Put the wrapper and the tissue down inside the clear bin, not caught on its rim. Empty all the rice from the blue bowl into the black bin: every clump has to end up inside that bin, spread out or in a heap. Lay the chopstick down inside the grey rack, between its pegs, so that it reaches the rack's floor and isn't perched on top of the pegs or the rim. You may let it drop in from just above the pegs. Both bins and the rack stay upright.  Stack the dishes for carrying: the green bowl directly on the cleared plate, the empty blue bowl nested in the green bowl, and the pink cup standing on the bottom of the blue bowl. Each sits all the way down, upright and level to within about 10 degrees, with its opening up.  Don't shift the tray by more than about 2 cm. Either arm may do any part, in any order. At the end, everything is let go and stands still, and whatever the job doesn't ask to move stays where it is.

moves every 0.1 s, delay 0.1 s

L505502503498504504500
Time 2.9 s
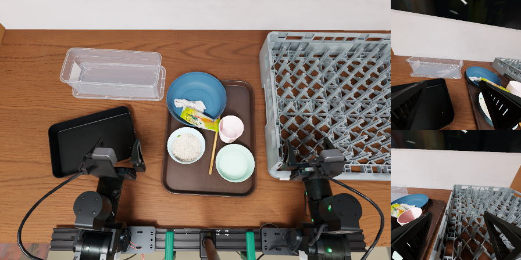C570 R567650297498507600600497502092 L447650299503510599600493498092

L509503505496508508500
L518506510492515516500
L525503512490521521500
L532497515491527525495
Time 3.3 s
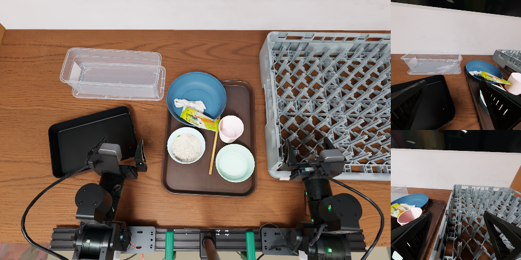C570 R567650297498507600600497502092 L449656302509521597600501491092

L535490516493530527495
L536490517493532528495
L536491517494532529500
L537493518494533529500
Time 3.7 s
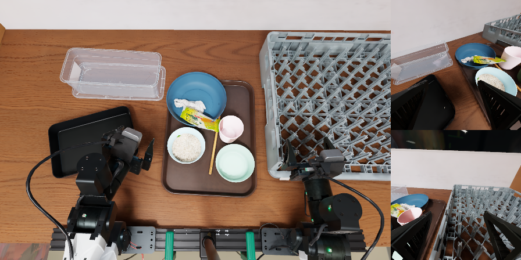C570 R567650297498507600600497502092 L459659308526543587591521463086

L536493519495533529500
L534492520495533528500
L533492521495533527500
L533491523496533526494
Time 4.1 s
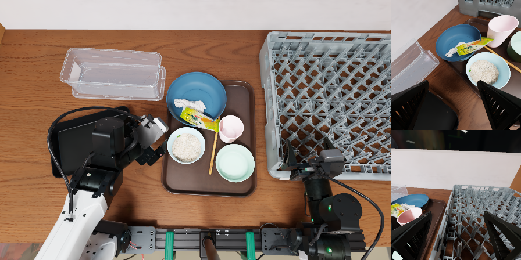C570 R567650297498507600600497502092 L471663312535567565564533431085

L532493525496532526494
L530495525496531527495
L528497526496530527500
L527498527496530527500
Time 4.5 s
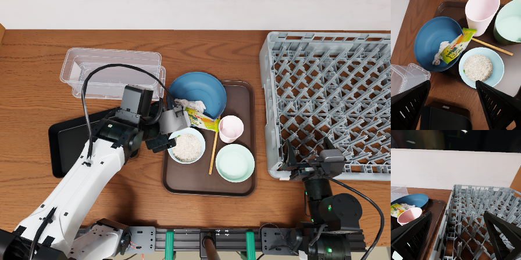C570 R567650297498507600600497502092 L483665317533585541527533410078

L527499528495530526500
L526500528495529525495
L525501528495527524495
L519500524498522519500
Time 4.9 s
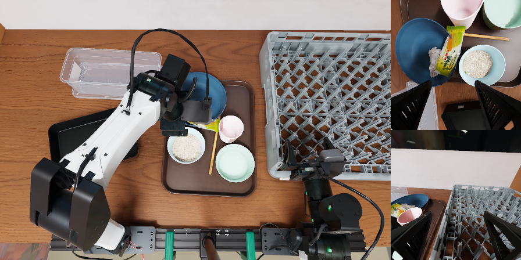C570 R567650297498507600600497502092 L493667322517597519490521403074

L515500521500518514500
L508498515502511508500
L505497511502507504500
L503498507502504502500
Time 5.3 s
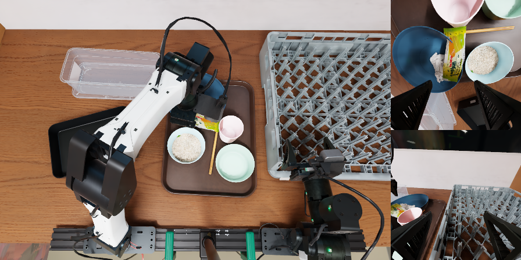C570 R567650297498507600600497502092 L498668327506599515471516405073

L503498506502502501500
L503499505
L503499504
L503499504
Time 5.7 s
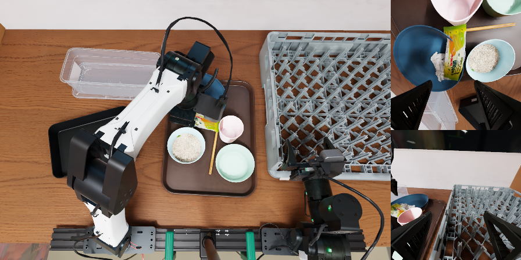C570 R567650297498507600600497502092 L497668327505599515470516406073

L502500502
hold
hold
hold
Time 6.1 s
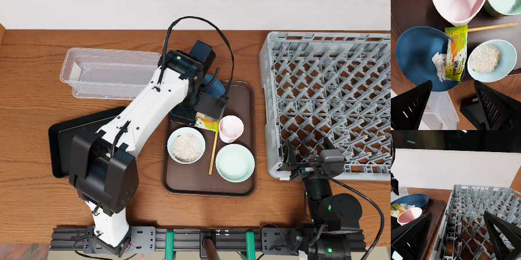C570 R567650297498507600600497502092 L498668328504599516469516406073

L501509502495500502500
L502518504491499505500
L502533505491499505500
L501541504493499504500
L500535501496499502500
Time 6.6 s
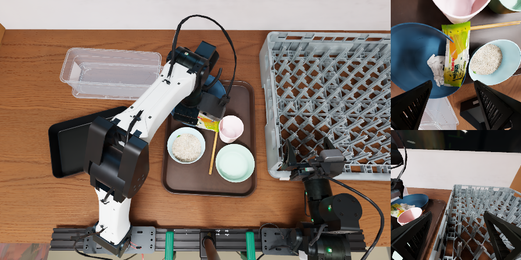C570 R567650297498507600600497502092 L499675329500600507468507405073

L499529500
L497519495
L495514493497499501500
L496511493497499501500
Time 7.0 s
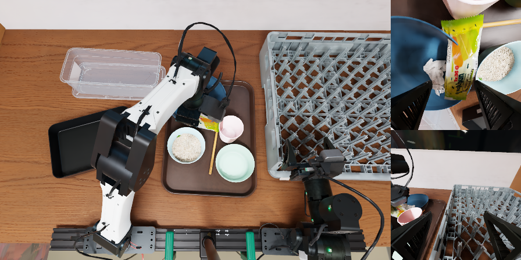C570 R567650297498507600600497502092 L499682331499600507468506405073

L496510494
L496510494
L496510494
L497508495498499501460
L498505497499499500460
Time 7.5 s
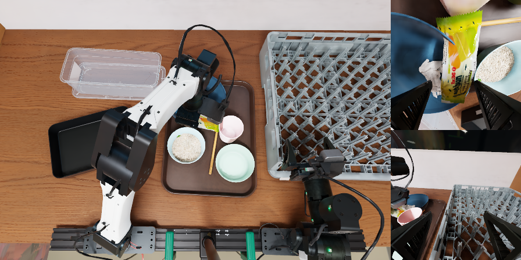C570 R567650297498507600600497502092 L499684329499600505468504405063

L499503499500499500465
L500501500500499500476
L500501500500499500477
L500501501500499500477
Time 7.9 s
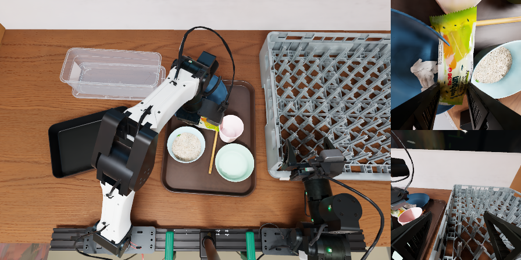C570 R567650297498507600600497502092 L498684329498600504468503405040

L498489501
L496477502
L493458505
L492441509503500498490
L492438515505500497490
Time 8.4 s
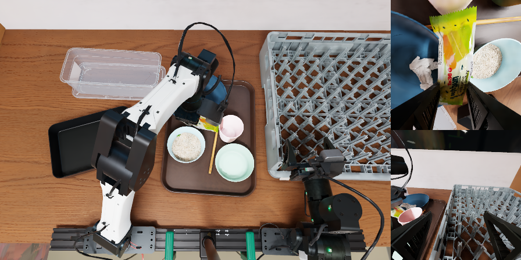C570 R567650297498507600600497502092 L497680327496600500469499405040

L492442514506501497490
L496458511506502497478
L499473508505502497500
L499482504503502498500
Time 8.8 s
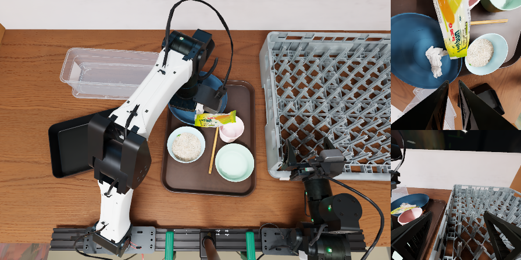C570 R567650297498507600600497502092 L495667330497600503470502405017

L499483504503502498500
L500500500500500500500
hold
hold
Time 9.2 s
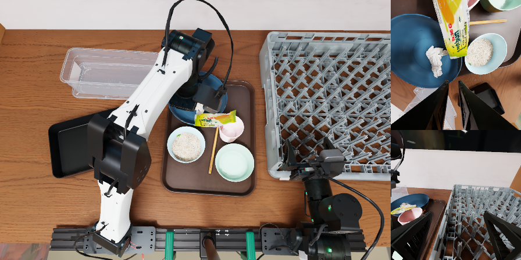C570 R567650297498507600600497502092 L495667330497600503470502405017

hold
L505500496499498499510
L511500494499495497510
L522501490499490494525
L531501486499486491520
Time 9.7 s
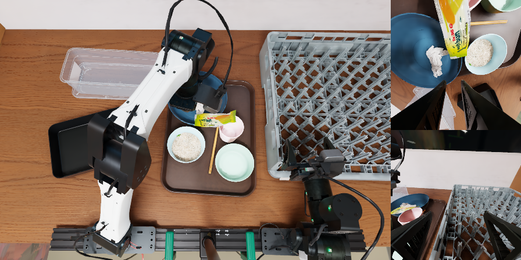C570 R567650297498507600600497502092 L495667330498600503473502404031

L537499482499485489527
L538494481499484488518
L531488484500485488517
L525484487500487489509
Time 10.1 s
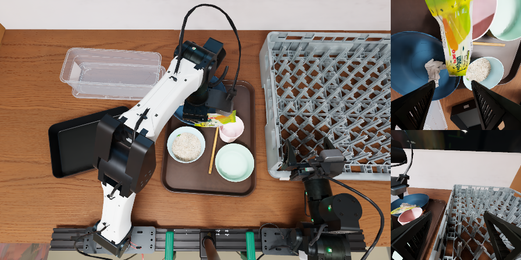C570 R567650297498507600600497502092 L505671327504600502485502401065

L517483491500491492505
L511485493501495494500
L508486495501497495500
L507487495501499496500
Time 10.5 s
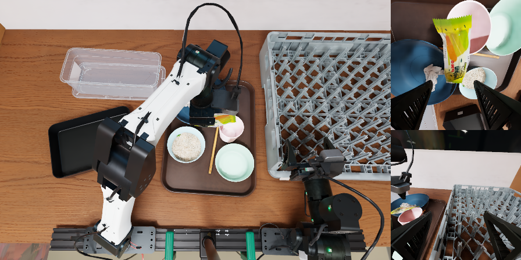C570 R567650297498507600600497502092 L508671325508600501493502400072

L506486495502499496500
L506486496502500496500
L505487496502500497500
L504492498
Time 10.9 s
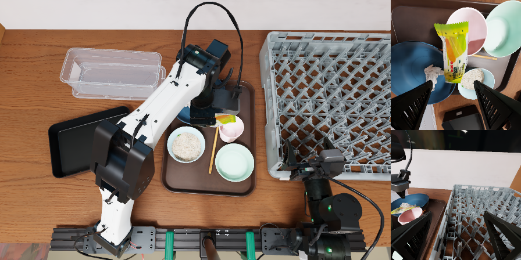C570 R567650297498507600600497502092 L509668325511599502494503400072

L502498499
hold
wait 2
L501511500500501495500
L502522501500501491500
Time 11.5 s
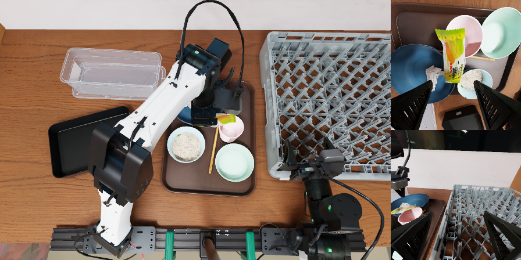C570 R567650297498507600600497502092 L510667325513599504495505400072

L500533497498502491500
L499538496497502493500
L497534497498502496500
L497527498498502498500
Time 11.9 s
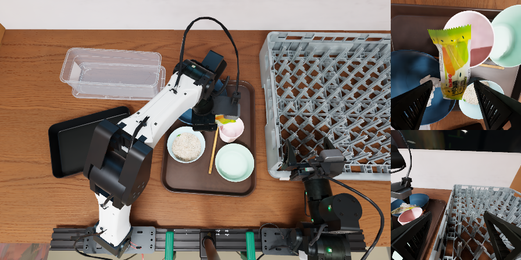C570 R567650297498507600600497502092 L512677324521598504495506400072

L496517499
L496511500
L495509501
L495508501
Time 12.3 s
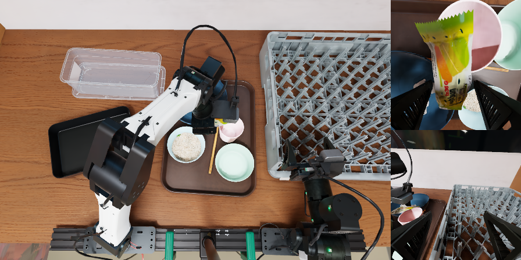C570 R567650297498507600600497502092 L512681323524597504494505400072

L495508502
L495508502
L496508501499501501460
L497509500499500501460
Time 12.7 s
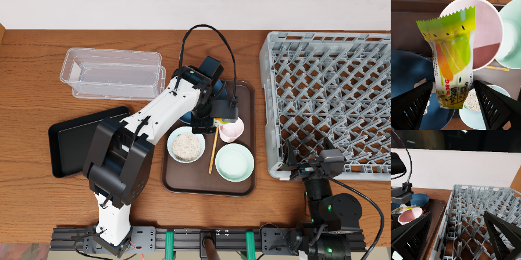C570 R567650297498507600600497502092 L512681324524597504494505400061

L498508499499500501466
L498507499498500501477
L498507499498500501477
L498507499499500502477
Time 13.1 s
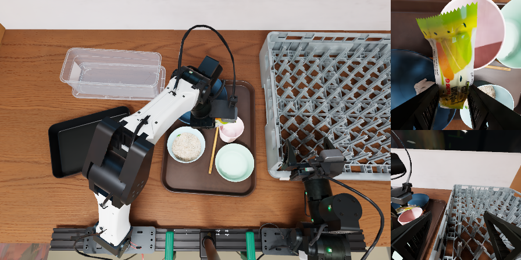C570 R567650297498507600600497502092 L512682324524597504493506400040

L497499499
L495490499
L493476500
L492462503
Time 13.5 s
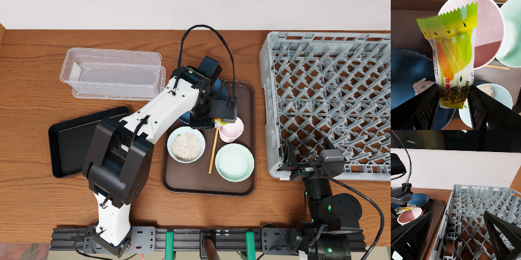C570 R567650297498507600600497502092 L511682323523597501493503400040

L494448510504500498490
L495438513507500497490
L497440513508500496490
L499444511508501496490
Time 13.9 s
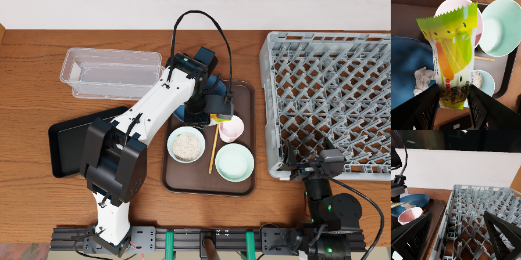C570 R567650297498507600600497502092 L507673322520598496494497400040

L501456509508501496490
L503465508508500496490
L503473506507500496490
L503474505507500496490
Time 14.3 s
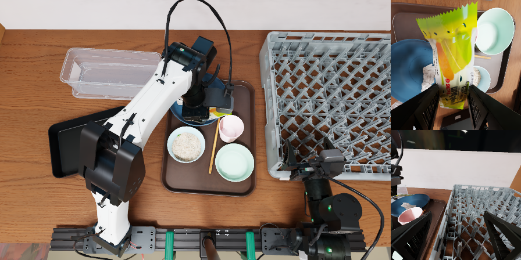C570 R567650297498507600600497502092 L506667323520598497493499400040

L503474505507500496490
L502474504506500497490
L502476505506500497490
L502483503505500498490
L500493501
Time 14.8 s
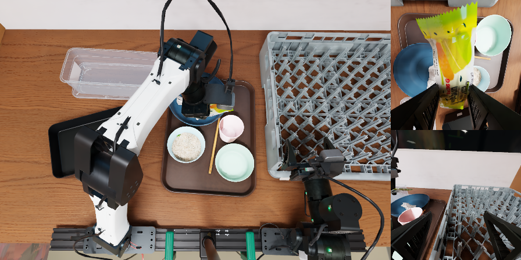C570 R567650297498507600600497502092 L507661325523597502493504400040

hold
L500503500
L500503500
L500503500
L500503500
L499503500
L499503500
L500502500
L499502500
L500502500
L490502507501500501490
L480502514502500502490
L462503527505499505490
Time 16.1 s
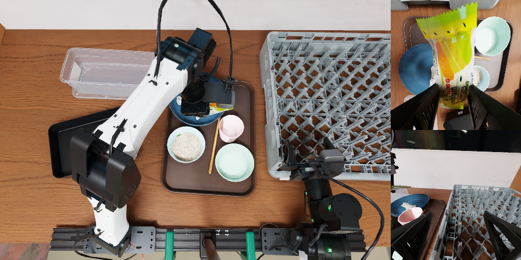C570 R567650297498507600600497502092 L506660325523597504493506400040

L450503536508500507490
L442504542509501508490
L439506543509502509490
L439508544509503510490
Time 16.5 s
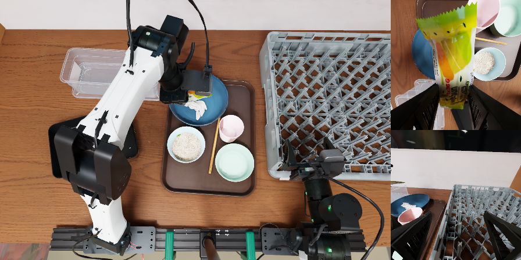C570 R567650297498507600600497502092 L489658336518598512497513401040

L439509545509503510490
L439508546509503510490
L439507546509503510490
L439507546509503510490
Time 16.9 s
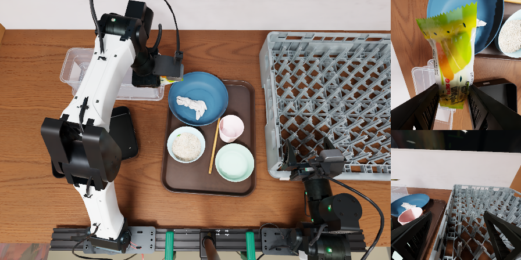C570 R567650297498507600600497502092 L471658349510597521497522402040

L439508545509503510490
L439510544508503509490
L439511543507503509490
L451526535503503508490
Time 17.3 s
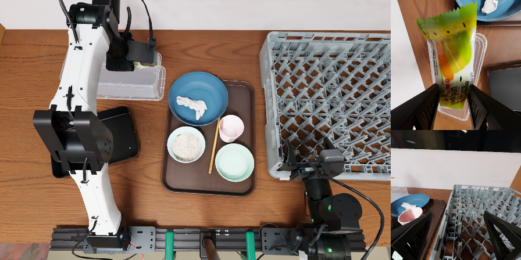C570 R567650297498507600600497502092 L451658364502595532495532405040

L463541525498503506490
L479554514493503503490
L488558509491502502490
L491554505492501501490
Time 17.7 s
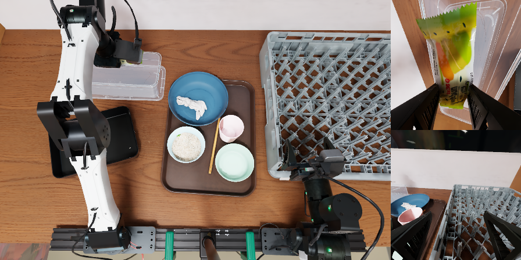C570 R567650297498507600600497502092 L437670373497595531492531405040

L492548504493501501490
L492541502494501500490
L492538502495500500490
L494527502497500500490
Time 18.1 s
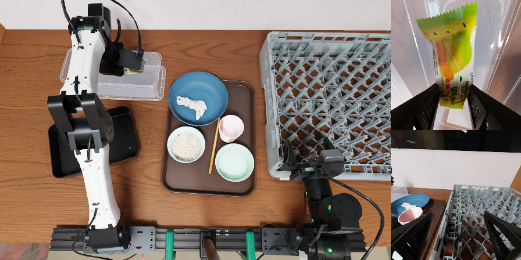C570 R567650297498507600600497502092 L436683374497597524491523403040

L496516502
L497510502
L497509502
L497509502
L497509502
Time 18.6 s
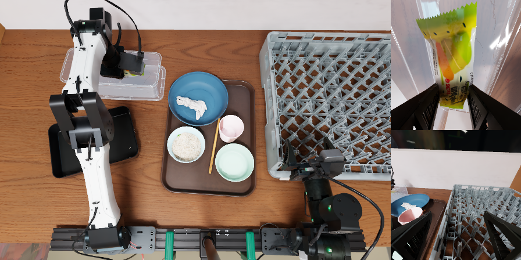C570 R567650297498507600600497502092 L435687374497597523491522403040

L498508501
L499506500
L499503500
hold
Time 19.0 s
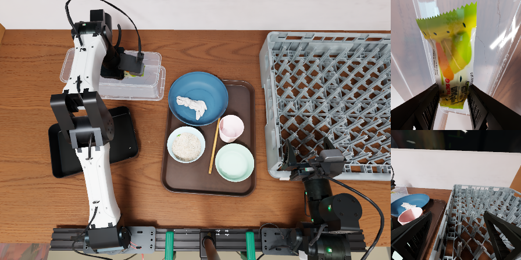C570 R567650297498507600600497502092 L434689374497598522491522403040

hold
hold
R496502498498496496500 L500500499500500500514
R491505496495492493500 L500499499500500500509
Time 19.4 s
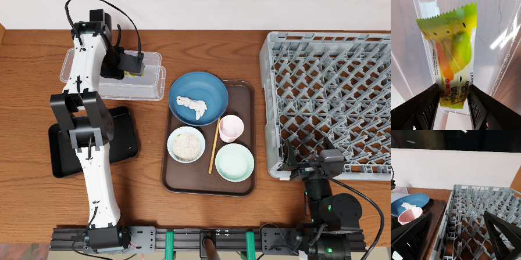C570 R567651297498508600600497502092 L434689374497597522491522403041

R483506492492486486491 L503487498501500500506
R476500489491480480491 L506476497503500500500
R471496487491474476489 L509457497506500500500
R468497486490471474494 L513439496509500500500
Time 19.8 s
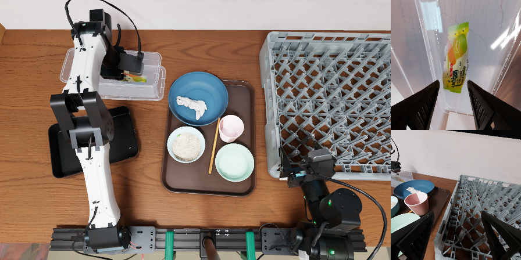C570 R563658294487524596598486516082 L434688375497597523491523403049

R466500485490469473491 L515423497512500500500
R466500486491469472493 L518419496513500500500
R467501486491468472490 L536435487508501500509
R470502487491470472493 L551450480503503500509
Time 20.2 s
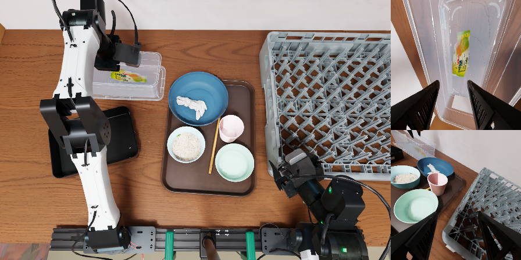C570 R553663287468547582582470549070 L436670374496595532490532406050

R474503488491472472491 L567472469496504499516
R476504489491473472494 L574489463491504499512
R479504491491474472491 L574502460488504500513
R479505492491475472493 L572505460488503500508
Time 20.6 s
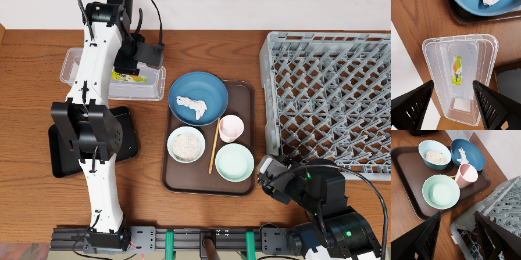C570 R543667280459570558550464579059 L457665366499596527481526405070

R479505493491475473490 L569508460489503500508
R479505493490475474493 L568512460488502500505
R479504495491477476492 L564516461488502500500
R479503495492477478495 L562520464488501500500
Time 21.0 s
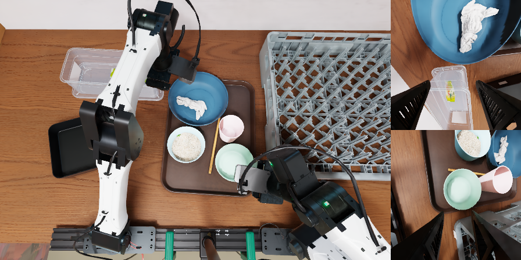C570 R536672274470590532514471595047 L481668355499599515473515405080

R483502497495482483495 L550520473490500500500
R486499500497486488500 L540516479491499499500
R491496503500492494500 L525505488495498498500
R494495504501495497500 L515499493498497497500
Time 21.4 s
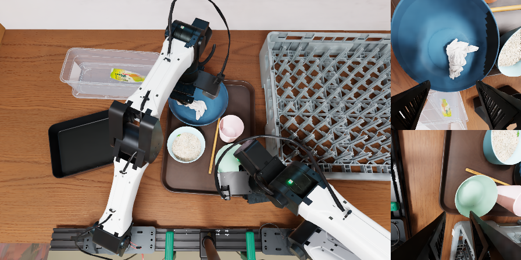C570 R532675271483597516490482598041 L496676346497600505469504405080

R496494504502497499500 L509497495499497497500
R496494503 L507496495499498498500
R497495503 L506496494498498498500
R497495503 L506496495499498498500
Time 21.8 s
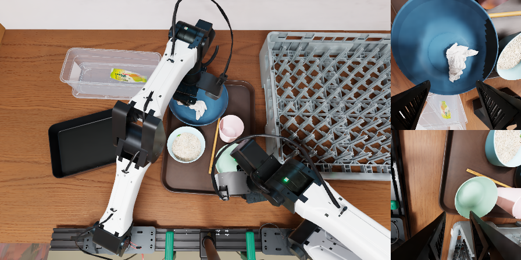C570 R532675271484597516488482598041 L497676346497600504470503405080

R497496503 L505497497
R498497501 L504498498
L503498498
L502498499
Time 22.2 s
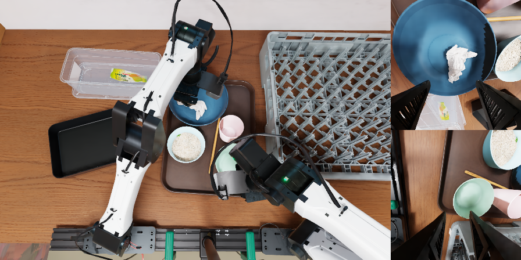C570 R531674272484597517487481597041 L498676345499600503472503404080

L502498499
L501498499
L501498499
L500498500
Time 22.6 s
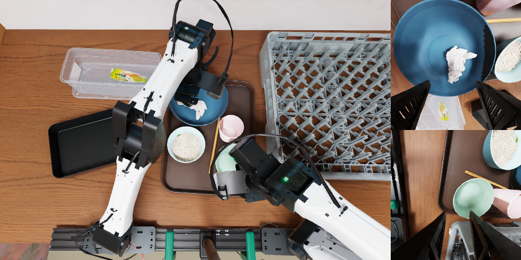C570 R531674272484597517487481597041 L498676345499600503472503404080

L499498500
L499498500
L499498500
L499498500
L499498500
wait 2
R500511501 L500505498499505500500
R499522501 L501511497498511501500
R500536500 L501524494496518502500
R505549495497500497500 L502534493495523503500
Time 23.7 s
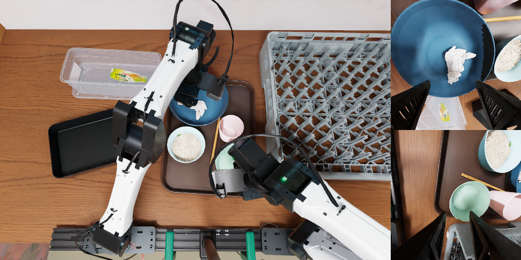C570 R529675274481596520487478597041 L499677344499600502468502405080

R507545493496500497500 L501545493495519503500
R508539492496500497500 L500551495496513503500
R507525493497500498500 L497549494496508503500
R508517493498500498500 L495543494496505503500
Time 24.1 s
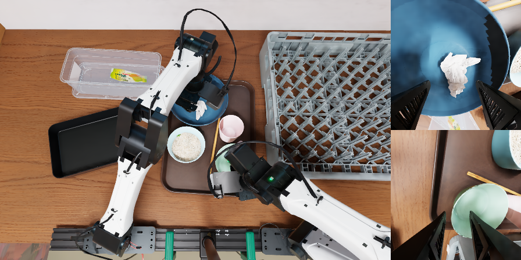C570 R529687274482597519487479597041 L501687344499600501454501411080

R507511495 L495532494496503503500
R507510495 L496523495496502503500
R506509495 L496519496497502503500
R506509495 L496519496497502503500
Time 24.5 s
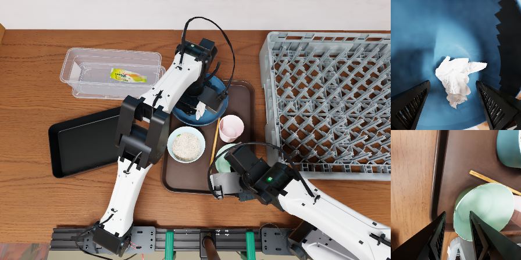C570 R530688274483597518487479597041 L500692343499600501452500412080

R505507496499501499460 L496519496497502503500
R503505498499500499460 L496518495497502503500
R502503499500500499483 L496517496497502503460
R501502499 L497514497497501503460
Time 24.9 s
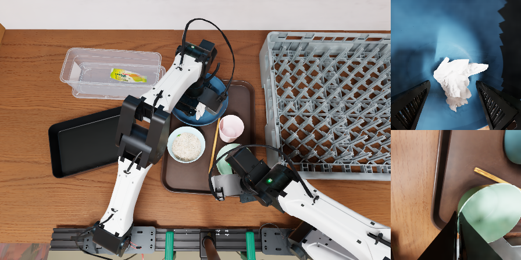C570 R531690273484597518486480597004 L500694343499600500451499413069

R501502499 L498509498499501502474
R501502499 L499506499499500501486
R501494499 L499506499499500501487
R501485499 L499506499499500501487
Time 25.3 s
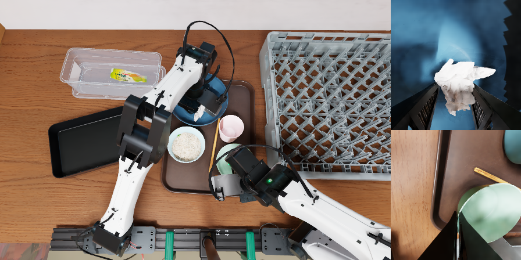C570 R531690273484597518486480597004 L500695342498600499451498413047

R500471500 L499494499
R497457503 L499483499
R490444509504501505497 L500462502503500499490
R487437512505501506497 L502442505508500496490
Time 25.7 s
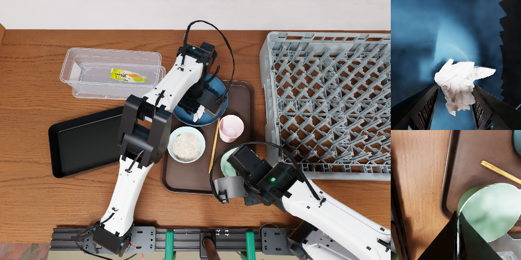C570 R534684270489599513485486598004 L499695341496600496451495413047

R488443511505501506497 L504423509513500494490
R490450510505501506497 L506405512517500492490
R492466507504501505497 L507402515519500490490
R493476506504501505497 L507412513518500491490
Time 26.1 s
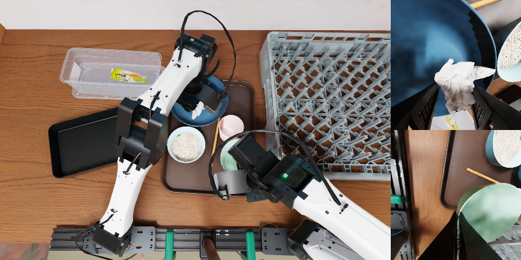C570 R532671271488598514485484598004 L499682340496600499451497413047

R494483505503501504497 L504438508513500493490
R495484505503501504497 L503458505510500495490
R494484505503501504497 L502467503508500496490
R494484505503501504497 L501468502507499496490
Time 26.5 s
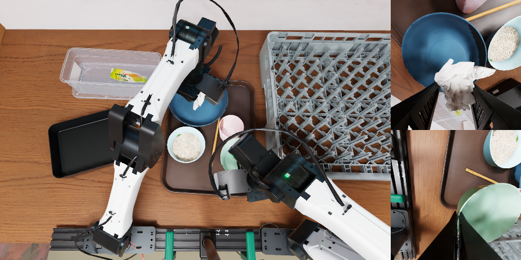C570 R532669272488598515485483597004 L500671342500600506450505413047

R495487504502501504497 L501468502507500496490
R497493502 L502468502507500496490
R498497500 L502470502507499496490
L501476502506499497490
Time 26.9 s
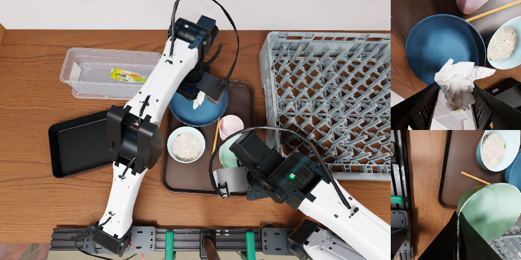C570 R531666273485597517486480597004 L500668343501600508450508414047

L501486501503500498490
L501497501
L500504500
L500506500
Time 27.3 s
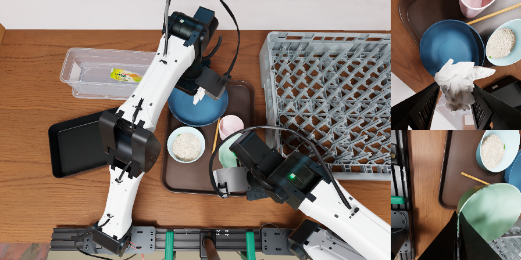C570 R530666273484597517486481597004 L500661343504599514451514414047

L500507499
L500507499
L500507499
L500507499
L500507500
L500507499
L500506499
L500506499
L500505499
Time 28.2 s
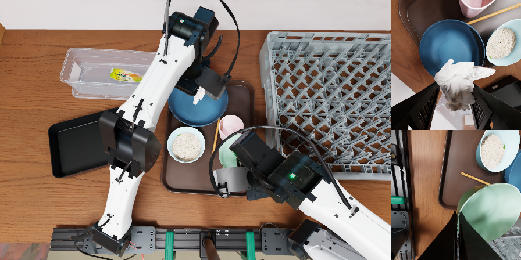C570 R530666273484597517486481597003 L500662343503599513451513414047

L500503499
L499502498
L499502498
L500502499
hold
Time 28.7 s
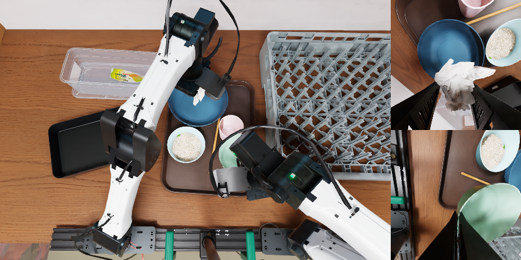C570 R530666273484597517486481597003 L500662343503599512451512414047

hold
R494498510 L489500505501498500490
R489496521 L478500509503496500490
R479495538 L460498517506494500490
R473496549500498498497 L444488524510492499490
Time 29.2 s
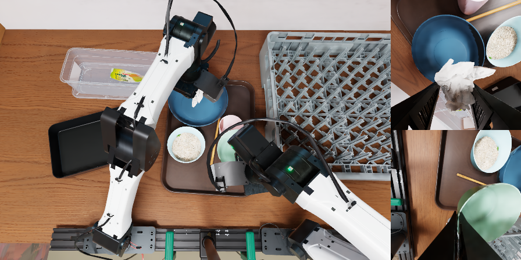C570 R528664277484597517488481597003 L497667344502599510452510413046

R467498557501497499497 L433475529513491499490
R465500560501497499497 L431469530515491500490
R466504561501497499497 L431471530515491501490
R466508561501497499497 L431476528514492502490
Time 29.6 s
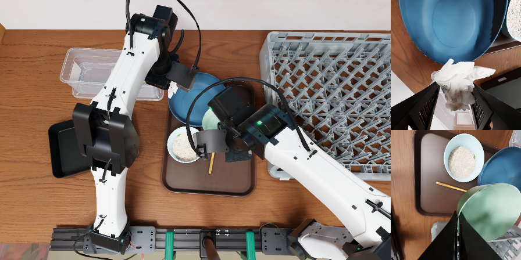C570 R518662297485597518489480597003 L476667353502598517463517408046

R468514559500497498497 L430478528514492503490
R468517558499497498497 L430478528514492503490
R472527552499497497497 L430476528514491504490
R474534547499497498497 L430477528514491504490
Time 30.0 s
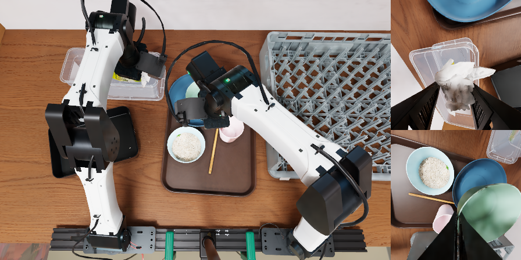C570 R507663316485597519489479597003 L457667362500597526473525407046

R485544527499497497497 L430477532514491504490
R493549512499497498497 L430480536514491504490
R500548501499497498497 L438498532510492503490
R505551494497498496497 L447514528506494502490
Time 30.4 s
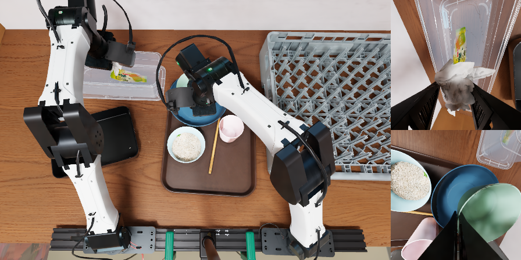C570 R500674329483596521488477597003 L431663372494593537485536408046

R507547491495498495497 L466527520501497501490
R506542492495498495497 L480532516499499501490
R506531493496498496497 L489530512499501501490
R505524494497498497497 L492525511500501501490
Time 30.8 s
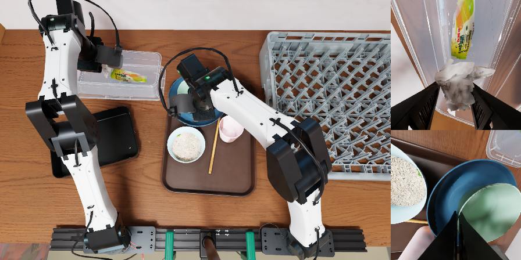C570 R500683329484597520488478597003 L420676376493594533489532406046

R505520493497498497497 L491519510501500501490
R505519494497498497497 L491517508500500500490
R505519494497498497497 L491508507
R505519494497498497497 L492498507
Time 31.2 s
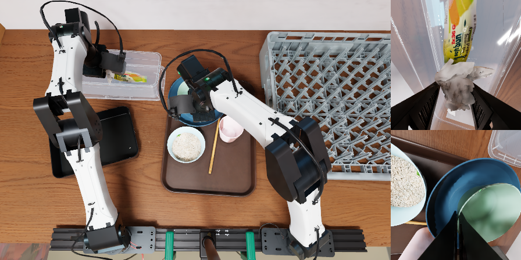C570 R500684328484597520488478597003 L419687376493595529488528405046

R504516494498499497497 L493489507504500501490
R503511496 L494486508505500502490
R501505499 L494486508505500502490
L494486508505499501490
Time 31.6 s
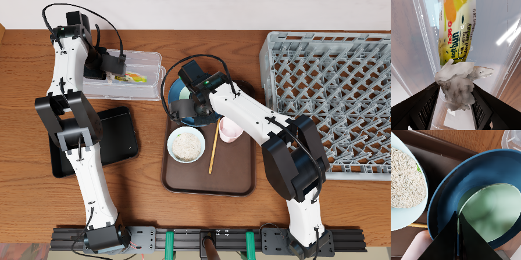C570 R501688327486598517486481597003 L419689376494596528488527405046

L495486507504499501490
L495488506504499501490
L498493503
L500497500
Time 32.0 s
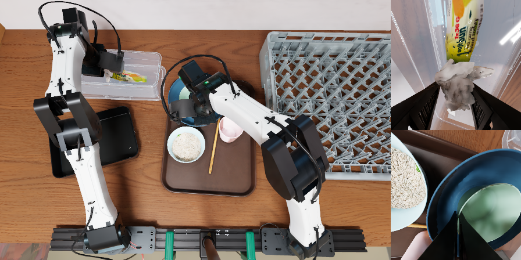C570 R501688327486597518486481597003 L417686378493595531488530406046

L500498500
L500498500
L500498500
L500498500
L500498500
L500498500
L500498500
L500498500
L500498500
R500500500499500500523 L500497500500500500514
R500500500499500500523 L500496500500500500510
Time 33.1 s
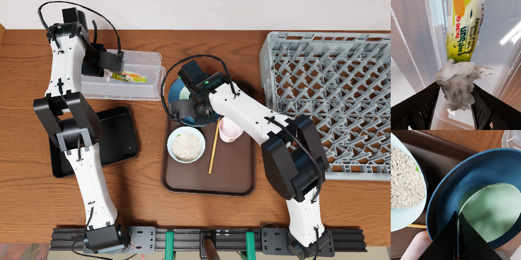C570 R501688327486597518486480597003 L417686378493595532488531406046

R500499500500500500516 L500485500502500501506
L500473501505500502500
R500485498 L500456499508500502500
R500473495 L500443498510500503500
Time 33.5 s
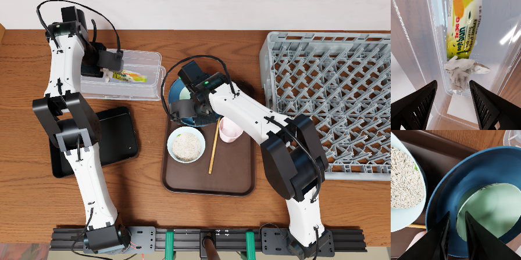C570 R502689327487598517486481597025 L417683378493594533488532406056

R503458491502507503500 L501439496510499502500
R503444492505515507500 L503443493509499501500
R507444487507526510506 L520466475505491491500
R513456481507534511506 L536485459501483482500
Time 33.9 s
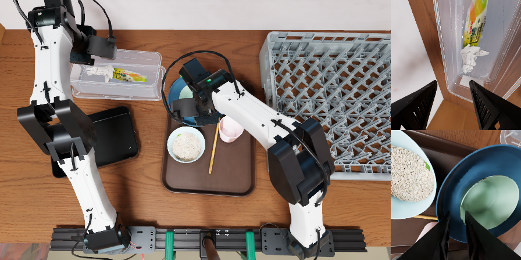C570 R504681324488598517493482598027 L418661378490588546488544411056

R517473477505539511507 L550500449499476474494
R518480478504541511500 L559506449498473469494
R518480478504542511505 L565511448498472466495
R517478480505543512500 L565513448497471465500
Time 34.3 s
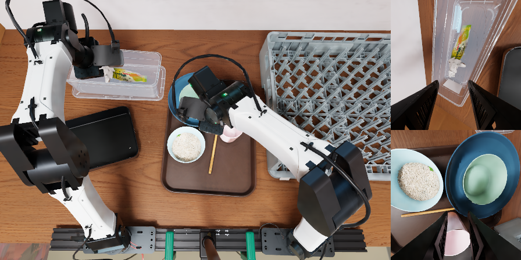C570 R508675317487596526529478593035 L429658362499589546516546412050

R517478481505544512500 L564514446496470465500
R519480481505544512500 L563514446496470464500
R519483481506544513500 L563516445495469464500
R519484481507545513500 L562518444494469463500
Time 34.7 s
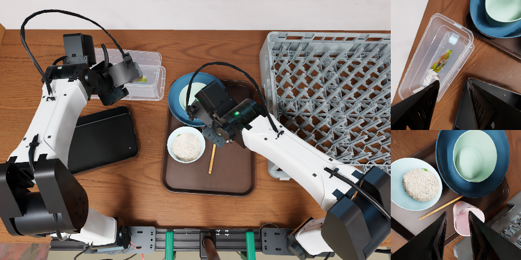C570 R512671311491594533561479577037 L444660347512586549547539421049

R520485481507545513505 L562520443493469463500
R520486482507545513505 L560522442492469463500
R522488483507545512500 L555523445490471465500
R522490482507545512500 L550525448489472467500
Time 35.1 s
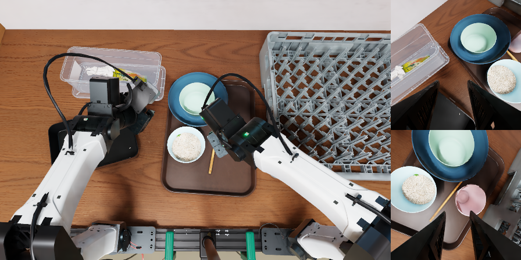C570 R518669305498591540590484540041 L464664327527577558578517440049

R523491481506544512500 L537523458489475473500
R523491481506543511500 L524522467489478479500
R519491486506537510500 L509517482491483488500
R515492489507530509500 L500515491492488494500
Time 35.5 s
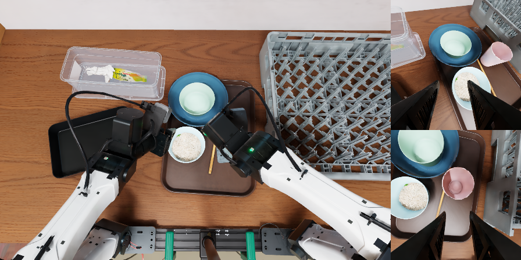C570 R523668300507591542599490505041 L477668315538571560588493453049

R511493494506520506500 L497513496494492498500
R508493496504512504500 L497512496496495500500
R506493498504507502500 L498512496497497500500
R505494498503504501500 L498512495497498501500
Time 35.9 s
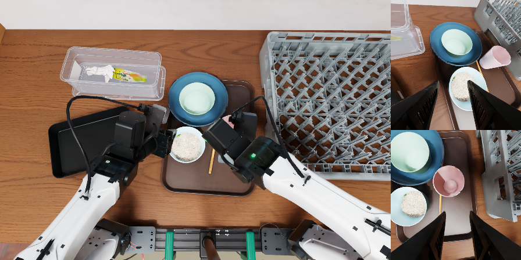C570 R526667299511590543598497482041 L477669314536571560591486462049

R505494498503503500500 L499510496497499501500
R505494498503502500500 L499506498
R504495499 L500505498
R503497499 L500505498
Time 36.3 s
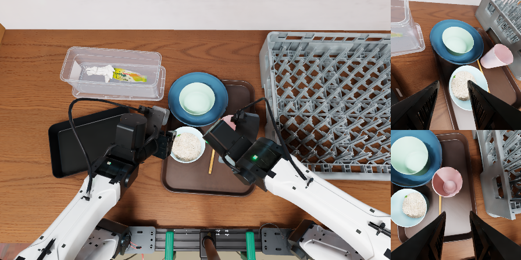C570 R526666298511589545598498479041 L477671313535572560592485463049

L500504499
L500503500
hold
hold
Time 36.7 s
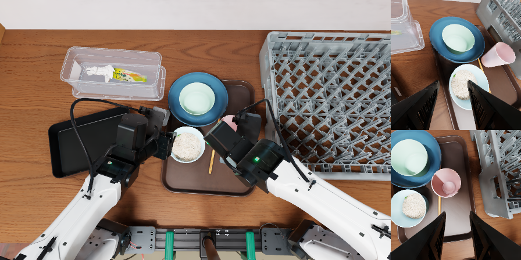C570 R527665298512588545598498479041 L476672312535573559592485463049

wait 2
L502510502
L504520504
L505534504
L505541504
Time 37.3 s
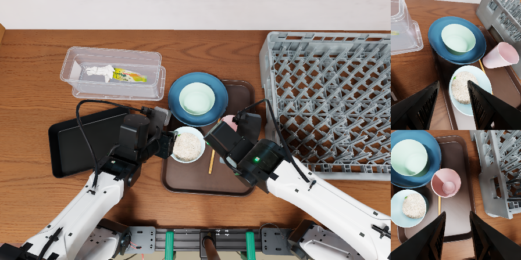C570 R527665298512588545598498479041 L478676314536571560592486463049

L504537503
L502531502497499501500
L501517501
L500507501
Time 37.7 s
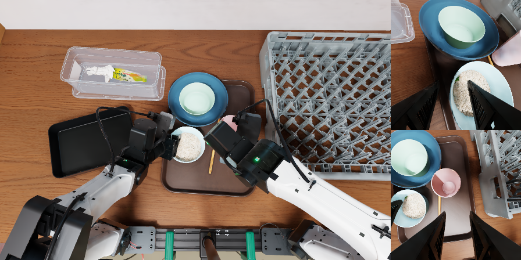C570 R527665298512588545598498479041 L479687316535573559592486463049

L501501500500499500495
L501499501501499500495
L501499501501499500491
L500500501500499500491
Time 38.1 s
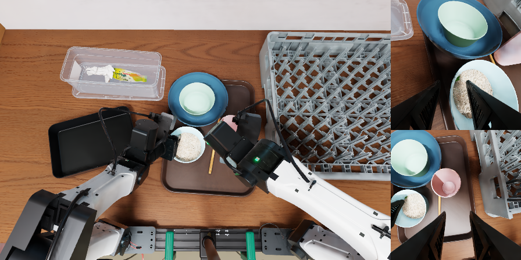C570 R527665298512588545598498479041 L479688315535573559592486463043

L500500500500500500491
L500500500500500500491
L500500500500500500491
L500500500500500500491
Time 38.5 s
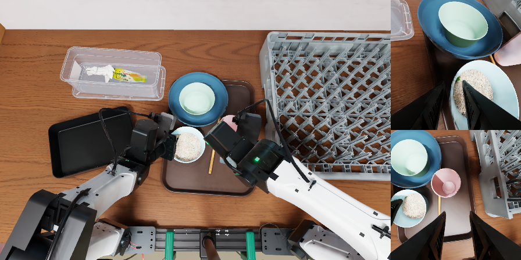C570 R527665298512588545598498479041 L479688316535573559592486464029

L500500500500500500491
L500500500500500500491
L500500500500500500491
L500500500500500500492
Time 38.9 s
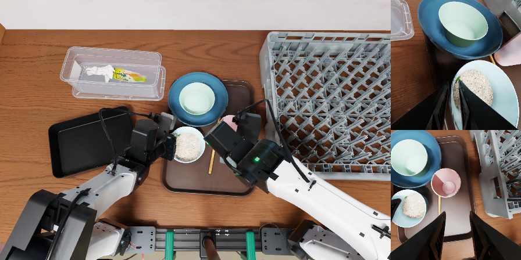C570 R527665298512588545598498479041 L479688316535573559592486464015

L500500500500500500494
L500500500500500499495
L501500500500500499495
L500500500500500500495
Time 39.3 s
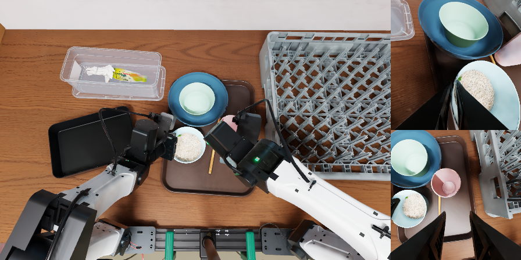C570 R527665298512588545598498479041 L479688316534573559592486464008

L500500500500500500495
L500492499500500500505
L500483498
L500468499
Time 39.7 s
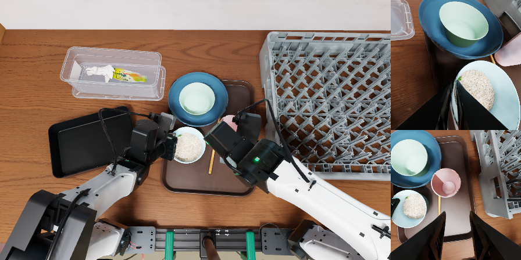C570 R527665298512588545598498479041 L479688315534574558592486464008

L502453505503500499500
L505442513507501498500
L507436519510501496500
L507451517509501497500
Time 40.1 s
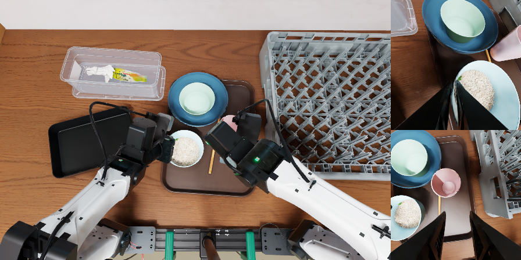C570 R527665298512588545598498479041 L477682311532578554593486465008

L505466514508501497500
L504477511506501498500
L504479509506501498500
L504479509506501498500
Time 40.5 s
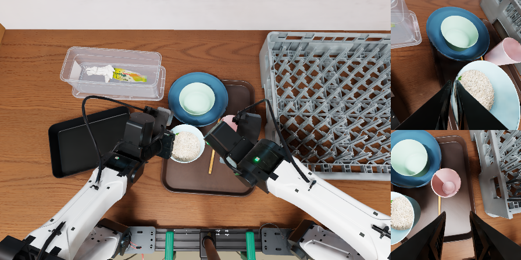C570 R527665298512588545598498479041 L478676313533576556593486465008

L504479509506501498500
L503481509505501498500
L503486506504501499500
L502494502
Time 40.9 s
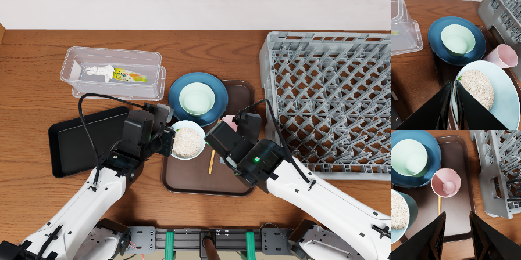C570 R527665298512588545598498479041 L479672315534573559592486464008

hold
hold
hold
R494507500 L489499499499499501500
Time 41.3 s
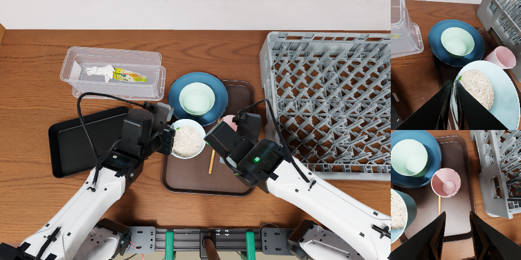C570 R527665298512588545598498479041 L479671315534573560592486464008

R488515500 L477498499499498502500
R478528501 L458496499499496504500
R472540501 L445494500499495506500
R471545500499503498500 L438494499499496507500
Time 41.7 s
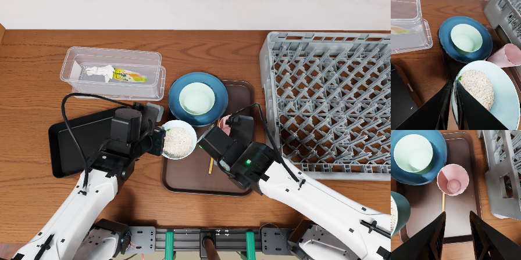C570 R522670298509588546598499482041 L469671314528576558594488469008

R473543501500504498500 L437492500500497508500
R479534503501504499500 L438492500500499508500
R484526503501504499500 L438493499500500509500
R492514504502504499500 L438493500500500511500
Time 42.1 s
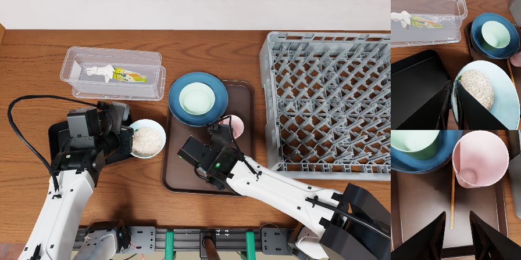C570 R512683297510589544598497482041 L445669313516580558598495480008

R496507505502504500500 L437496499498500513500
R497502507503503501500 L436498499497500516500
R497501507503503501500 L434498499496499519500
R498502506502502500500 L432498498495498522500
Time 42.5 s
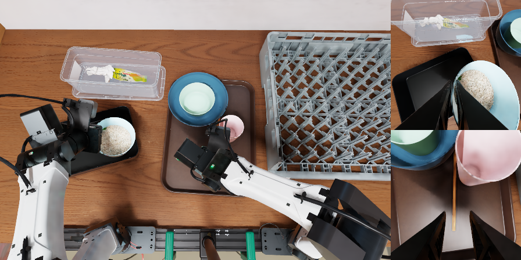C570 R511685296511589543598497481041 L423665313502582558599508486008

R498502506502502500500 L428499496494496525500
R498502505 L426500495493495527500
R498500504 L424499495493494528500
R498498504 L428499495492493530500
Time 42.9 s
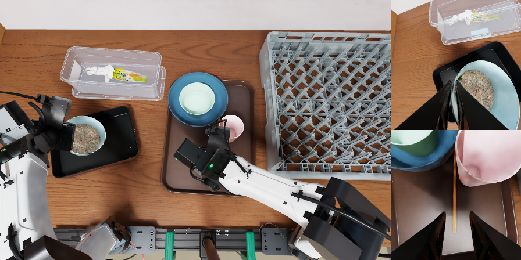C570 R511686297512589544598497480041 L404661313482581556595528490008

R498498503 L433499494491493530500
R497498503 L460503494488494531500
R498498502 L483507495487495531500
R498498501 L503511494485496531500
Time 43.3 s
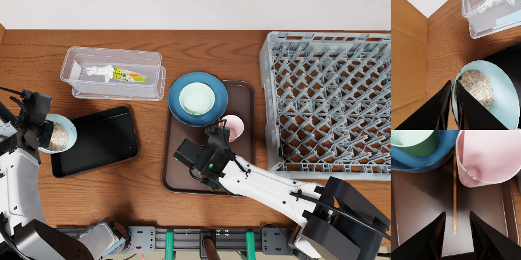C570 R511686298512589545598497479041 L384656315451570553579560494008

L513519488484495529500
L511516485485493530500
L509513485486491531500
L510512484486491531500
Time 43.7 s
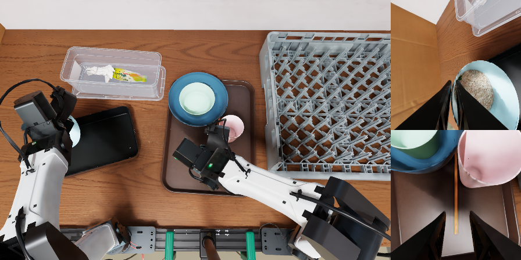C570 R511685298512588545598498479041 L391657319434556550558580486008

L510513483485490531500
L509517482484490530500
L508519481483490529500
L508518480483490528500
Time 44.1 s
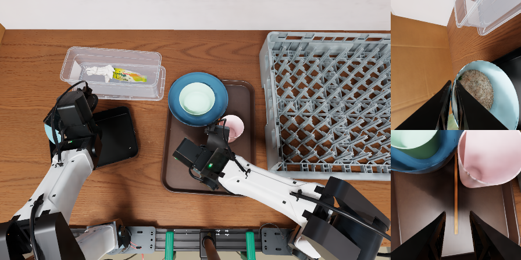C570 R511685298512588545598498479041 L399655322420536547532593484008

L509517480483490528500
L510517480483490528500
L511518480482490528500
L509518478480490525500
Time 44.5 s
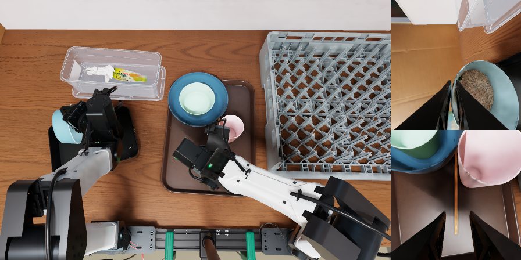C570 R511685298512588545598498479042 L405655325412514545507598484008

L507520477478490522500
L502519476479491515500
L499520477480493510500
L497517479485494505500
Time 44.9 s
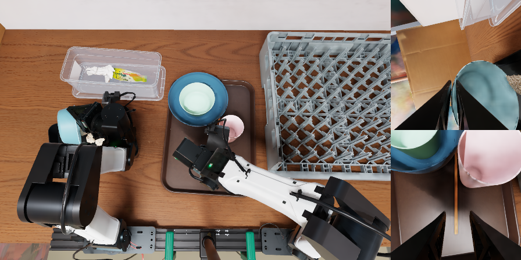C570 R511685298512588545598498479042 L409656324408500540490597477008

L497516483489495503500
L498516484491496502500
L498514485493496502500
L499512488495497501500
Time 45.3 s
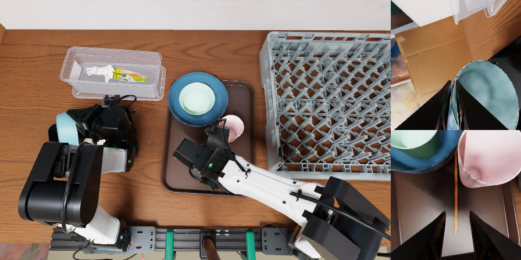C570 R511685298512588545598498479042 L408658322407500538487594469008

L499507492497498501500
L500503496
L500502498
hold
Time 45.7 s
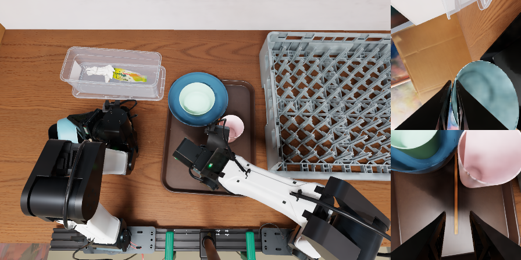C570 R511685298512588545598498479042 L408660320407500535487593465008

hold
hold
R498512500 L497497500502501494500
R497524500 L494494499503500488500
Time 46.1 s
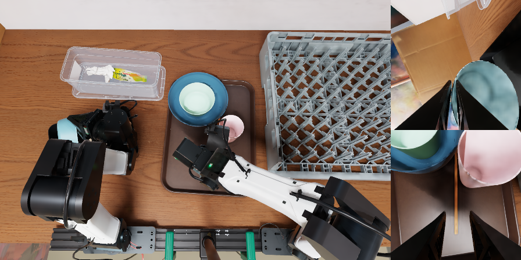C570 R511685298512588545598498479042 L408661319406502535487592462008

R498532500 L489478502515500477500
R505537495498500497500 L484463509530498467500
R509529493498500496500 L486459515537496460500
R509520492498500496500 L491464519537496456500
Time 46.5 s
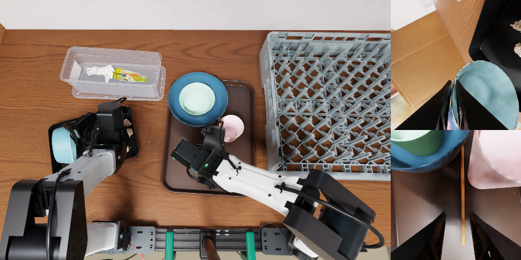C570 R508692300510588547598501479042 L403661314408523531505587451008

R508512493498500497500 L503473523535497454500
R507510494 L512477525532498454500
R507510494 L520480527529498454500
R507510494 L523480526527498453500
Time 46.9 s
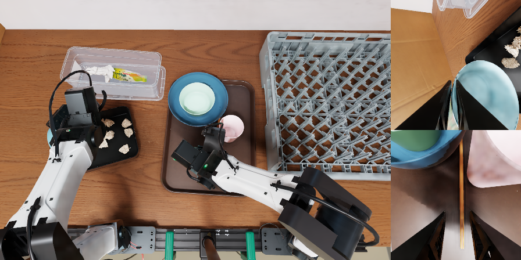C570 R508693300510588546598500479042 L401657316422553533545584469008

R506509495499500498460 L537484530526498453500
R503507497500500499460 L552488534524498453500
R503505497499500499482 L569494539522499455500
R504504497499500498495 L578500541519499456500
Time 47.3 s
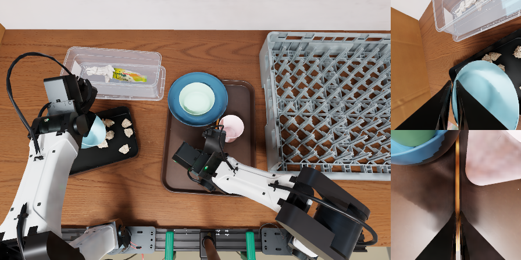C570 R509695299511588546598499479006 L410657321449575542577562484008

R503504497499500498495 L585506540515500457500
R503504498499500498495 L585505538514499458500
R503496498 L583500538513498462500
R503487498 L581498535510498466500
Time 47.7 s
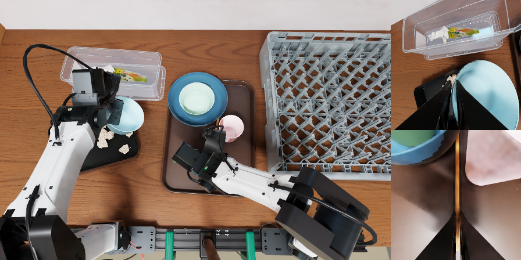C570 R509695299511588546598499478006 L434663332479582553594531488008

R502485499 L578499532507498471500
R498483501 L575497532506498475500
R494483503501499504495 L573494533506498477500
R492483504502499505495 L572493533506498478500
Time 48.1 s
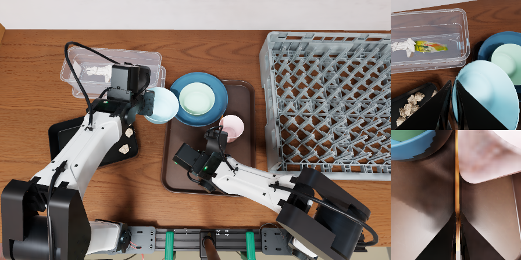C570 R512695297516588544597493478006 L459669340500582558599509487008

R488481493502499505495 L569494532505498479500
R486480482502499505495 L568495530504498480500
R481479469502500505495 L549501523503498484500
R481479462503502505495 L531507516503498487500
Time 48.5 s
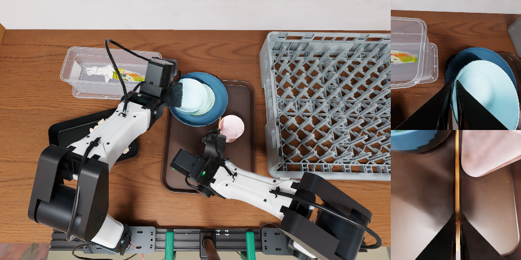C570 R510694292515589543598493481006 L480673349513578561599494486008

R481471463503503506495 L514509510502498491500
R479460468504504507495 L505512505500498494500
R477441482504505509495 L502518498498499496500
R473427495505504511495 L501520497497500496500
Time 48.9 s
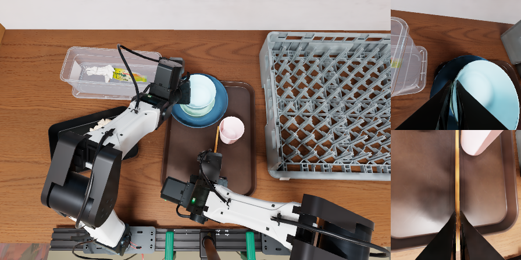C570 R508689278519589542598487483006 L485677353517575565599489488008

R477428505505504512495 L501515497497500497500
R482437506505503511495 L502507498498500497500
R488458505504502508495 L502500500499500496500
R490472505504501507495 L502499500500500496500
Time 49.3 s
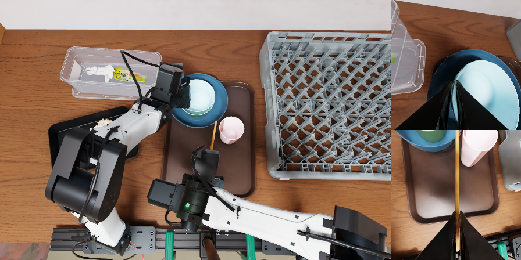C570 R504672277517589543598491480006 L484681352516576563599489488008

R493480504503500506495 L502499500499500496500
R494481504503500506495 L502499500499500496500
R494481504503500506495 L503498500499500497500
R494481504503500506495 L503499500
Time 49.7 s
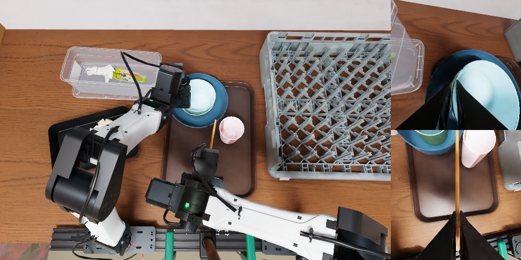C570 R503670277516589543598493479006 L485681351518576563598487488008

R494483503503500505495 L502498500
R497489503502500503495 L501498501
R499496501
L500498501
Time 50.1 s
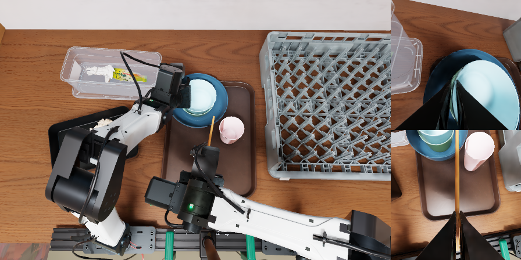C570 R501666278512588545598498479006 L486682351519576563598485488008

L500498501
L500498501
L500498502
R510500505 L500498502501500500528
R520500510500499500495 L500498502501500500528
R540501518500497499495 L500498501501500500515
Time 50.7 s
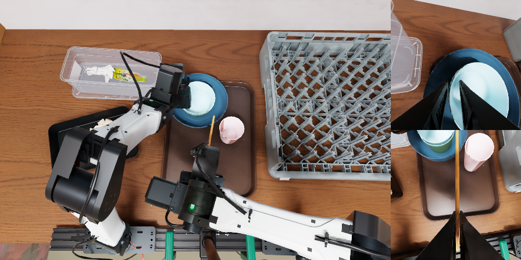C570 R501665278511588546598498479006 L486682351519576562598485488020

R555506526499496497495 L500498501
R564508529498494495495 L500498501
R565510528497492495495 L500498501
R564511526496489495495 L499487499
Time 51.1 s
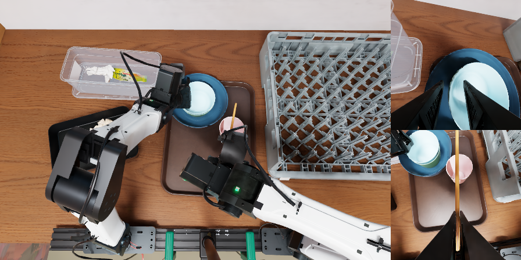C570 R519662288509587549597503476006 L486682351519576562598485488034

R563512524495488494495 L498477496
R561513523494486494495 L494460489
R560514523494485495495 L491441487504500500500
R558515522494484496495 L479443475504499501509
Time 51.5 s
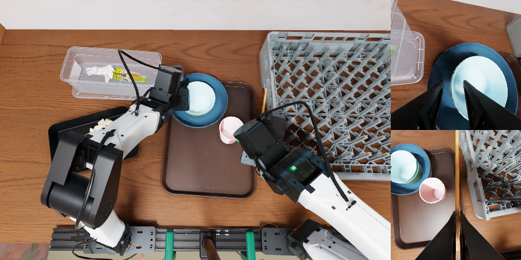C570 R542661299510586550597502476006 L484679347517579558598487489034

R556515521494483497495 L467455464503497503509
R553515522494482498495 L455473452500496506511
R552515523494482499495 L449490442497496508507
R544522522494482500495 L449496441496497509510
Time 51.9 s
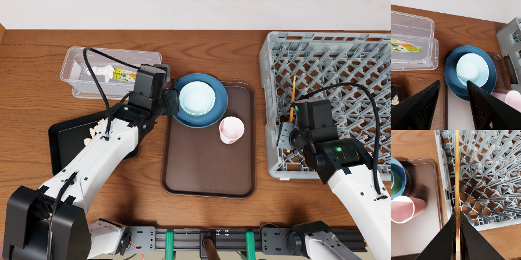C570 R565662308512587548598498479006 L475663335515578560599487492048

R536522525496483501495 L449495441496497510507
R517524518499485502495 L449494443497497511510
R502528510500488503495 L449494443497497511507
R494523503499491503495 L452496447497498511509
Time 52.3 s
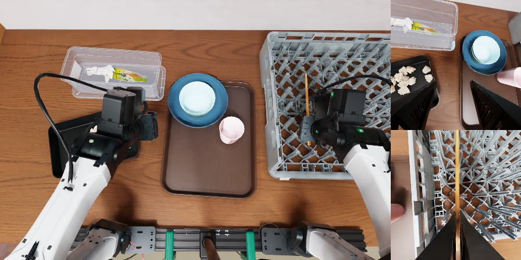C570 R579667315510587547599496488006 L458659315507582557600494497060

R494524494495494504495 L456497450497499510506
R496519494495496504495 L466501461497500509505
R496517495496496504495 L476504470497501507500
R497517495496497503495 L487508482497503505500
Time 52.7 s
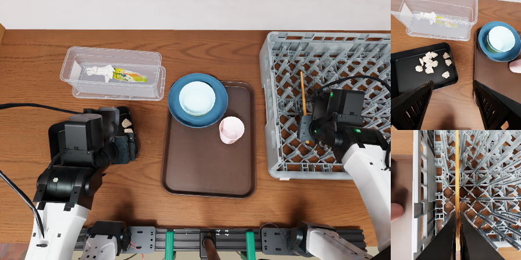C570 R578669316507587548600496492006 L444655300497583556600502503069

R497517495496497503495 L494510488496503503500
R497513496497498503495 L499511492496503502500
R498507498 L500511493496502501500
R499503499 L499510493497501501500
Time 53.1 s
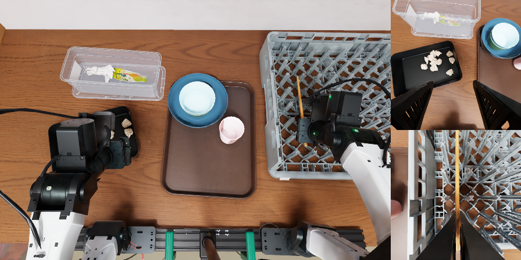C570 R577673314504589546600498494006 L442654298495583556600505502069

R499501500 L499510493497501501500
L499509495497501501500
L499505497
L500502498
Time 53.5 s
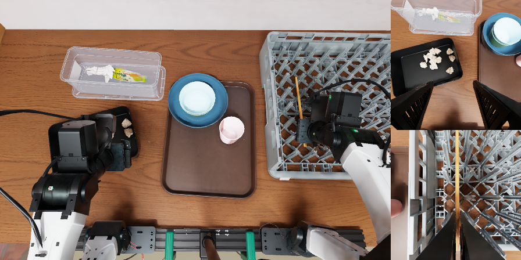C570 R577673314503589545600499495006 L442656297495584554600505500069

L500502499
hold
hold
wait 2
R500499500500500500517
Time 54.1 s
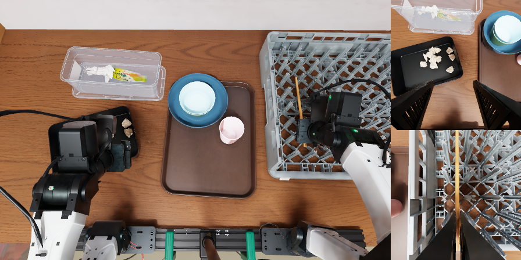C570 R577673314503589545600499495006 L442657296495585553600506500069

R500498500500500500517
R500487500500500500513
R499475500
R479467503500493499514
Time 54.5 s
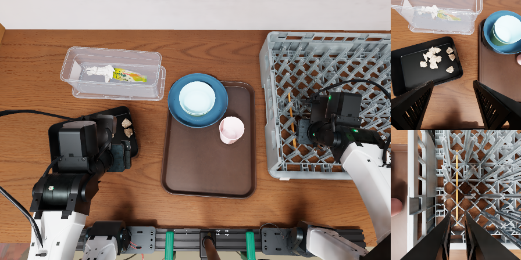C570 R577673313503590543600499495022 L442657296495585553600506500069

R460462508502487498514
R440471506500481498524
R431481504499479498518
R428489504498479498526
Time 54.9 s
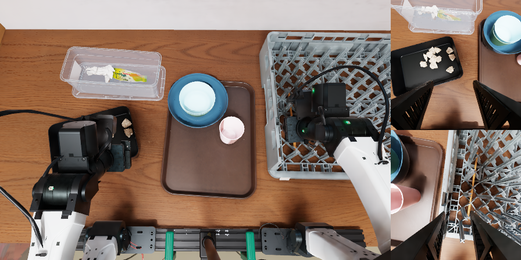C570 R562667312496592539599499513048 L442657296495585553600506500069

R427495502495479498518
R432496501495481498523
R435494503496482498515
R450493503498486498514
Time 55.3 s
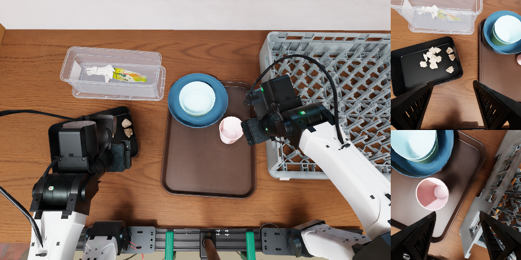C570 R540667311489594531593499537077 L442657296495585553600506500069

R462493503499490499507
R480493503500495499500
R490492503
R495492503
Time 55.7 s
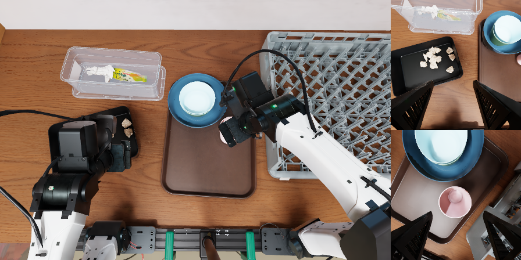C570 R526668311486596525587499550090 L442657296495585553600506500069

R496492503
R496493503
R497493502
R497494502
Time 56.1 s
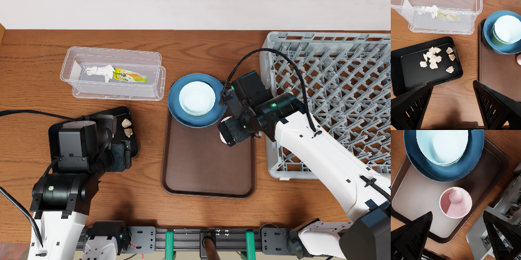C570 R526667311486596526587499550090 L442657296495585553600506500069

R499496501
R500498501
hold
hold
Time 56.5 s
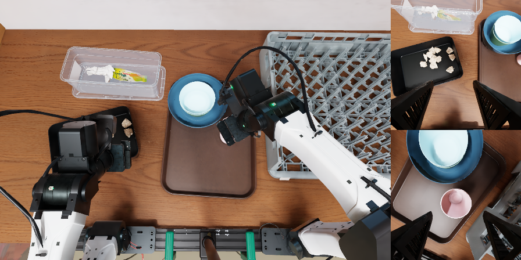C570 R525666312486595526587499550090 L442657296495585553600506500069

R498511500
R496522501
R494537503
R496550499497500499500
R499548498496500498500
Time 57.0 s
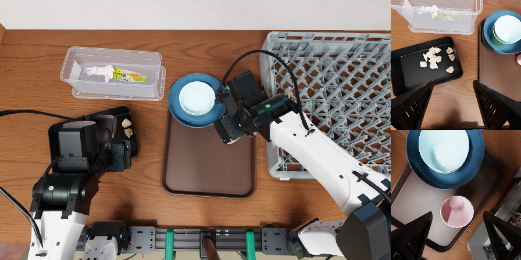C570 R523671315485594530587498550090 L442657296495585553600506500069

R501540497496500498500
R502525496497500499500
R503516494
R503510493
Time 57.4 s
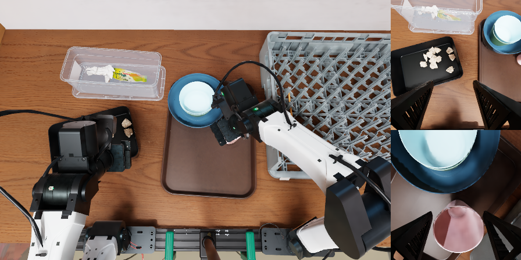C570 R522680316486595528587499550090 L442657296495585553600506500069

R503510494
R503510494
R503507494
R501505497499500500479
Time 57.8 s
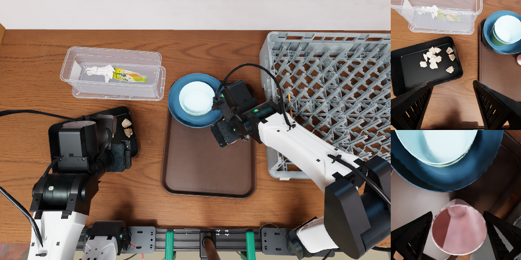C570 R522682315486595527587499550090 L442657296495585553600506500069

R500503499500500500479
R500502500500500500489
hold
R500491499
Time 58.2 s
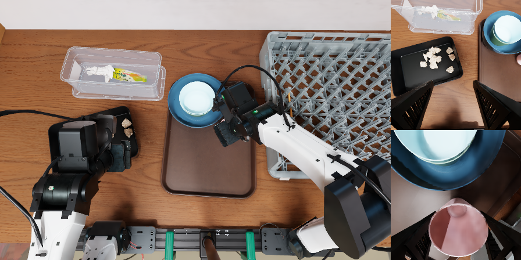C570 R522683314486595527587499550074 L442657296495585553600506500069

R500480499
R499460500500500500506
R497441505503500502500
R493432512507500504500
R492433513508500505500
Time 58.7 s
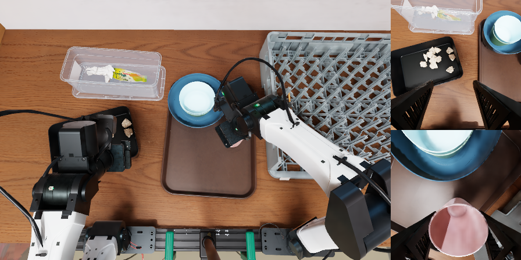C570 R524676311490598520587499550074 L442657296495585553600506500069

R494453510507500504500
R496470507506500504500
R497480504504500503500
R498481503504500503500
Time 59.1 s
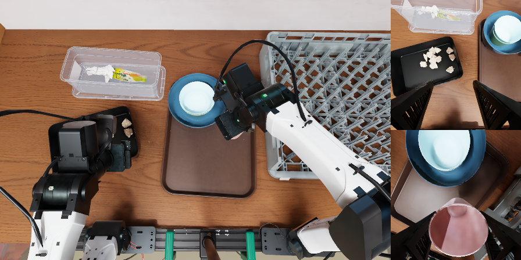C570 R523666314488597523587499550074 L442657296495585553600506500069

R498481503504500503500
R498481504504500503500
R498483504504500502500
R498488503503500502500
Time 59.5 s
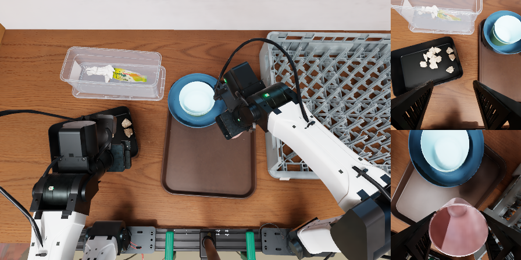C570 R523664314487596525587499550074 L442657296495585553600506500069

R500495501
hold
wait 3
R492500509
R483500518
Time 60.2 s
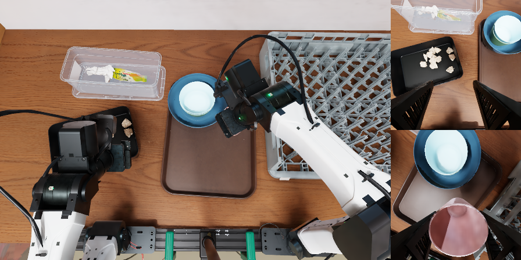C570 R522661315486595527587499550074 L442657296495585553600506500069

R471504532500499499500
R463513537497498497500
R459516541497498497500
R458514543498499497500
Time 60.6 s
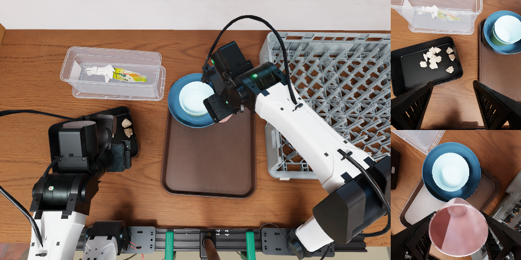C570 R513658326484595528586499551074 L442657296495585553600506500069

R460515543
R460518543499499498500
R472534531498499497500
R483548519498500497500
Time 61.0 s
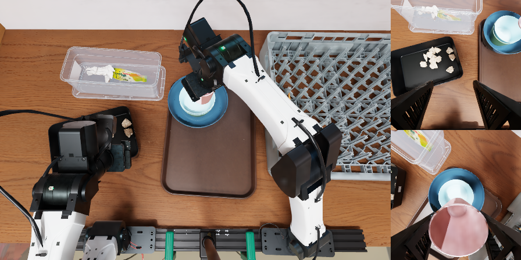C570 R499659340484595528585499553074 L442657296495585553600506500069

R493553506498500497500
R498553500498500497500
R503551493495500495500
R504541493496500495500
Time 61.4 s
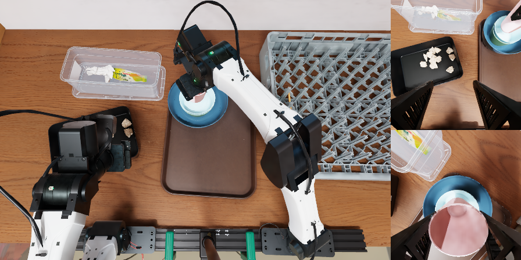C570 R496670345483594529585499553074 L442657296495585553600506500069

R502530495497500496500
R503526494497500496500
R502523495497500497500
R502522495497500497500
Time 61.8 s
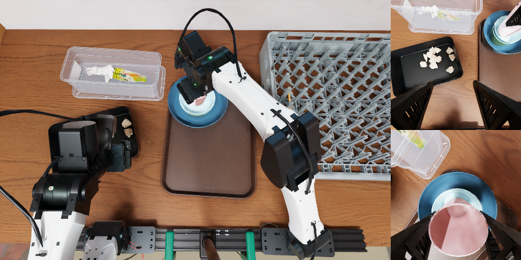C570 R496674344484594529585499553074 L442657296495585553600506500069

R502521495497500497500
R502520495497500497500
R502518495497500497500
R501514497498500497500
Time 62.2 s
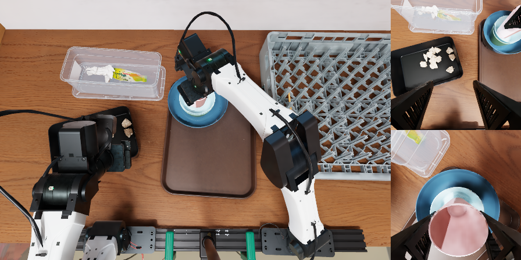C570 R496675344484595528585499553074 L442657296495585553600506500069

R501511499
R501507499
R501502500
R501502500
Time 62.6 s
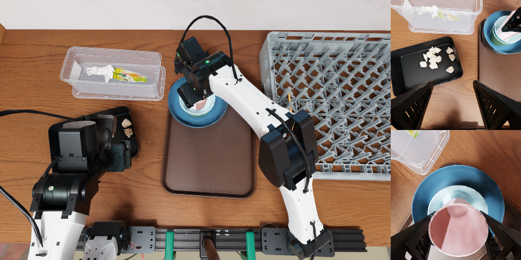C570 R496678343486595526585498553074 L442657296495585553600506500069

R501502500
R501502500
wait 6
R501502500500500500518
R500501500500500500518
R500500500500500500511
R499496500
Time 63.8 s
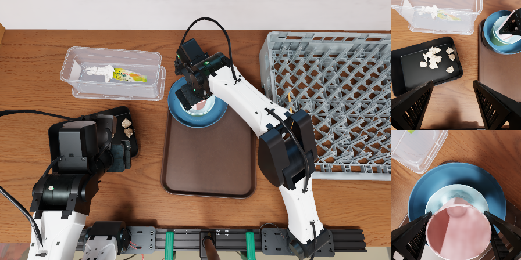C570 R497680343487596526585497553090 L442657296495585553600506500069

R498494500
R498494500
R499494500
R498495500
R500483497
R502472494
R507457482502500504500
R509441475507500507500
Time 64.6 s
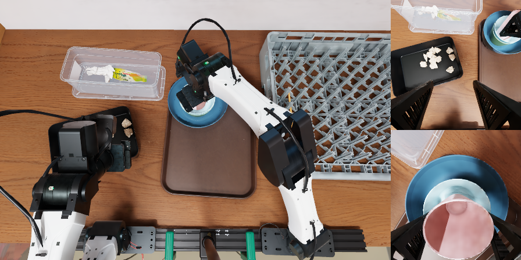C570 R498680341490597523585497553090 L442657296495585553600506500069

R513440459512499512500
R515451448514499515500
R520467436512499514500
R521476434510499513500
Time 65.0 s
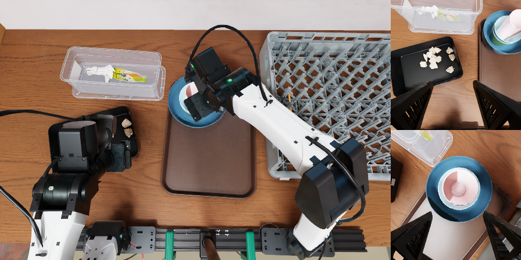C570 R504665328479591536585499553090 L442657296495585553600506500069

R520478437510499513500
R518478440510499514500
R514481452508499512500
R510485463506499510500
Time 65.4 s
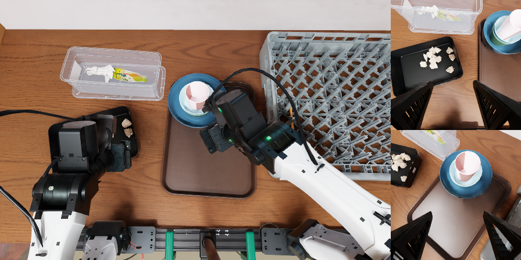C570 R511658306467582547584503554090 L442657296495585553600506500069

R504492481503500506500
R501496491501500503500
R499498497
R499498498
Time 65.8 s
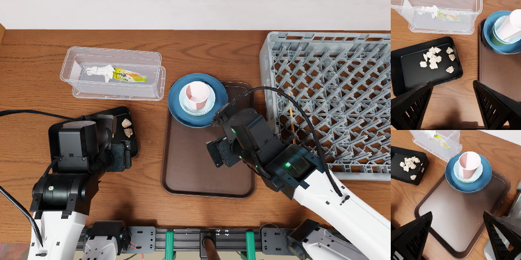C570 R513656300463578550584505554090 L442657296495585553600506500069

R499498498
R499498498
R499497498
R499497499
hold
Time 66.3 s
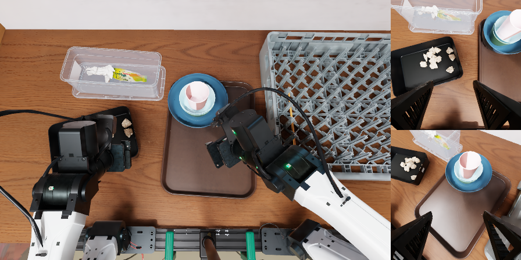C570 R513655300463578550584506554090 L442657296495585553600506500069

hold
hold
hold
hold
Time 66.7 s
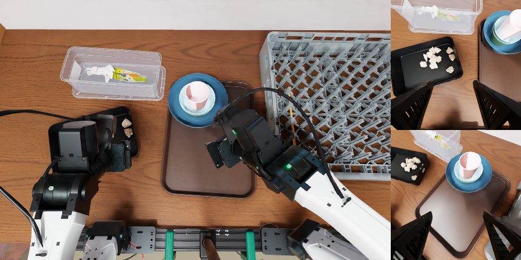C570 R513655299462578550584506554090 L442657296495585553600506500069

hold
hold
hold
hold
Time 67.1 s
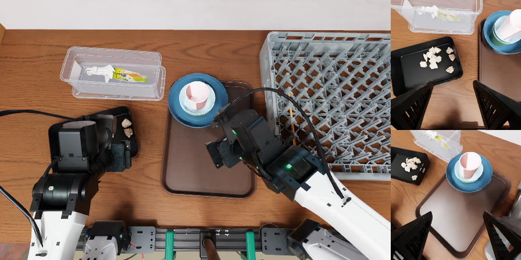C570 R513655299462578550584506554090 L442657296495585553600506500069

hold
hold
hold
hold
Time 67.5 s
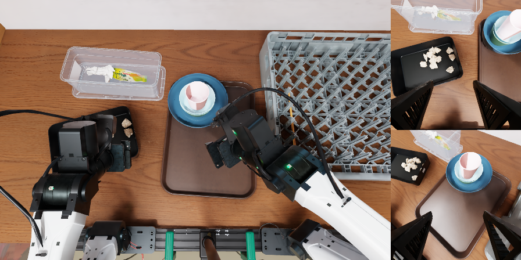C570 R513655299462578550584506554090 L442657296495585553600506500069

done
